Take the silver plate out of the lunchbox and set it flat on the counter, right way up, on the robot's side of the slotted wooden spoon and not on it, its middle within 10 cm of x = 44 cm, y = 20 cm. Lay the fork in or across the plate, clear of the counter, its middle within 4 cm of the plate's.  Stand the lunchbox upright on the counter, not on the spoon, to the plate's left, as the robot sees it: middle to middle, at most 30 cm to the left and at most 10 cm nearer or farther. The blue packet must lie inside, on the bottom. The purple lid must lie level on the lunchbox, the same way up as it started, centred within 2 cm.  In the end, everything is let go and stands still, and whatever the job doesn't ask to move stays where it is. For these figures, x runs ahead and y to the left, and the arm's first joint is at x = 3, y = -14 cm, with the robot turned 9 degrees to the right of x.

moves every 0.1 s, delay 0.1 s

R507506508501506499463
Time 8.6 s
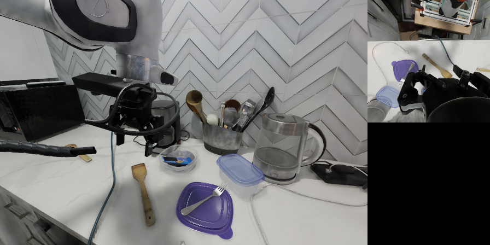C520 R467550327483598492410488541086e387475257

R514511516501511498463
R522518526502517498466
R527522532502521498476
R531523536503523498486
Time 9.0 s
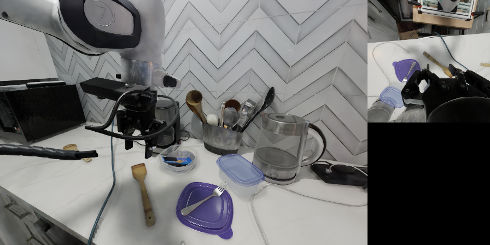C520 R470553331484599494414489549059e388475259

R533522537503524497500
R534521537503525497500
R534520537503525497500
R534519537503525497500
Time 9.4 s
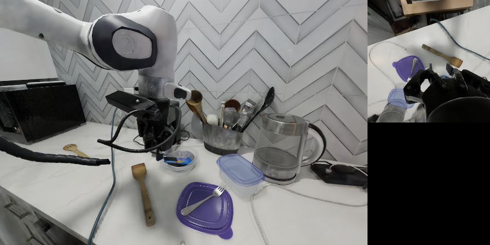C520 R478561341487599499426491567050e393477267

R534520537503525497500
R534521536503524497500
R533522536503524498500
R532524535503523498500
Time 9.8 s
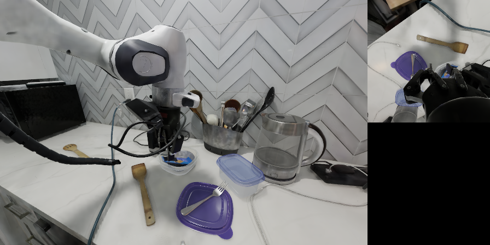C520 R486568350491599504444491582050e399480274

R532526535502523498500
R530528532502521498500
R526528529502518498500
R520523524502514498500
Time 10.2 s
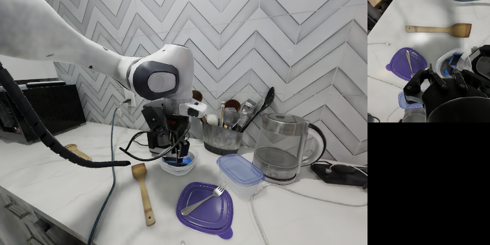C520 R493576358494600508462491592050e404484281

R515521518502510499500
R510518515502507499500
R507515512502506499500
R506513511501505499500
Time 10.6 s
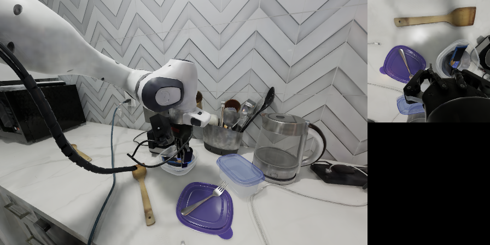C520 R497584362496600509470490595050e407487286

R504509509501504500500
R502508508501503500500
R502508508
R502508508
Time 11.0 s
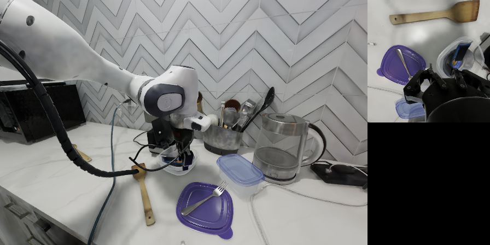C520 R498587363496600509472491596050e408488287

R501509507
R501509507
R500506506
R500504506
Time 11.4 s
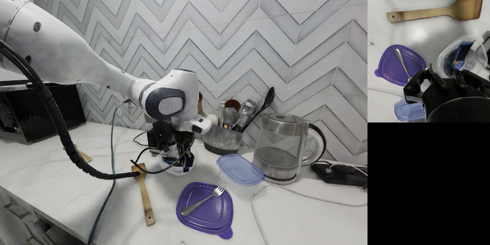C520 R499589363497600508472491596050e409489288

R499501506
R499500506
R499500506
R499500506
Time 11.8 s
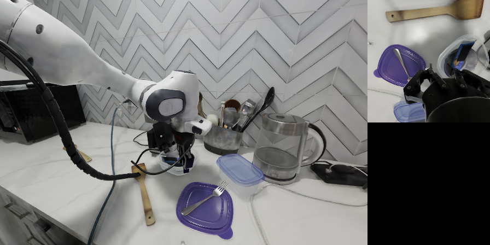C520 R499590363497600509472491596050e409489289

R499500504
R500500502
R500501501
hold
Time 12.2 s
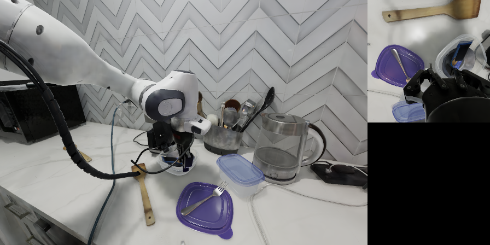C520 R499590365497599510473490596050e409489289

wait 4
R498502498500502500500
R496505498500504500500
R494507497500506500500
R492508497500506500500
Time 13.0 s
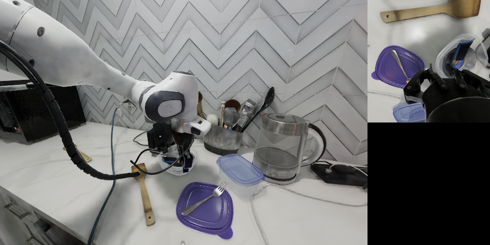C520 R498591365497599510476490597050e409489289

R493505497500505500460
R494502497500503500460
R496498497501501500460
R497497497501500500462
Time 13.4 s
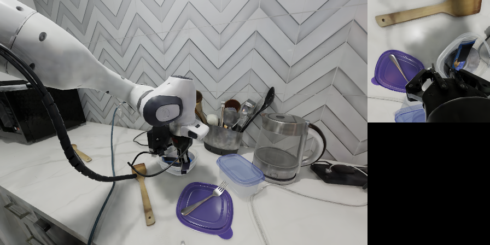C520 R497594365498599510480490598032e408489289

R497496497501500500472
R496496497500500500482
R496496498500500500491
R497496499500500500492
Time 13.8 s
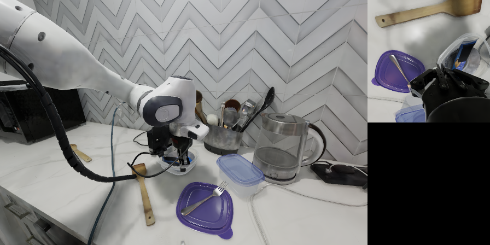C520 R497594364498599510481490598008e408489289

R498497499500500500492
R499497499
hold
hold
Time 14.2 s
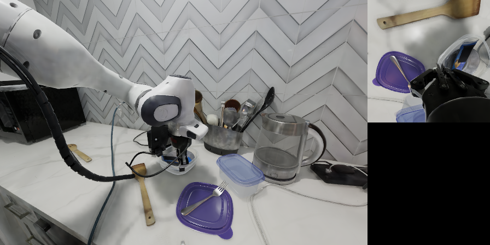C520 R496593364497599510481489598008e408488288

hold
R501491500
R501481500
R501470500
R501461499
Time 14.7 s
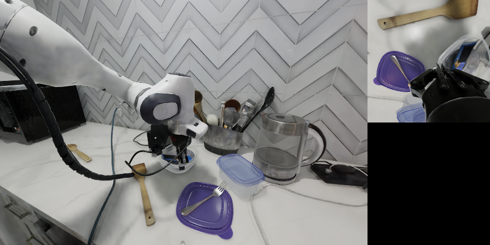C520 R496591364498599511481488598008e407487288

R501462498
R501466497
R501479497
R502489498497499500492
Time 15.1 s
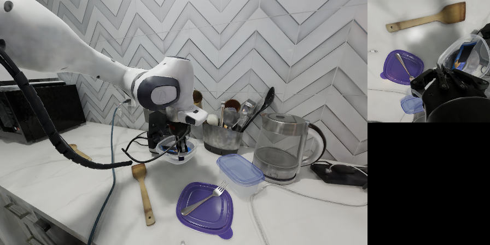C520 R496580365498599513481487597008e405485285

R502497498497499500492
R503500498497499501492
R503500498497499501492
R503500498497499501492
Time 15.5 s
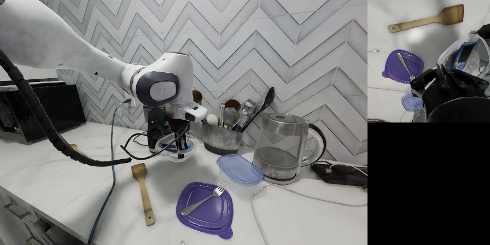C520 R496578364498599513481487597008e405485284

R504500499
R504500501
R504502502
R503502502
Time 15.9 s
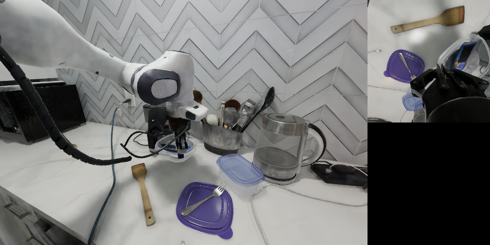C520 R496578364497599511480489597008e405485284

R502502501
hold
hold
hold
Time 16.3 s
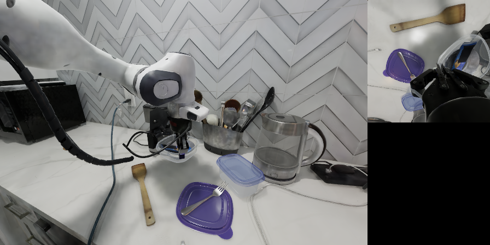C520 R497579364497599510480490597008e405486285

R499498499
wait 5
R491499490
R483499481
R473500470
R465499464
R461499462
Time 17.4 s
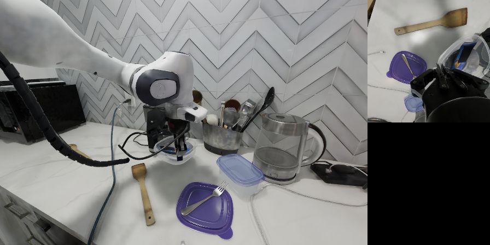C520 R494578360496600509480491598008e403484282

R458499464
R455501467503500498492
R452502472503500497492
R449502476503500497492
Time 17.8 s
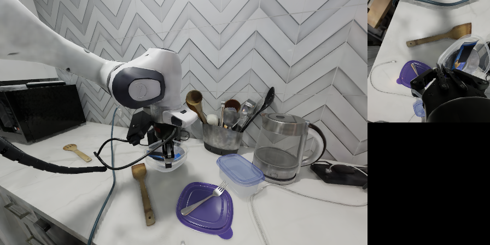C520 R484578349495600508481491598008e396479272

R447502482503499497492
R445501486503499498492
R445501492503498497492
R446501497503498497492
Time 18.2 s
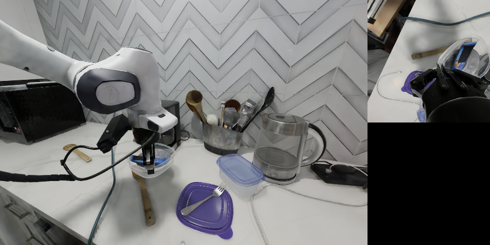C520 R470578343495600507480492598008e389476261

R446501503503498497492
R447502507503498497492
R449502509503498497492
R450502511503498497492
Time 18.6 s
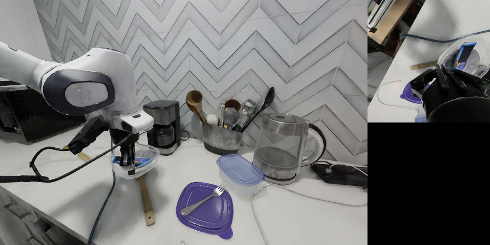C520 R455578343495600507478492597008e382475253

R451502512503498497492
R452501512503498498492
R452501512503498498492
R452501513504498498492
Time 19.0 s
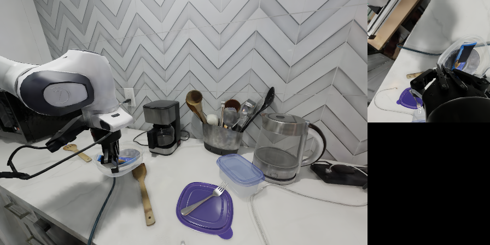C520 R440578346495600507475492597008e378475248

R452501513504499498492
R450502514504499499492
R449502515504499499492
R449502515504499500492
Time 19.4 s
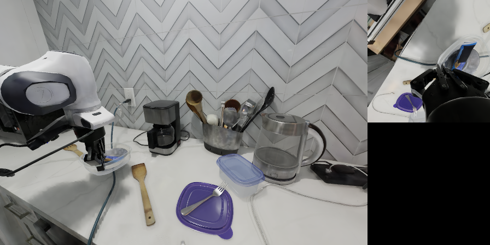C520 R427578349497600506473493596008e375475244

R449502516505499500492
R449501516505499501492
R449501516505499501492
R449501516504499501492
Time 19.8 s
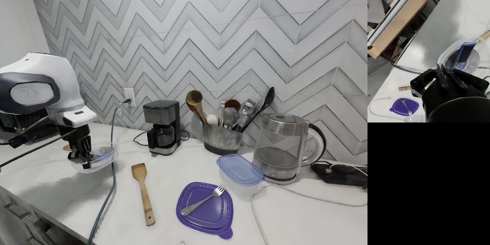C520 R413578352497600506471493595008e373476242

R448502516504499501492
R449502516504499501492
R449502516504499501492
R449502516504499501492
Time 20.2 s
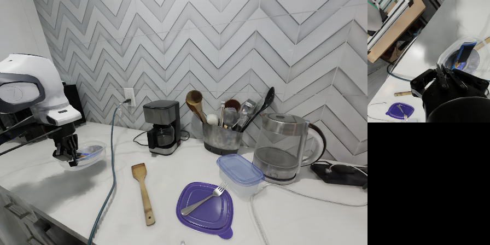C520 R399578356498600506468493595008e371476241

R450502515504499502492
R449502516504499502492
R449502517504499502492
R449501518504499502492
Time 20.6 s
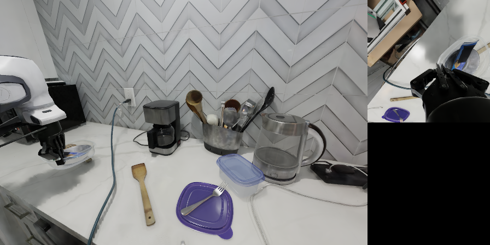C520 R385578359498600507466493594008e370476241

R448501519503499502492
R447501521503499503492
R448502522502499503492
R447503523502499503492
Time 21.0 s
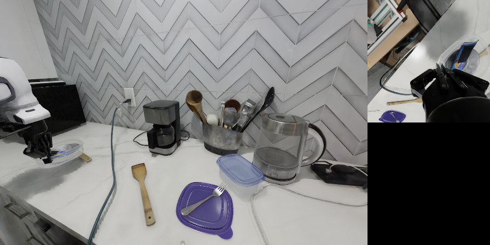C520 R371578361499600508464492593008e369476242

R447503523502498503492
R446504523502498504492
R445504522502499504492
R445503522502499504492
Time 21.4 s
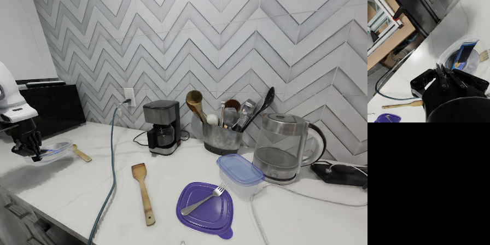C520 R357578365499600508462492592008e369476246

R445503522501499504492
R445503522501498504492
R445503522501498503492
R447504522501498503492
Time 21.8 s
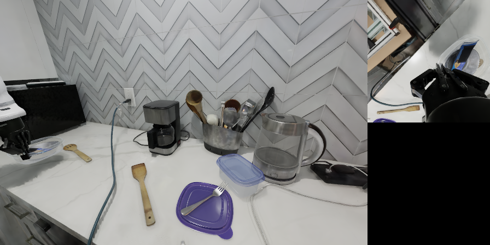C520 R343578368498600508461491592008e368475251

R448506522501498502492
R448508523
R452515522
R457520520501499502492
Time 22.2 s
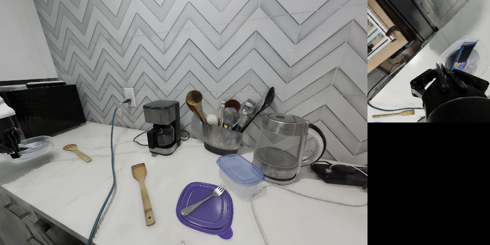C520 R329579372498600508459491591008e368476259

R465522517501499503492
R474523514501499503492
R481522512501499503492
R485519510
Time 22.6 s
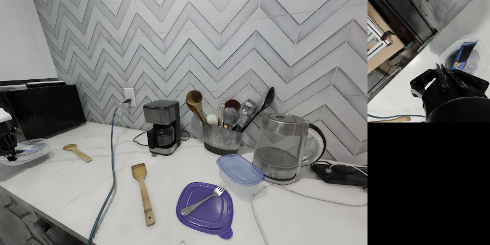C520 R321584374497600508458492591008e369476267

R487516509
R487513508
R488512507
R489511506
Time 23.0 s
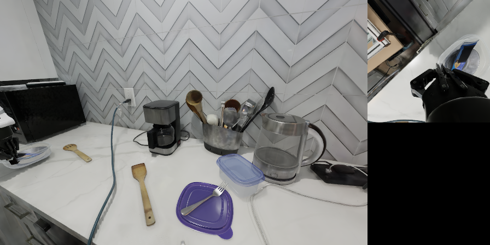C520 R320589375497600507458492590008e369477271

R490512505
R491512505
R491510504
R492507504
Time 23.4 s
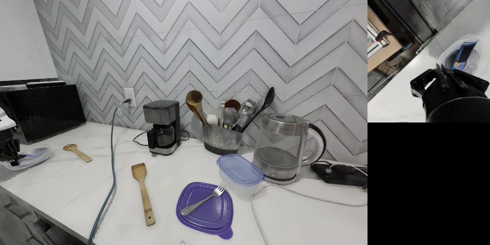C520 R320591376497600507458492590008e369477273

R492505503503500501514
R492504503503500501512
R492504503503500502512
R493504502
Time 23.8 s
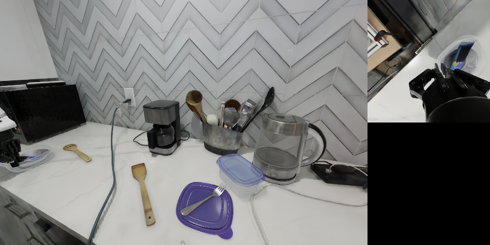C520 R319592376497600508458491590018e370478273

R495505500
R497505499
R498504499
R499502499
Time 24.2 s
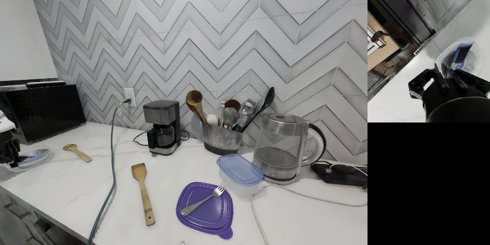C520 R318592377496599510458489590020e369478274

hold
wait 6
R500487500
R500475500
R500469502
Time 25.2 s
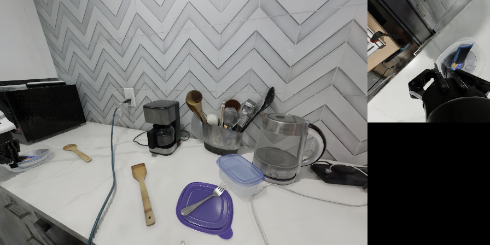C520 R317592377495599510459489590020e369478273

R501468502
R502476507497501498500
R502485512495503498500
R502496516493505497500
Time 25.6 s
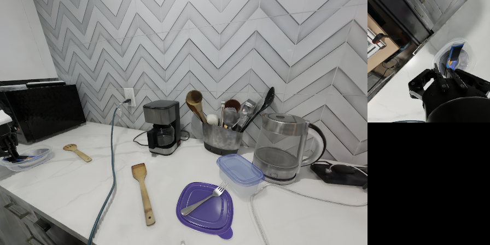C520 R317585379495599511460488591020e369477272

R501504520493507497500
R503514517494505497500
R503521512495503498500
R505523506496501498500
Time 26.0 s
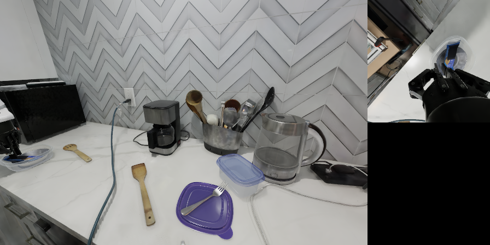C520 R316586382496600507465492593020e370478277

R506520503498500498500
R505515504
R505513504
R505512503
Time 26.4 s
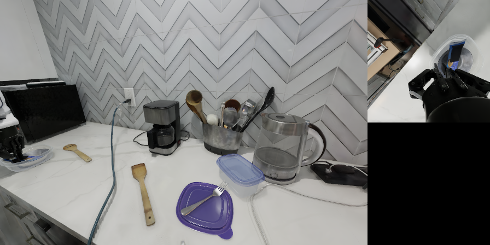C520 R316591382496600504466495594020e371480281

R506513502
R506511502
R505511502
R505511503
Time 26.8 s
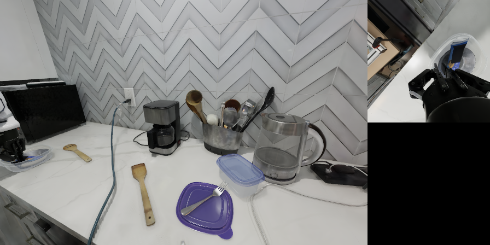C520 R316594382496600504466495594020e371480283

R505509503
R505506503
R505504503
R505503503
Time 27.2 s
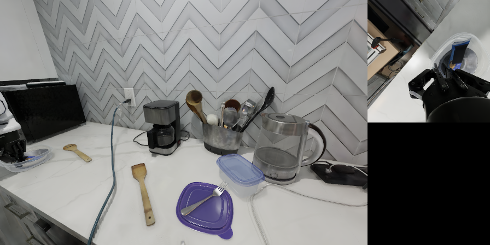C520 R316596382496600504466495594020e371481284

R505503503
R505502503
R504502503
R502501502
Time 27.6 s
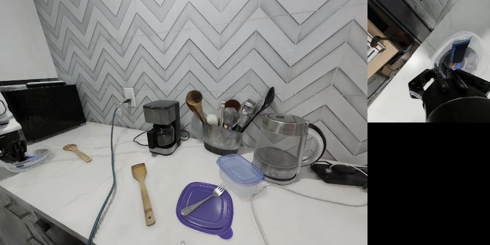C520 R317596382497600505466495594020e371481284

hold
hold
hold
hold
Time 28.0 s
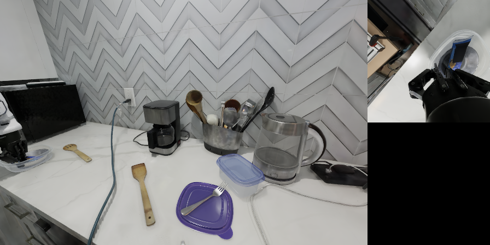C520 R317597382498600505466495594020e371481284

R500500500500500500480
R500500500500500500480
R500500500500500500483
R500500500500500500492
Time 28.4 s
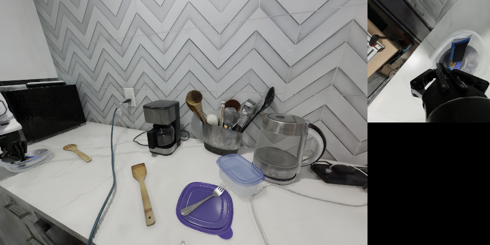C520 R317597382498600505466494594007e371481284

R500500499500500500493
R500500499500500500493
R500500499500500500493
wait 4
R500492499501500500493
R500485498503500501493
R501479498508500503493
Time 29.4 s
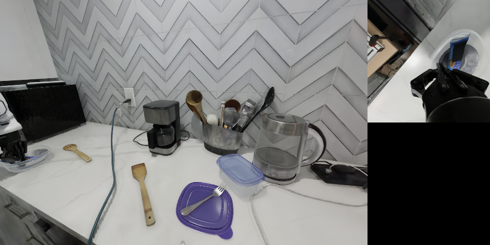C520 R317596383498600505466494594007e371481283

R501474496513500505493
R503473493516500506494
R506472490517500506495
R508473490518499506495
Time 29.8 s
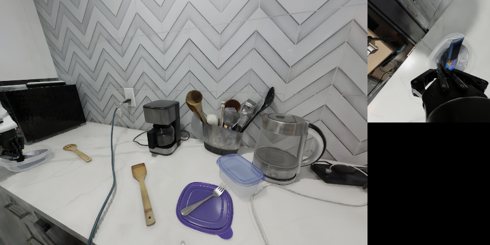C520 R316591384493598517467482593004e370478277

R508474492519499506500
R508476494520499506500
R507477496521500506500
R507479496520500505498
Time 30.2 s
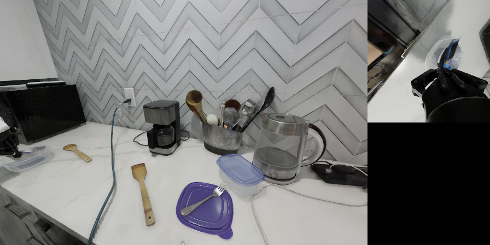C520 R316585383486593535469462587002e368476265

R507481497518500505498
R507485497512499503498
R506489498507499501498
R505491499504499500498
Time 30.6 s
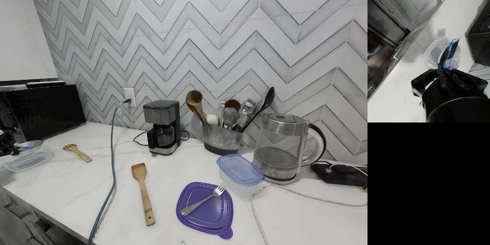C520 R316582383482585549471448580002e368476258

R504492501
R503493501
R503493501
R503494500
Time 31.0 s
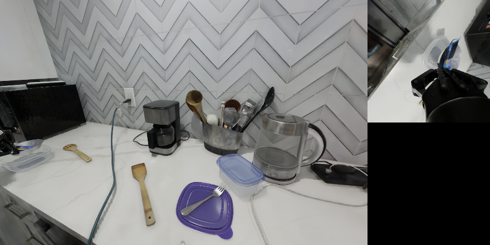C520 R317581383481584550471446579002e368476257

R502496499
R501498499
hold
hold
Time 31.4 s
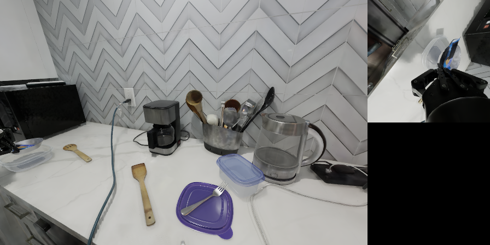C520 R317579383481584551471446579002e368475256

hold
hold
R510501495
R520501490
R532500484
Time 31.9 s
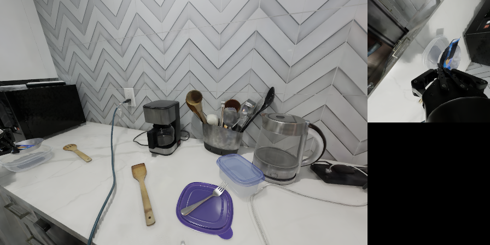C520 R318580382481584551471446579002e368475255

R539499479
R540498477
R541497475
R542497473
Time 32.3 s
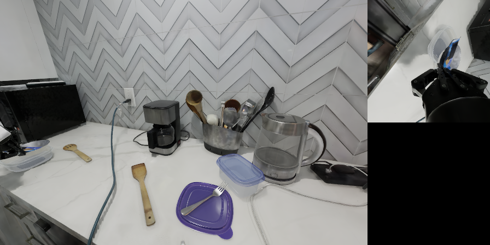C520 R329580378481584551471446579002e372475249

R540498474
R541498473
R540499472
R538499472
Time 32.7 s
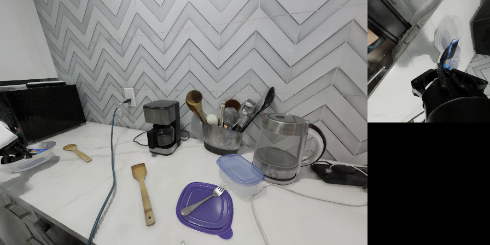C520 R343580372482583552472445578002e376476240

R536506473
R533512474
R524522479
R516526485
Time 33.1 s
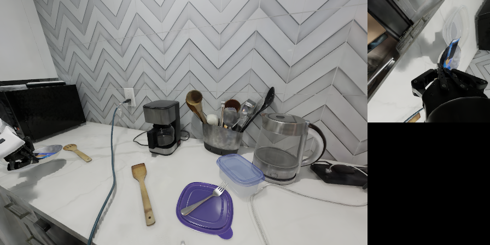C520 R354582365482584552472445579002e381478233

R508526492
R503518497
R501517501
R500515504
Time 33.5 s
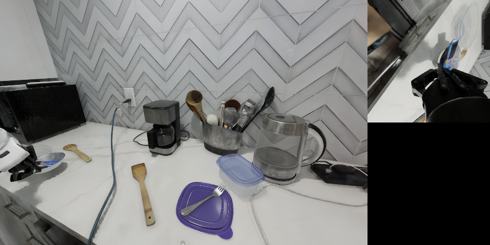C520 R358589361481584551471445579002e384478234

R500515505
R500514506
R500511506
R499510506
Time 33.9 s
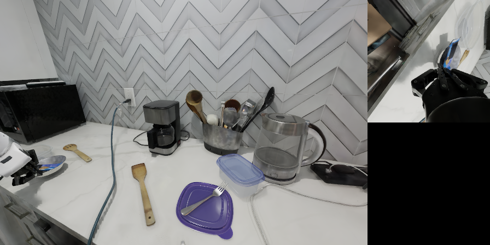C520 R358593361481584551471445579002e386477238

R499509506
R499510505
R500510505
R500507505
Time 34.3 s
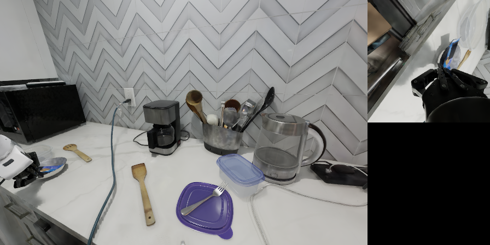C520 R358595361481584551472445579002e387476242

R500504505
R500502505501500500518
R500501505501500500518
R499501505501500499516e496499509
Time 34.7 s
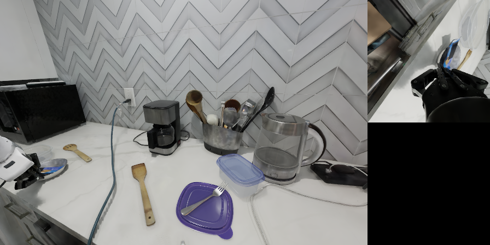C520 R358596361480583551472445579008e387476244

R499502503500499499507
R499502503
R499501504
R499500503
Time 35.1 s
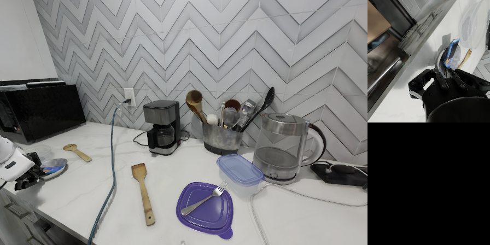C520 R358597362481583552471445578020e388476245

R499500502
hold
hold
hold
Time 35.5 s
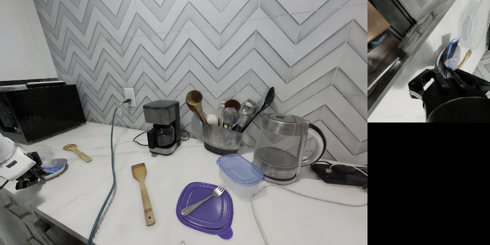C520 R358597362481584552471445578020e387476246

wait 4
R502490494
R503481489499500500500
R502479493491496501538
R500479498484494501538
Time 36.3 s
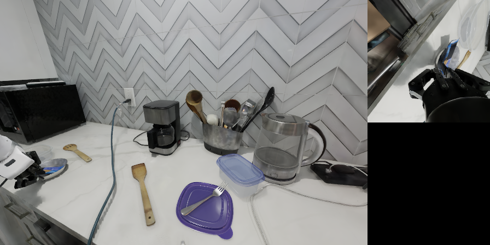C520 R357595362481584551469446578021e386476244

R499481507479491501535
R498486514477490500526
R498492517475490499517
R498498519474490498507
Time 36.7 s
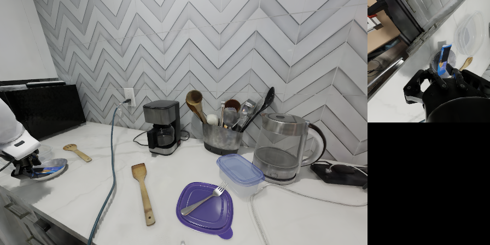C520 R354589363474591533462459583054e382476240

R499502521473490497500
R501504523472490496500
R502507523472490496500
R502509523471489496500
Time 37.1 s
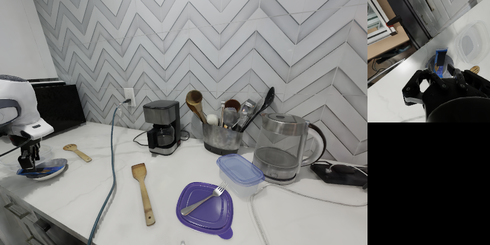C520 R349587367471595508450478584057e379475254

R504517517477492496500
R506523512483495496500
R509522505489497496500
R510519499493498496500
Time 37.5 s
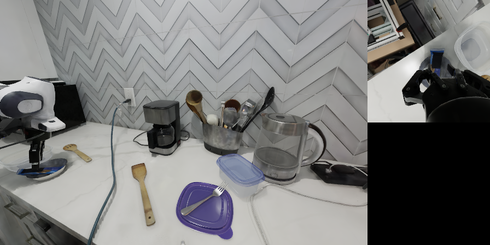C520 R346591372471595488444494582057e377477272

R510513495495499496500
R510510494496499496500
R510506494497500496500
R509507495498500496500
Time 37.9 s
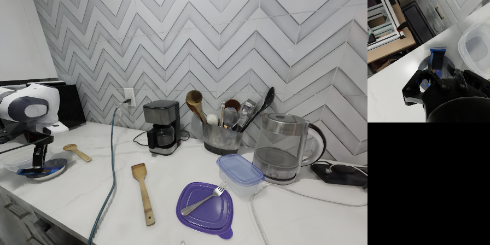C520 R346595372472595484443497582057e376478277

R509509495498500496500
R508511494498500496500
R508512494498500496500
R509510495499500497500
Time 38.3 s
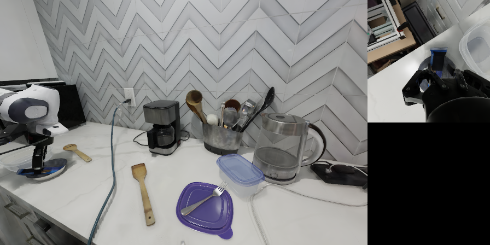C520 R345597372472594483442498582057e376478277

R510508496499500497500
R510506496499501497500
R510504496499501497500
R510504496499501497500
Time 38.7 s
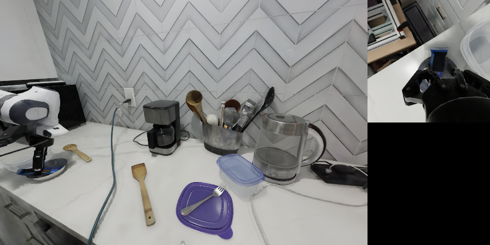C520 R345598372472594482442498581057e375478278

R510504496499501497500
R510503496500501497500
R509502497500501497500
R507501498
R505499499
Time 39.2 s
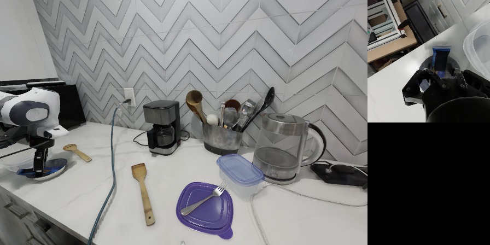C520 R346599371474595482442499581057e376478278

R503498499
R501498499
R500497499
R499498499
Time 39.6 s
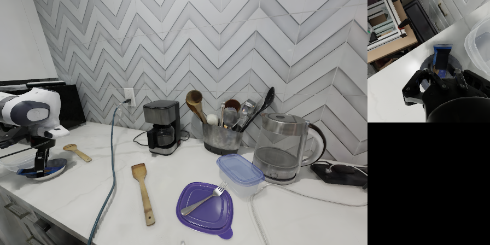C520 R348600371475595482443500582057e376478278

R499498499
hold
hold
hold
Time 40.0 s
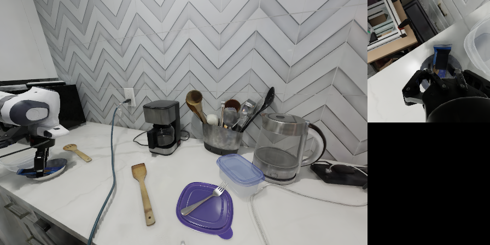C520 R348599371475595483443500582057e376478278

hold
hold
R499500500500500500460
R499500500500500500460
R499500500500500500460
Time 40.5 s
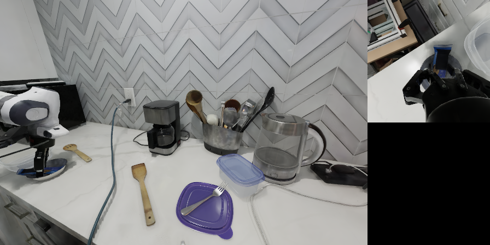C520 R348599371475595483443500582049e376478278

R500500500500500500460
R500500500500500500462
R500500500500500500463
R500500500500500500463
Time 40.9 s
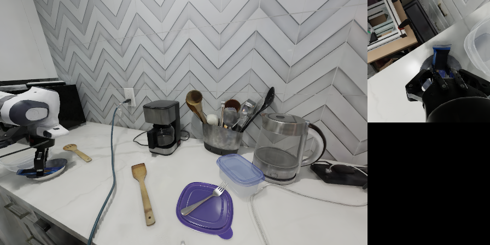C520 R347599371475595483443500582037e376478277

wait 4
R500489500502500496490
R501478501504500493490
R500467501509500487490
R499460501513500483490
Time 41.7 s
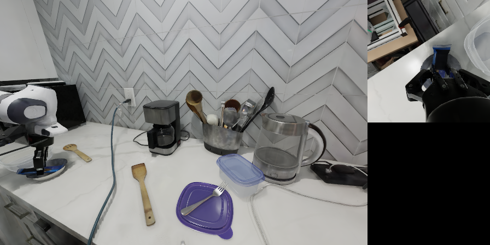C520 R348597371479597484443501582037e376478275

R498462499514500482490
R498467497513500484490
R499479496509500490490
R500490498505500495490
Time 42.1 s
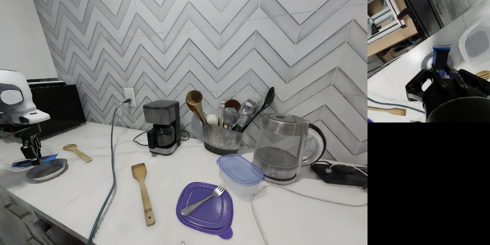C520 R348586372497600497442501582037e376476266

R501498499
R501502501
R500502502
R500502502
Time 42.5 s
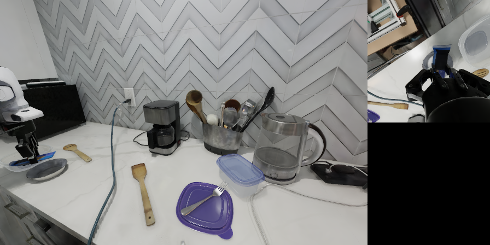C520 R348584371500600500443500582037e376475262

R500501502
hold
hold
hold
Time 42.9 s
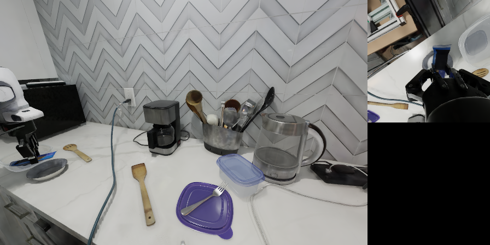C520 R348584371500600500443500582037e376475262

hold
hold
hold
R490501507500501500490
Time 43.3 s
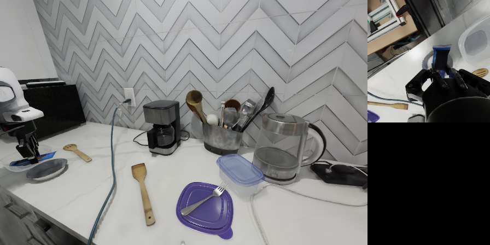C520 R348584371500600500443500582037e376475262

R481500514500503500490
R469499521500505500490
R461498528499506500490
R460499530499506500490
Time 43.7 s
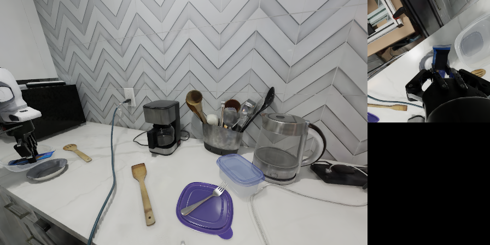C520 R343584374500600501445499583037e375476265

R459499531498507500490
R460499531498507500490
R462498529498507499490
R461498528497507499490
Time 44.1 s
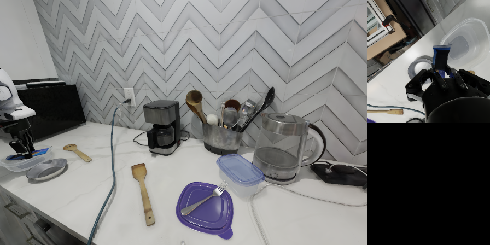C520 R331584382499600503450497586037e372478274

R460497528497508499490
R461497527497507499490
R462500527497507499490
R463503526496507499490
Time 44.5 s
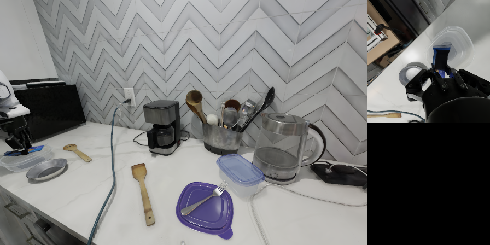C520 R320584389499600503456497590037e368481283

R472514521496506500490
R480522516496504500490
R489527509497503499490
R494526506
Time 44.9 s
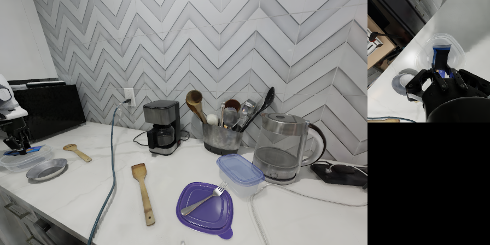C520 R312589395500600501460499591037e364485291

R496516505
R497512504
R498510503
R498510503
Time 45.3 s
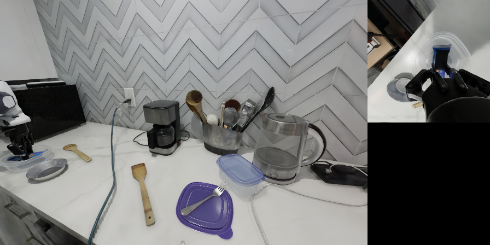C520 R311596395501600500460500592037e362488295

R498508502
R499508501
R499508500
R499508500
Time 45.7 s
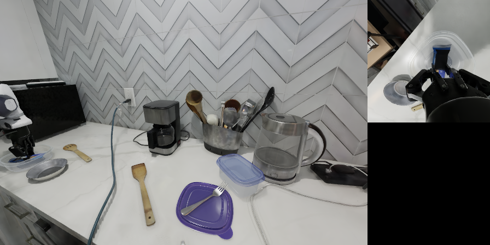C520 R311599396501600500460500592037e362489297

R500509500
R500508499
R500505499
R501502499
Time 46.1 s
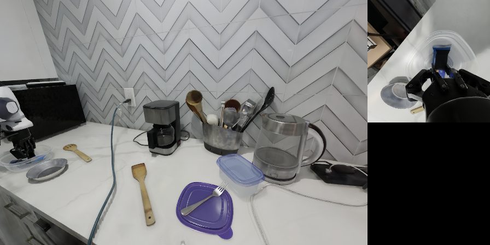C520 R311601396501600500460500592037e362489298

R501500499500501501517
R501499499500501501517
R501499499500501501517
R501498499500501501511
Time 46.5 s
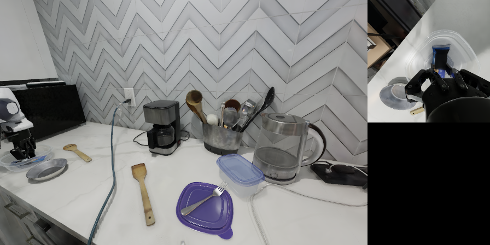C520 R311602396500600500460500592047e362490298

R501499499
R501499498
R501499498
R500498498
R500498498
R500498498
R500498498
R500498499
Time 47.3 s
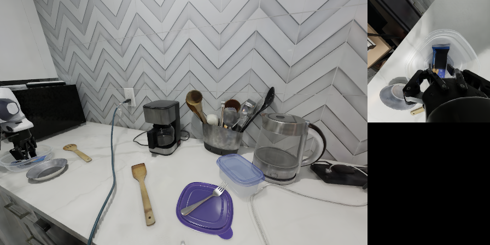C520 R311602396500600501461500592054e362489298

hold
hold
hold
hold
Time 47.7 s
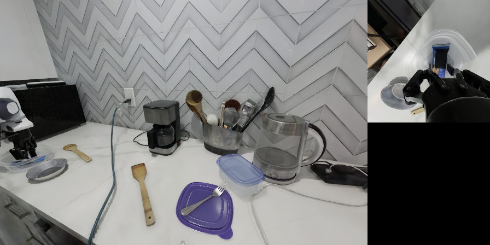C520 R311601396500600501462499592054e362489297

hold
R499489500
R499477500
R500463500
R501453499
R508451496498499499476
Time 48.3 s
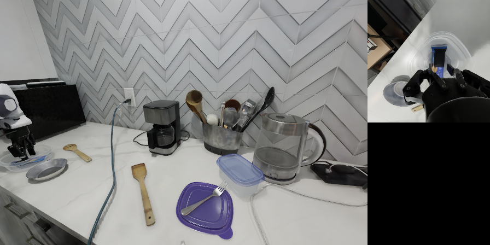C520 R311596396499600502462498592054e363488295

R514453494498499499476
R527468491498499499479
R538482488497498499489
R545493485497498499500
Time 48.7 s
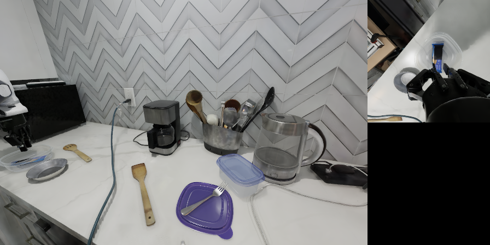C520 R314583395499600502462498593031e365484289

R549499481497499499500
R550500479
R547499479
R547498480500498499500
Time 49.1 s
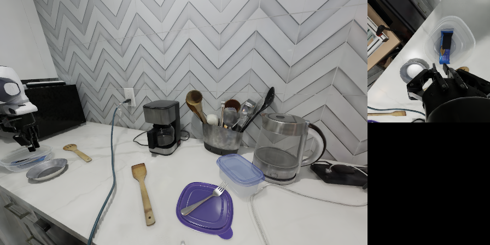C520 R328583391500600500462500593030e369481284

R547498481501497500500
R545498483501496500500
R546498483501496500500
R546498483501495501500
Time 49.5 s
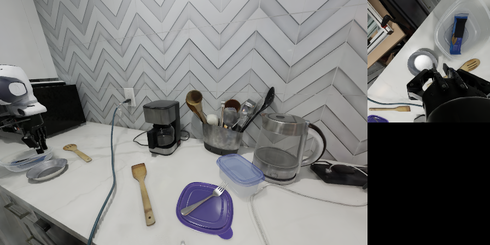C520 R342582387501600499461501592030e373478277

R545498484501494501500
R545498484501493501500
R546498484501492500500
R544498485501492500500
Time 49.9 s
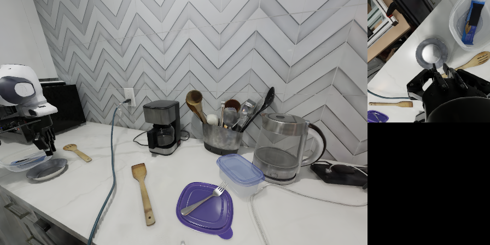C520 R356582382500600499457501590030e376476271

R545498485501491500500
R545498486501491500500
R545498486501491500500
R546498486501491500500
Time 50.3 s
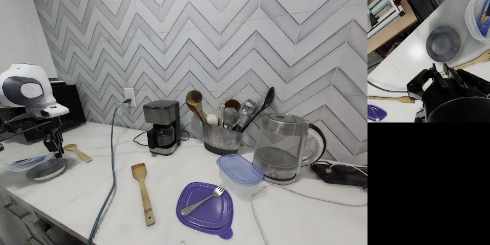C520 R370583377500600499451501587030e379475265

R547498486501490499500
R547498487501490499500
R548497487502490499500
R550497487502490498500
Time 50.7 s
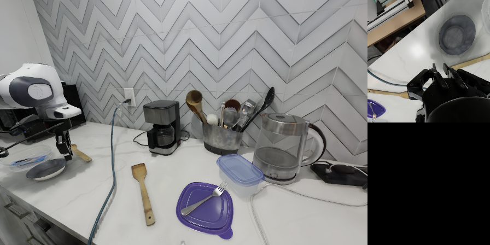C520 R383583373498600499444500583030e381475261

R550497487501490498500
R550498487501490497500
R551498487501490497500
R550498487501490497500
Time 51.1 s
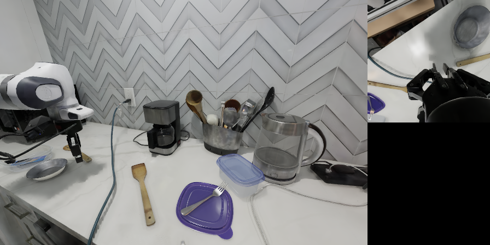C520 R396583368497600499438499578030e383475257

R551498487501490497500
R552497487501490497500
R551497488500490497500e501500497
R552497487500490497500e501500499
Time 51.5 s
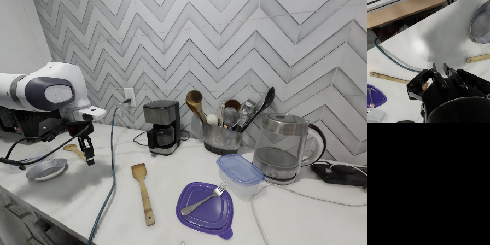C520 R410583364497600500432498573030e384475255

R552498487500489497500
R551498488500490497500
R551498488500490497500
R553498489500490496500
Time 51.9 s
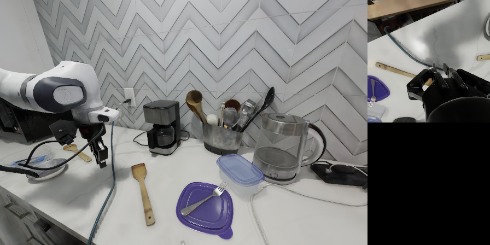C520 R423583359497600500426497568030e385475254

R554497489499490496500
R555497490499490496500
R557497491499490496500
R558498491498490496500
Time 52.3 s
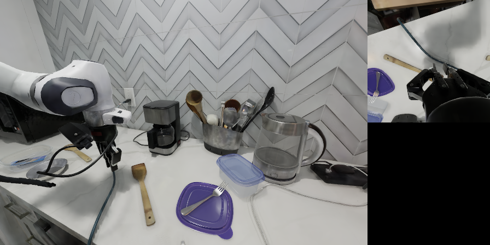C520 R435582355496600502421496561030e386475253

R559498491498490496500
R560499491498490496500
R559499492497490496500
R559499492497490496500
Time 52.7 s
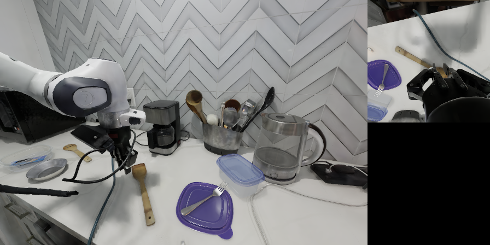C520 R449582350497600502416496555030e388475255

R559499492497490497500
R558499492497491497500
R558499492498491498500
R558499492498491498500
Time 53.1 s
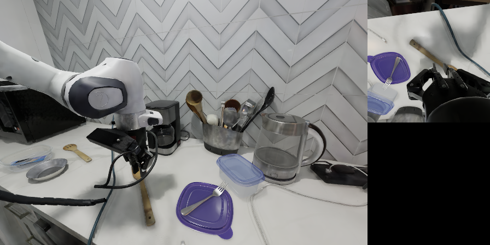C520 R463582346498600502412498548030e390476259

R557498492498491498500
R557499492497491498500
R557500492497491498500
R556505492497490499500
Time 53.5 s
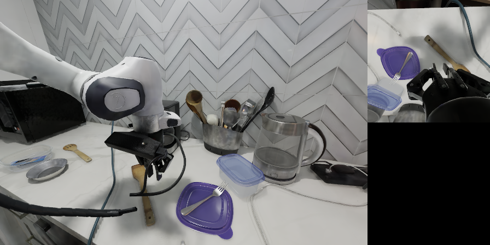C520 R477582342499600503409498541030e393477264

R556509491496490499500
R550518492496492499500
R543523495496493499500
R533521499496494498500
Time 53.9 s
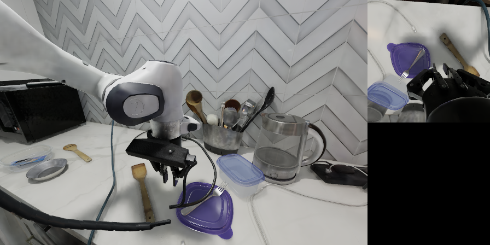C520 R489586338498600503406497534030e397479272

R525521503497496498500
R519519505497497497500
R516513505498497497500
R514512504498498497500
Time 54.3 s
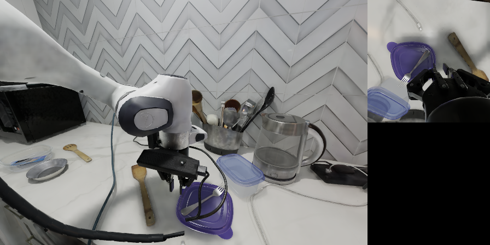C520 R493593337498600501405497532030e399481278

R513511504499498498500
R512510504499498498500
R511508504499498498500
R510508504499498498500
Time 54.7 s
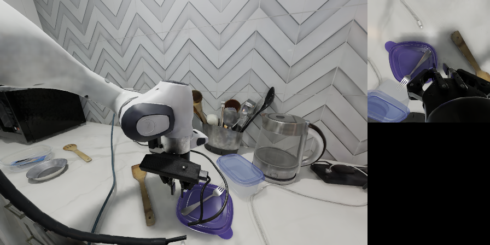C520 R494596337498600501405498532030e400482281

R510508504499498498500
R509510504499498498500
R509511504499498498500
R509508504499498498500
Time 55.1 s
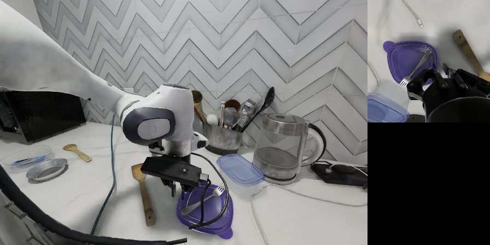C520 R494598337498600501405498532030e401483282

R509505504499497498500
R509502503499497498500
R509501504499498498500
R509500504499498498500
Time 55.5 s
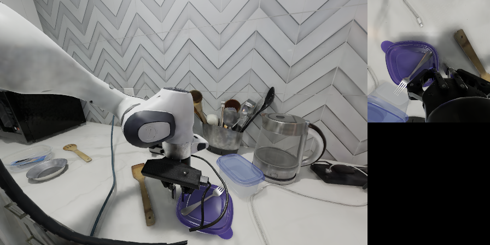C520 R494600337498600500405498532030e401483283

R509500504499498498500
R508500503
R507500503
R505500502
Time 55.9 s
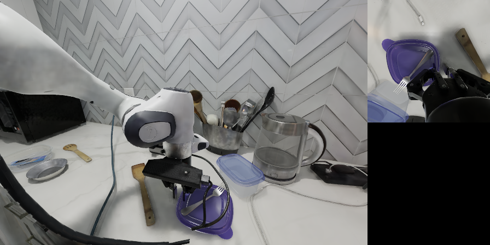C520 R495600338499600500405499531030e402484284

R503500501
hold
hold
hold
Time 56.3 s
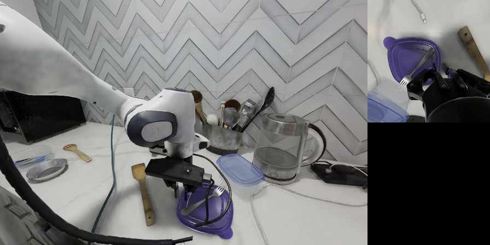C520 R497600338500600500405500530030e402484285

R499499499
R499499499
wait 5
R499500499
R499502499
R499502499500500500470
R499502499500500500470
R499502499500500500473
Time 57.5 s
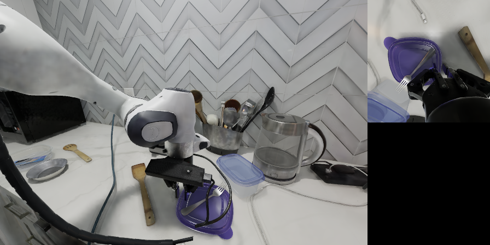C520 R497600338500600500405500530022e402484285

R499502499500500500482
R499502499500500500487
R499502499500500500487
R499502499500500500487
R499502499
R499502499
R499502499
R499502499
R499492499
R499482499
R499470499
R498459499
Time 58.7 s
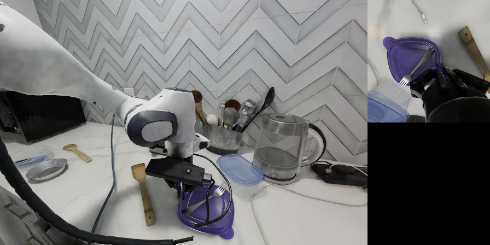C520 R497600338500600500404500530012e402484284

R498455500
R499456500
R499468499
R500479498
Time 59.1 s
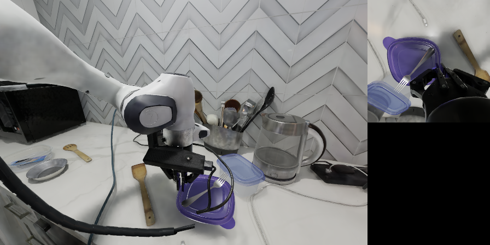C520 R496591338500600501404500528012e400482280

R500487498
R500491499
R501491499
R501491499
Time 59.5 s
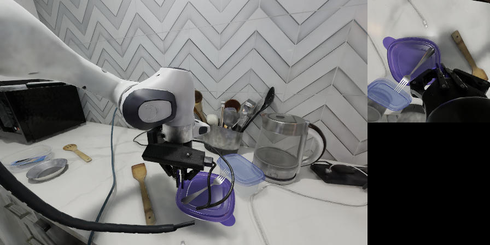C520 R496588338500600501404499528012e400481279

R501492500
R500494501
R499496501
R499499501
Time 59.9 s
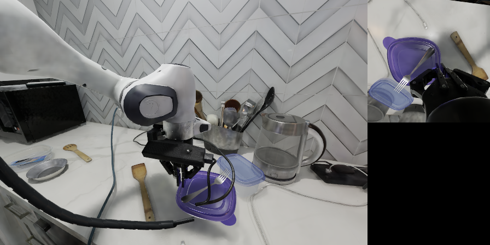C520 R497587338500600500405500530012e400481279

hold
hold
hold
hold
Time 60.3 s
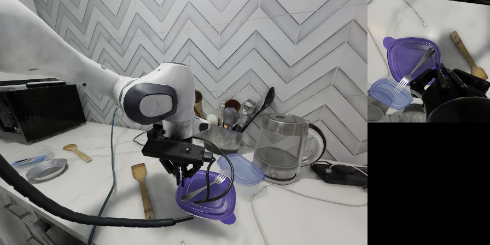C520 R497586338500600500405500530012e399481279

R488500504
R477499507
R463498511
R453498513
R450497513
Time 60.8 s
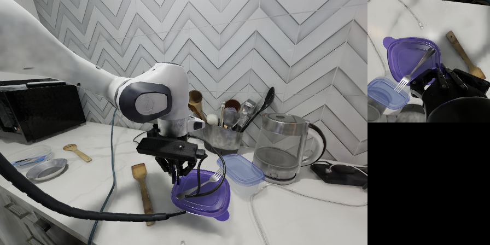C520 R491586340500600498405501530012e398480277

R448497513
R448497513503499500490
R450497513503499500490
R451497513503499499490
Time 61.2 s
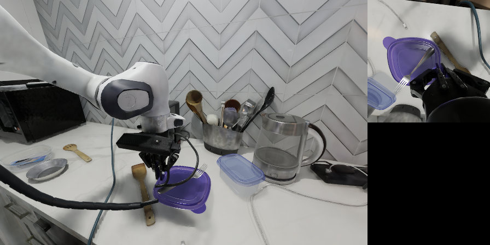C520 R477585344499600497405500530012e394478271

R451497514503499499490
R452498514503499499490
R452498514503500499490
R452498514503500499490
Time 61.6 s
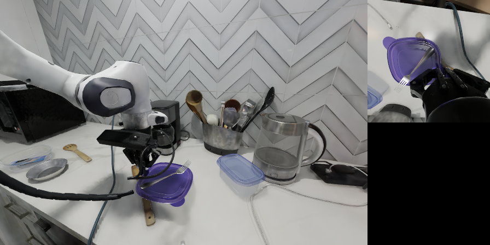C520 R463584349499600497404499529012e391476264

R453498514503500499490
R453498514503499499490
R453498514503499499490
R454498514503500498490
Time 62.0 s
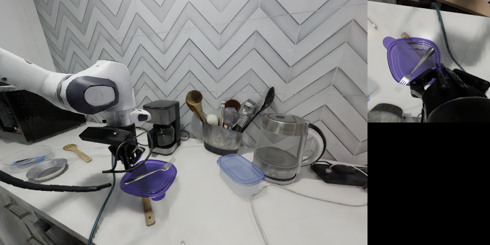C520 R449583353498600497404499529012e389475260

R454498514503500498490
R453498515503500499490
R454498514
R454499515
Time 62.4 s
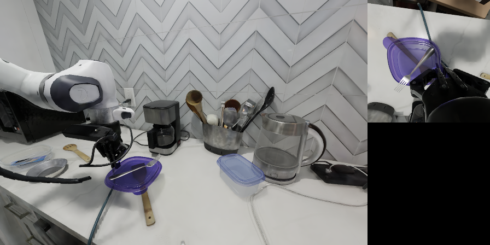C520 R435582357499600498404500528012e387475256

R454499515
R455499514
R454499515
R453499515502499500490
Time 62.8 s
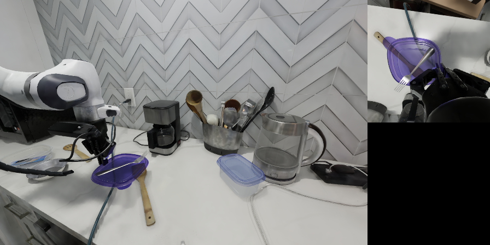C520 R422581361500600498404500528012e385475255

R453499515
R451499515
R451499514
R451498514
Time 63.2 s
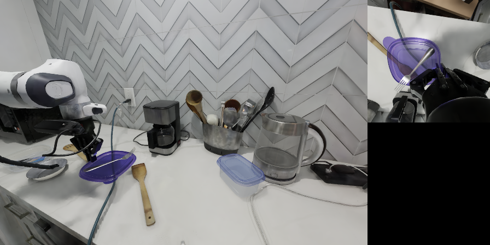C520 R409581365501600498404502527012e384475255

R451498515
R450498516
R451497517
R450497518
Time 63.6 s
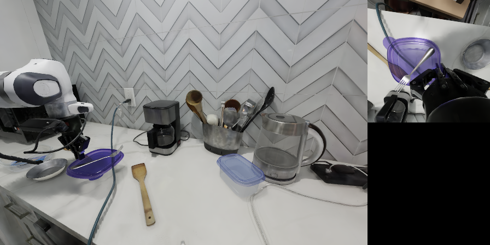C520 R395580368502600499404502526012e383475256

R450498519
R451500520
R450501520
R449502521
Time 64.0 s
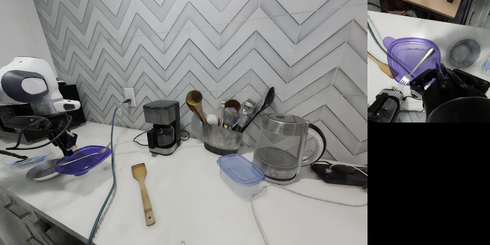C520 R381578372502600501404502526012e381475257

R450502520499500503490
R449502520498500503490
R449502520498500503490
R450502520498500502490
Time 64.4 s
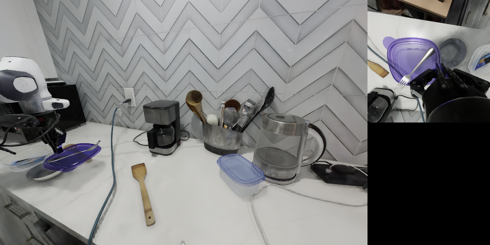C520 R368577377502600502403501526012e379475262

R449502520498500502490
R448502520498501503490
R449503519498501503490
R449503519497501503490
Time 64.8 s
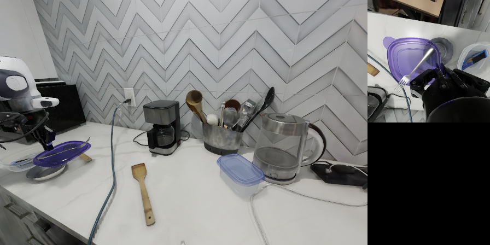C520 R354577381502600502403502525012e376476267

R448504519497500503490
R448504519497500503490
R447504520497500503490
R447504520497501503490
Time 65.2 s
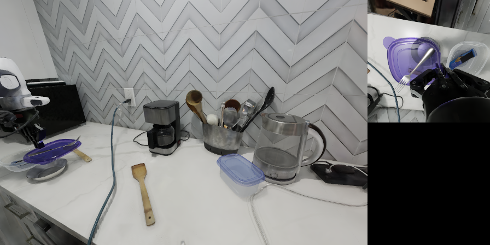C520 R341576385502600502403502525012e373477273

R448504519497501503490
R448505520497501502490
R447505520497500502490
R449505520
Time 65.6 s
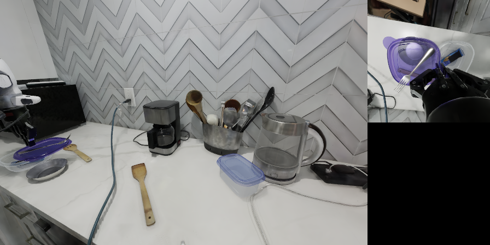C520 R327575389501600502403501525012e370479280

R449506520
R449506521
R451506521
R450506522
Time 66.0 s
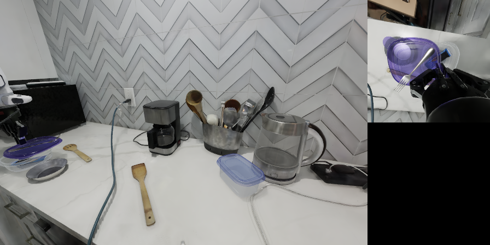C520 R312575393500600501403500525012e365483287

R450507522
R452508521
R464508517
R471514516e489521528
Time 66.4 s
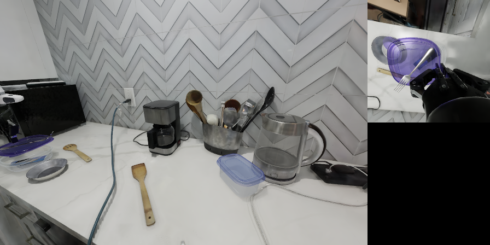C520 R299575397500600501403500525012e360488294

R476518514e492520526
R480519512
R487521509
R493520508
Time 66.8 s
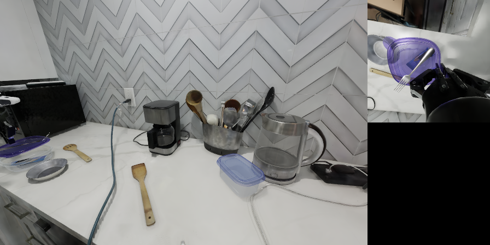C520 R292578399501600501403501525012e357492299

R496517506
R497515506
R496514505
R496515506
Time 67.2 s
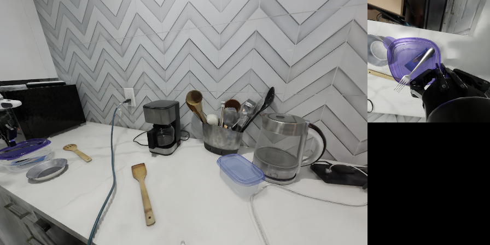C520 R292582400502600500403502525012e356493301

R495515506
R495516506
R495516506
R496514505
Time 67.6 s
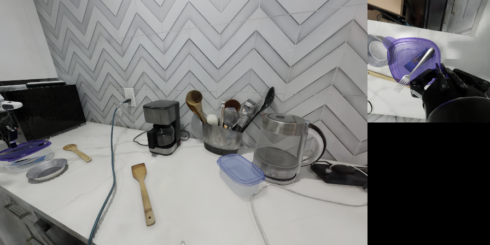C520 R292584400502600499403503525012e356494302

R496512505
R496510504
R496509504
R496509504501500503514
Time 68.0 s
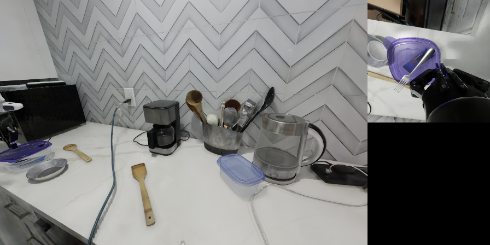C520 R292585400502600499403503525012e355494302

R497509504501500503514
R498508503500500502514
R499506501500500501506
R499504500
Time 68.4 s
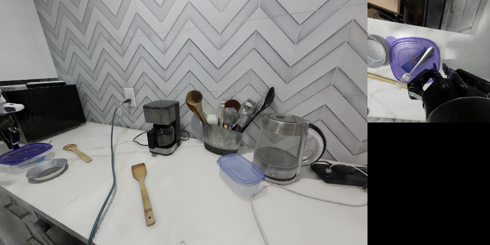C520 R291586401500600500403501525026e356495303

R499501500
hold
hold
hold
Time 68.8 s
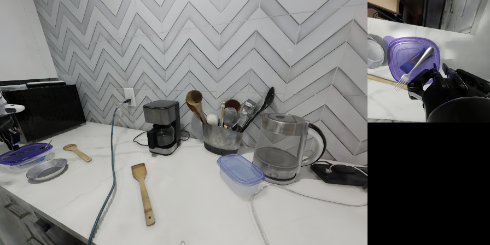C520 R291587401500600500403500525026e356495303

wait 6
R501488500
R501477500
R508473498500508500500
R516475495499515500500
R523483492498521500500
R527491489497524500500
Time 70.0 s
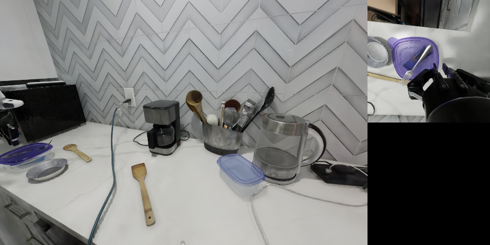C520 R292581403500600502406499533026e357493301

R528497486496525500500
R527499484496526501500
R526499484497527501500
R525498484497527502500
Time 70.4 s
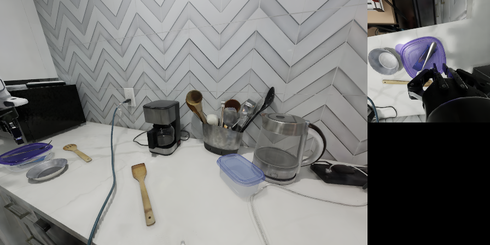C520 R300579402501600502417500555026e359491299

R524499484498527502500
R524500485498527503500
R519506487499523503500
R513511489499517503500
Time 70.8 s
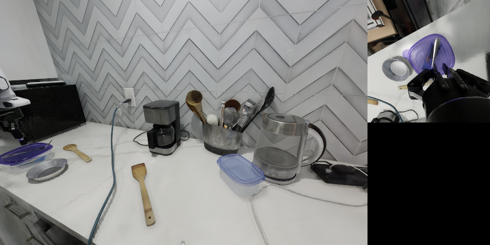C520 R308579400503600501434501575026e362488295

R507512490499511503500
R502513491498507503500
R499511493498504503500
R498510494499502503500
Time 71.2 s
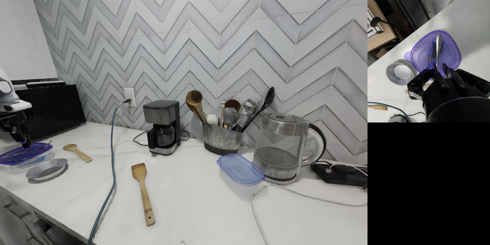C520 R312582399503600501443501582026e363487294

R497510495499502503500
R497511496499502503500
R497511496499501503500
R497509497499501503500
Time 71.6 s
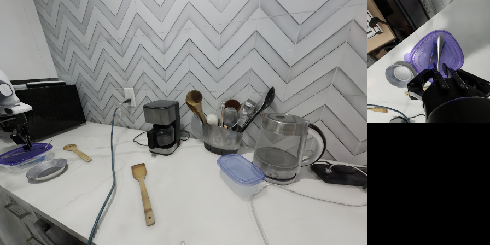C520 R312585398503600501444501583026e363487294

R497507497499501503500
R497504498499501503500
R497503498498501503500
R497502498498501503500
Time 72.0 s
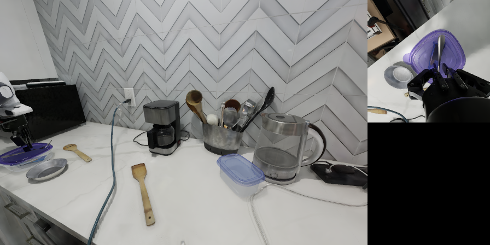C520 R312586398503600501443500582026e363487294

R497502498498501503500
R497502499
R498502499
R498502500
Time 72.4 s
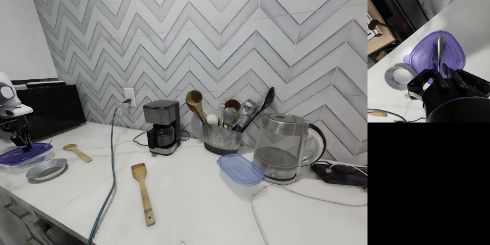C520 R311587398500600500445500584026e363487294

hold
hold
hold
hold
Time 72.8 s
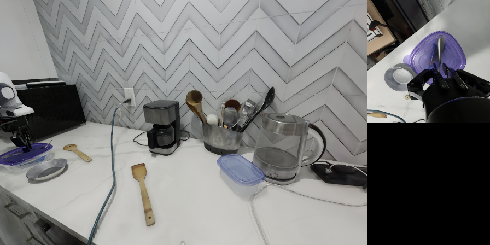C520 R311587398500600499445500583026e363487294

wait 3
R499504501
R499509501
R500508500
R500507500
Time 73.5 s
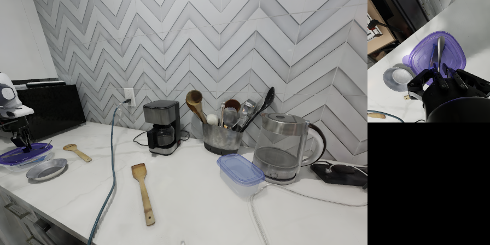C520 R311588398500600500444500583026e362487295

R501503499500500500474
R501503499500500500474
R501504499500500500477
R501504498500500500487
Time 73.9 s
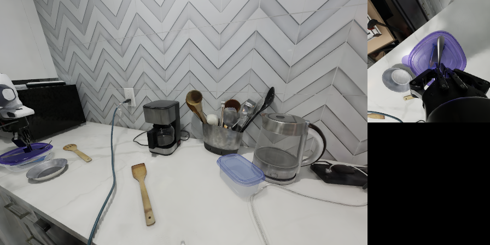C520 R311588398500600500444500583010e362488295

R501504498500500500492
R501504498500500500493
R501504498500500500493
R501503498
R501503498
R501503498
R501503498
R501495498
R501486498
R501480498
R501474498
R501475498
R502477497
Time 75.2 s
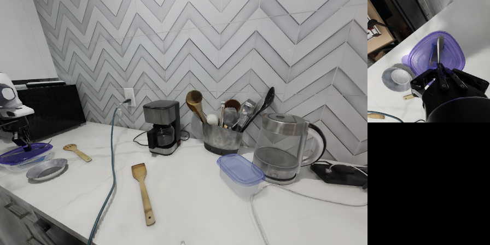C520 R311587399499600501444499583007e362487295

R502482496
R502485496
R502486496
R502486496
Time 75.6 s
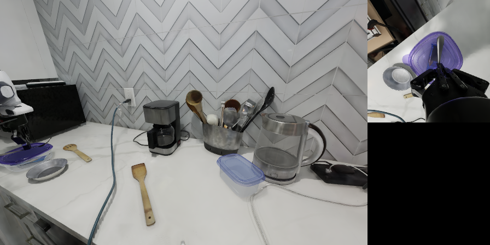C520 R311585399499600501444498583007e363487294

R502487497
R501491498
R500496499
hold
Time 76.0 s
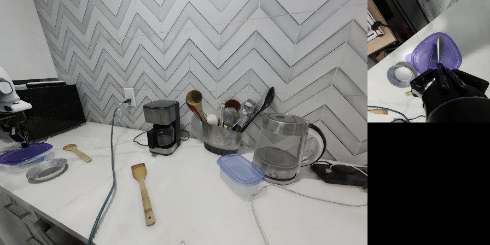C520 R311582398500600500444500583007e363486293

R500502500
R500502500
R500502500
R500502500
R500502500
R500502500
R500502500
R500502500
R500502500
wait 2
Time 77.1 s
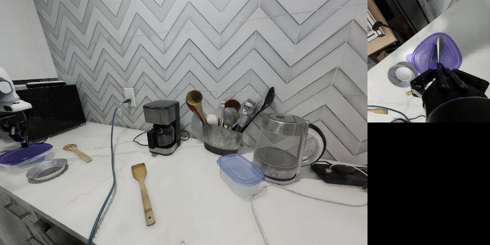C520 R311582398500600500444500583007e363486293

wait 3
R510500496
R521500491
R534499485
R544497481
R546495478
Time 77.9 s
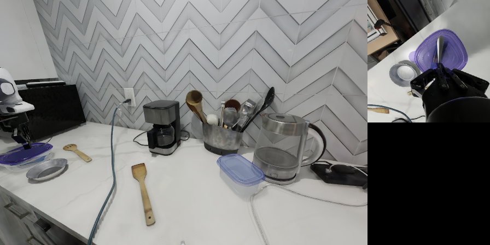C520 R316583396501600498444502583007e364485291

R547494476
R547494474
R545495474
R546496474
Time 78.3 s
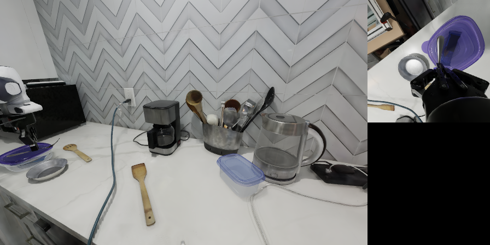C520 R330583391501600498444502583007e369481284

R546496474
R544497475
R544499476
R542500477
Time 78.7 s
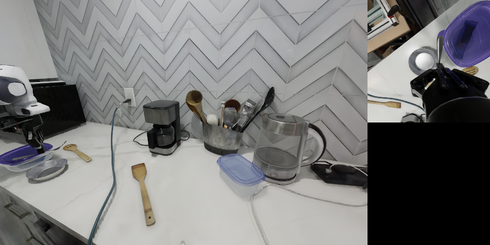C520 R343583384500600498444502583007e373478276

R530500483
R523507486
R516512490
R514516492
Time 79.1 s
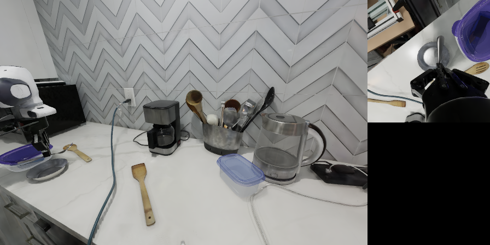C520 R352584379500600498444502583007e376476271

R511512495
R507510497
R504508500
R503508501
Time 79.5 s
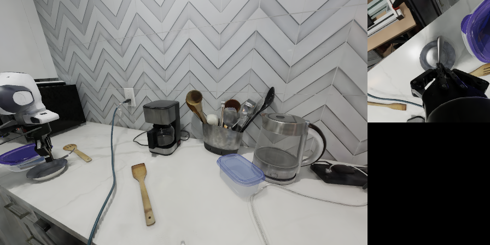C520 R355589377500600498444502583007e376476270

R502507502
R502507502
R502508503
R502509504
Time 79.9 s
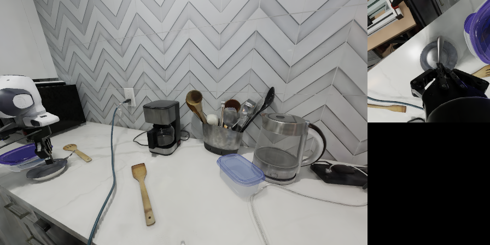C520 R355591377500600498444501583007e376476270

R502510504
R502508504
R502505504
R502502505
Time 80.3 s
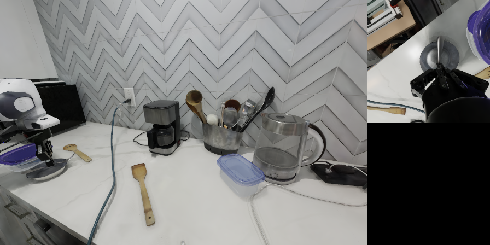C520 R355594377500600498444501583007e376477271

R502501505
R502500505502500500519
R502500504501500500519
R501501502501500500518
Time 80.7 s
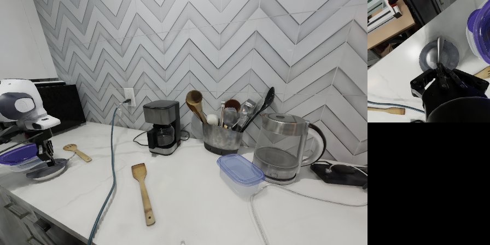C520 R355594377500600499444500583012e376477271

R501501501500500500509
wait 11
R500490500
R500480500
R500461500500500500540
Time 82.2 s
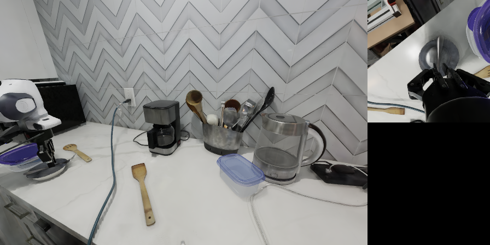C520 R356594378500600500444500583026e376477271

R500445497500500500540
R500439495499500500540
R501441494499500500540
R501451493499500500539
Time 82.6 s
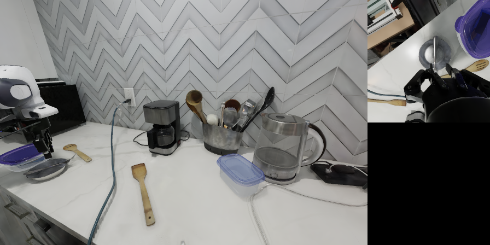C520 R355581379499600501444499583051e377476267

R501461493498500499530
R501476494498500499521
R501486495498500499512
R502494495
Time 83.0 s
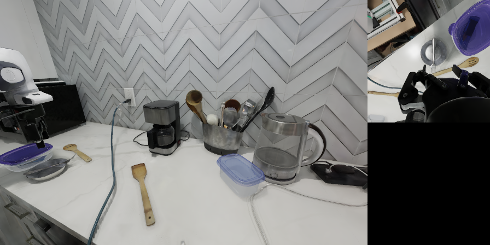C520 R355570379499600502444498583085e377475263

R502496495
R502496495
R502496496
R502497498
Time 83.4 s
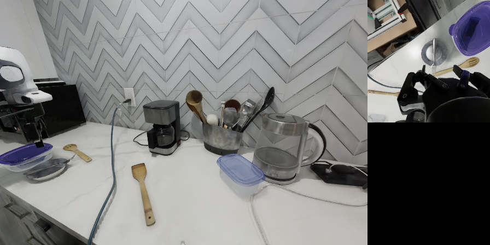C520 R355570378500600500444500583087e377475263

R502498498
R501499499
hold
hold
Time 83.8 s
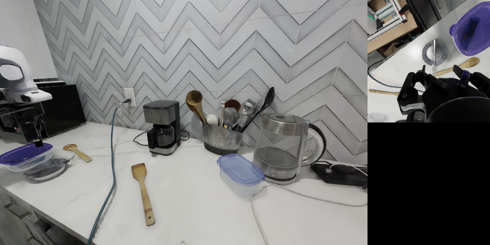C520 R355569378500600500444500583087e377475263

hold
hold
hold
hold
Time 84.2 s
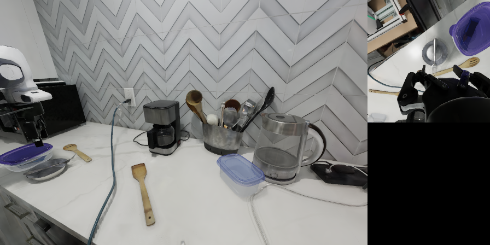C520 R355569378500600500444500583087e377475263

hold
hold
hold
hold
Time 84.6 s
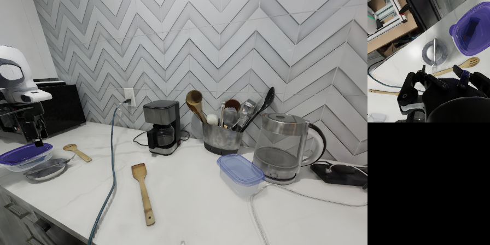C520 R355569378500600500444500583087e377475263

hold
hold
hold
hold
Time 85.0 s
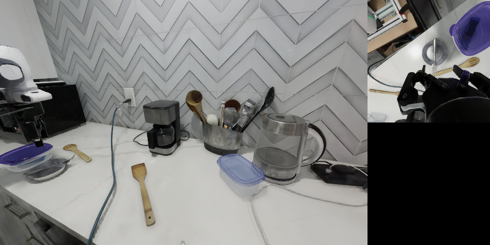C520 R355569378500600500444500583087e377475263

done
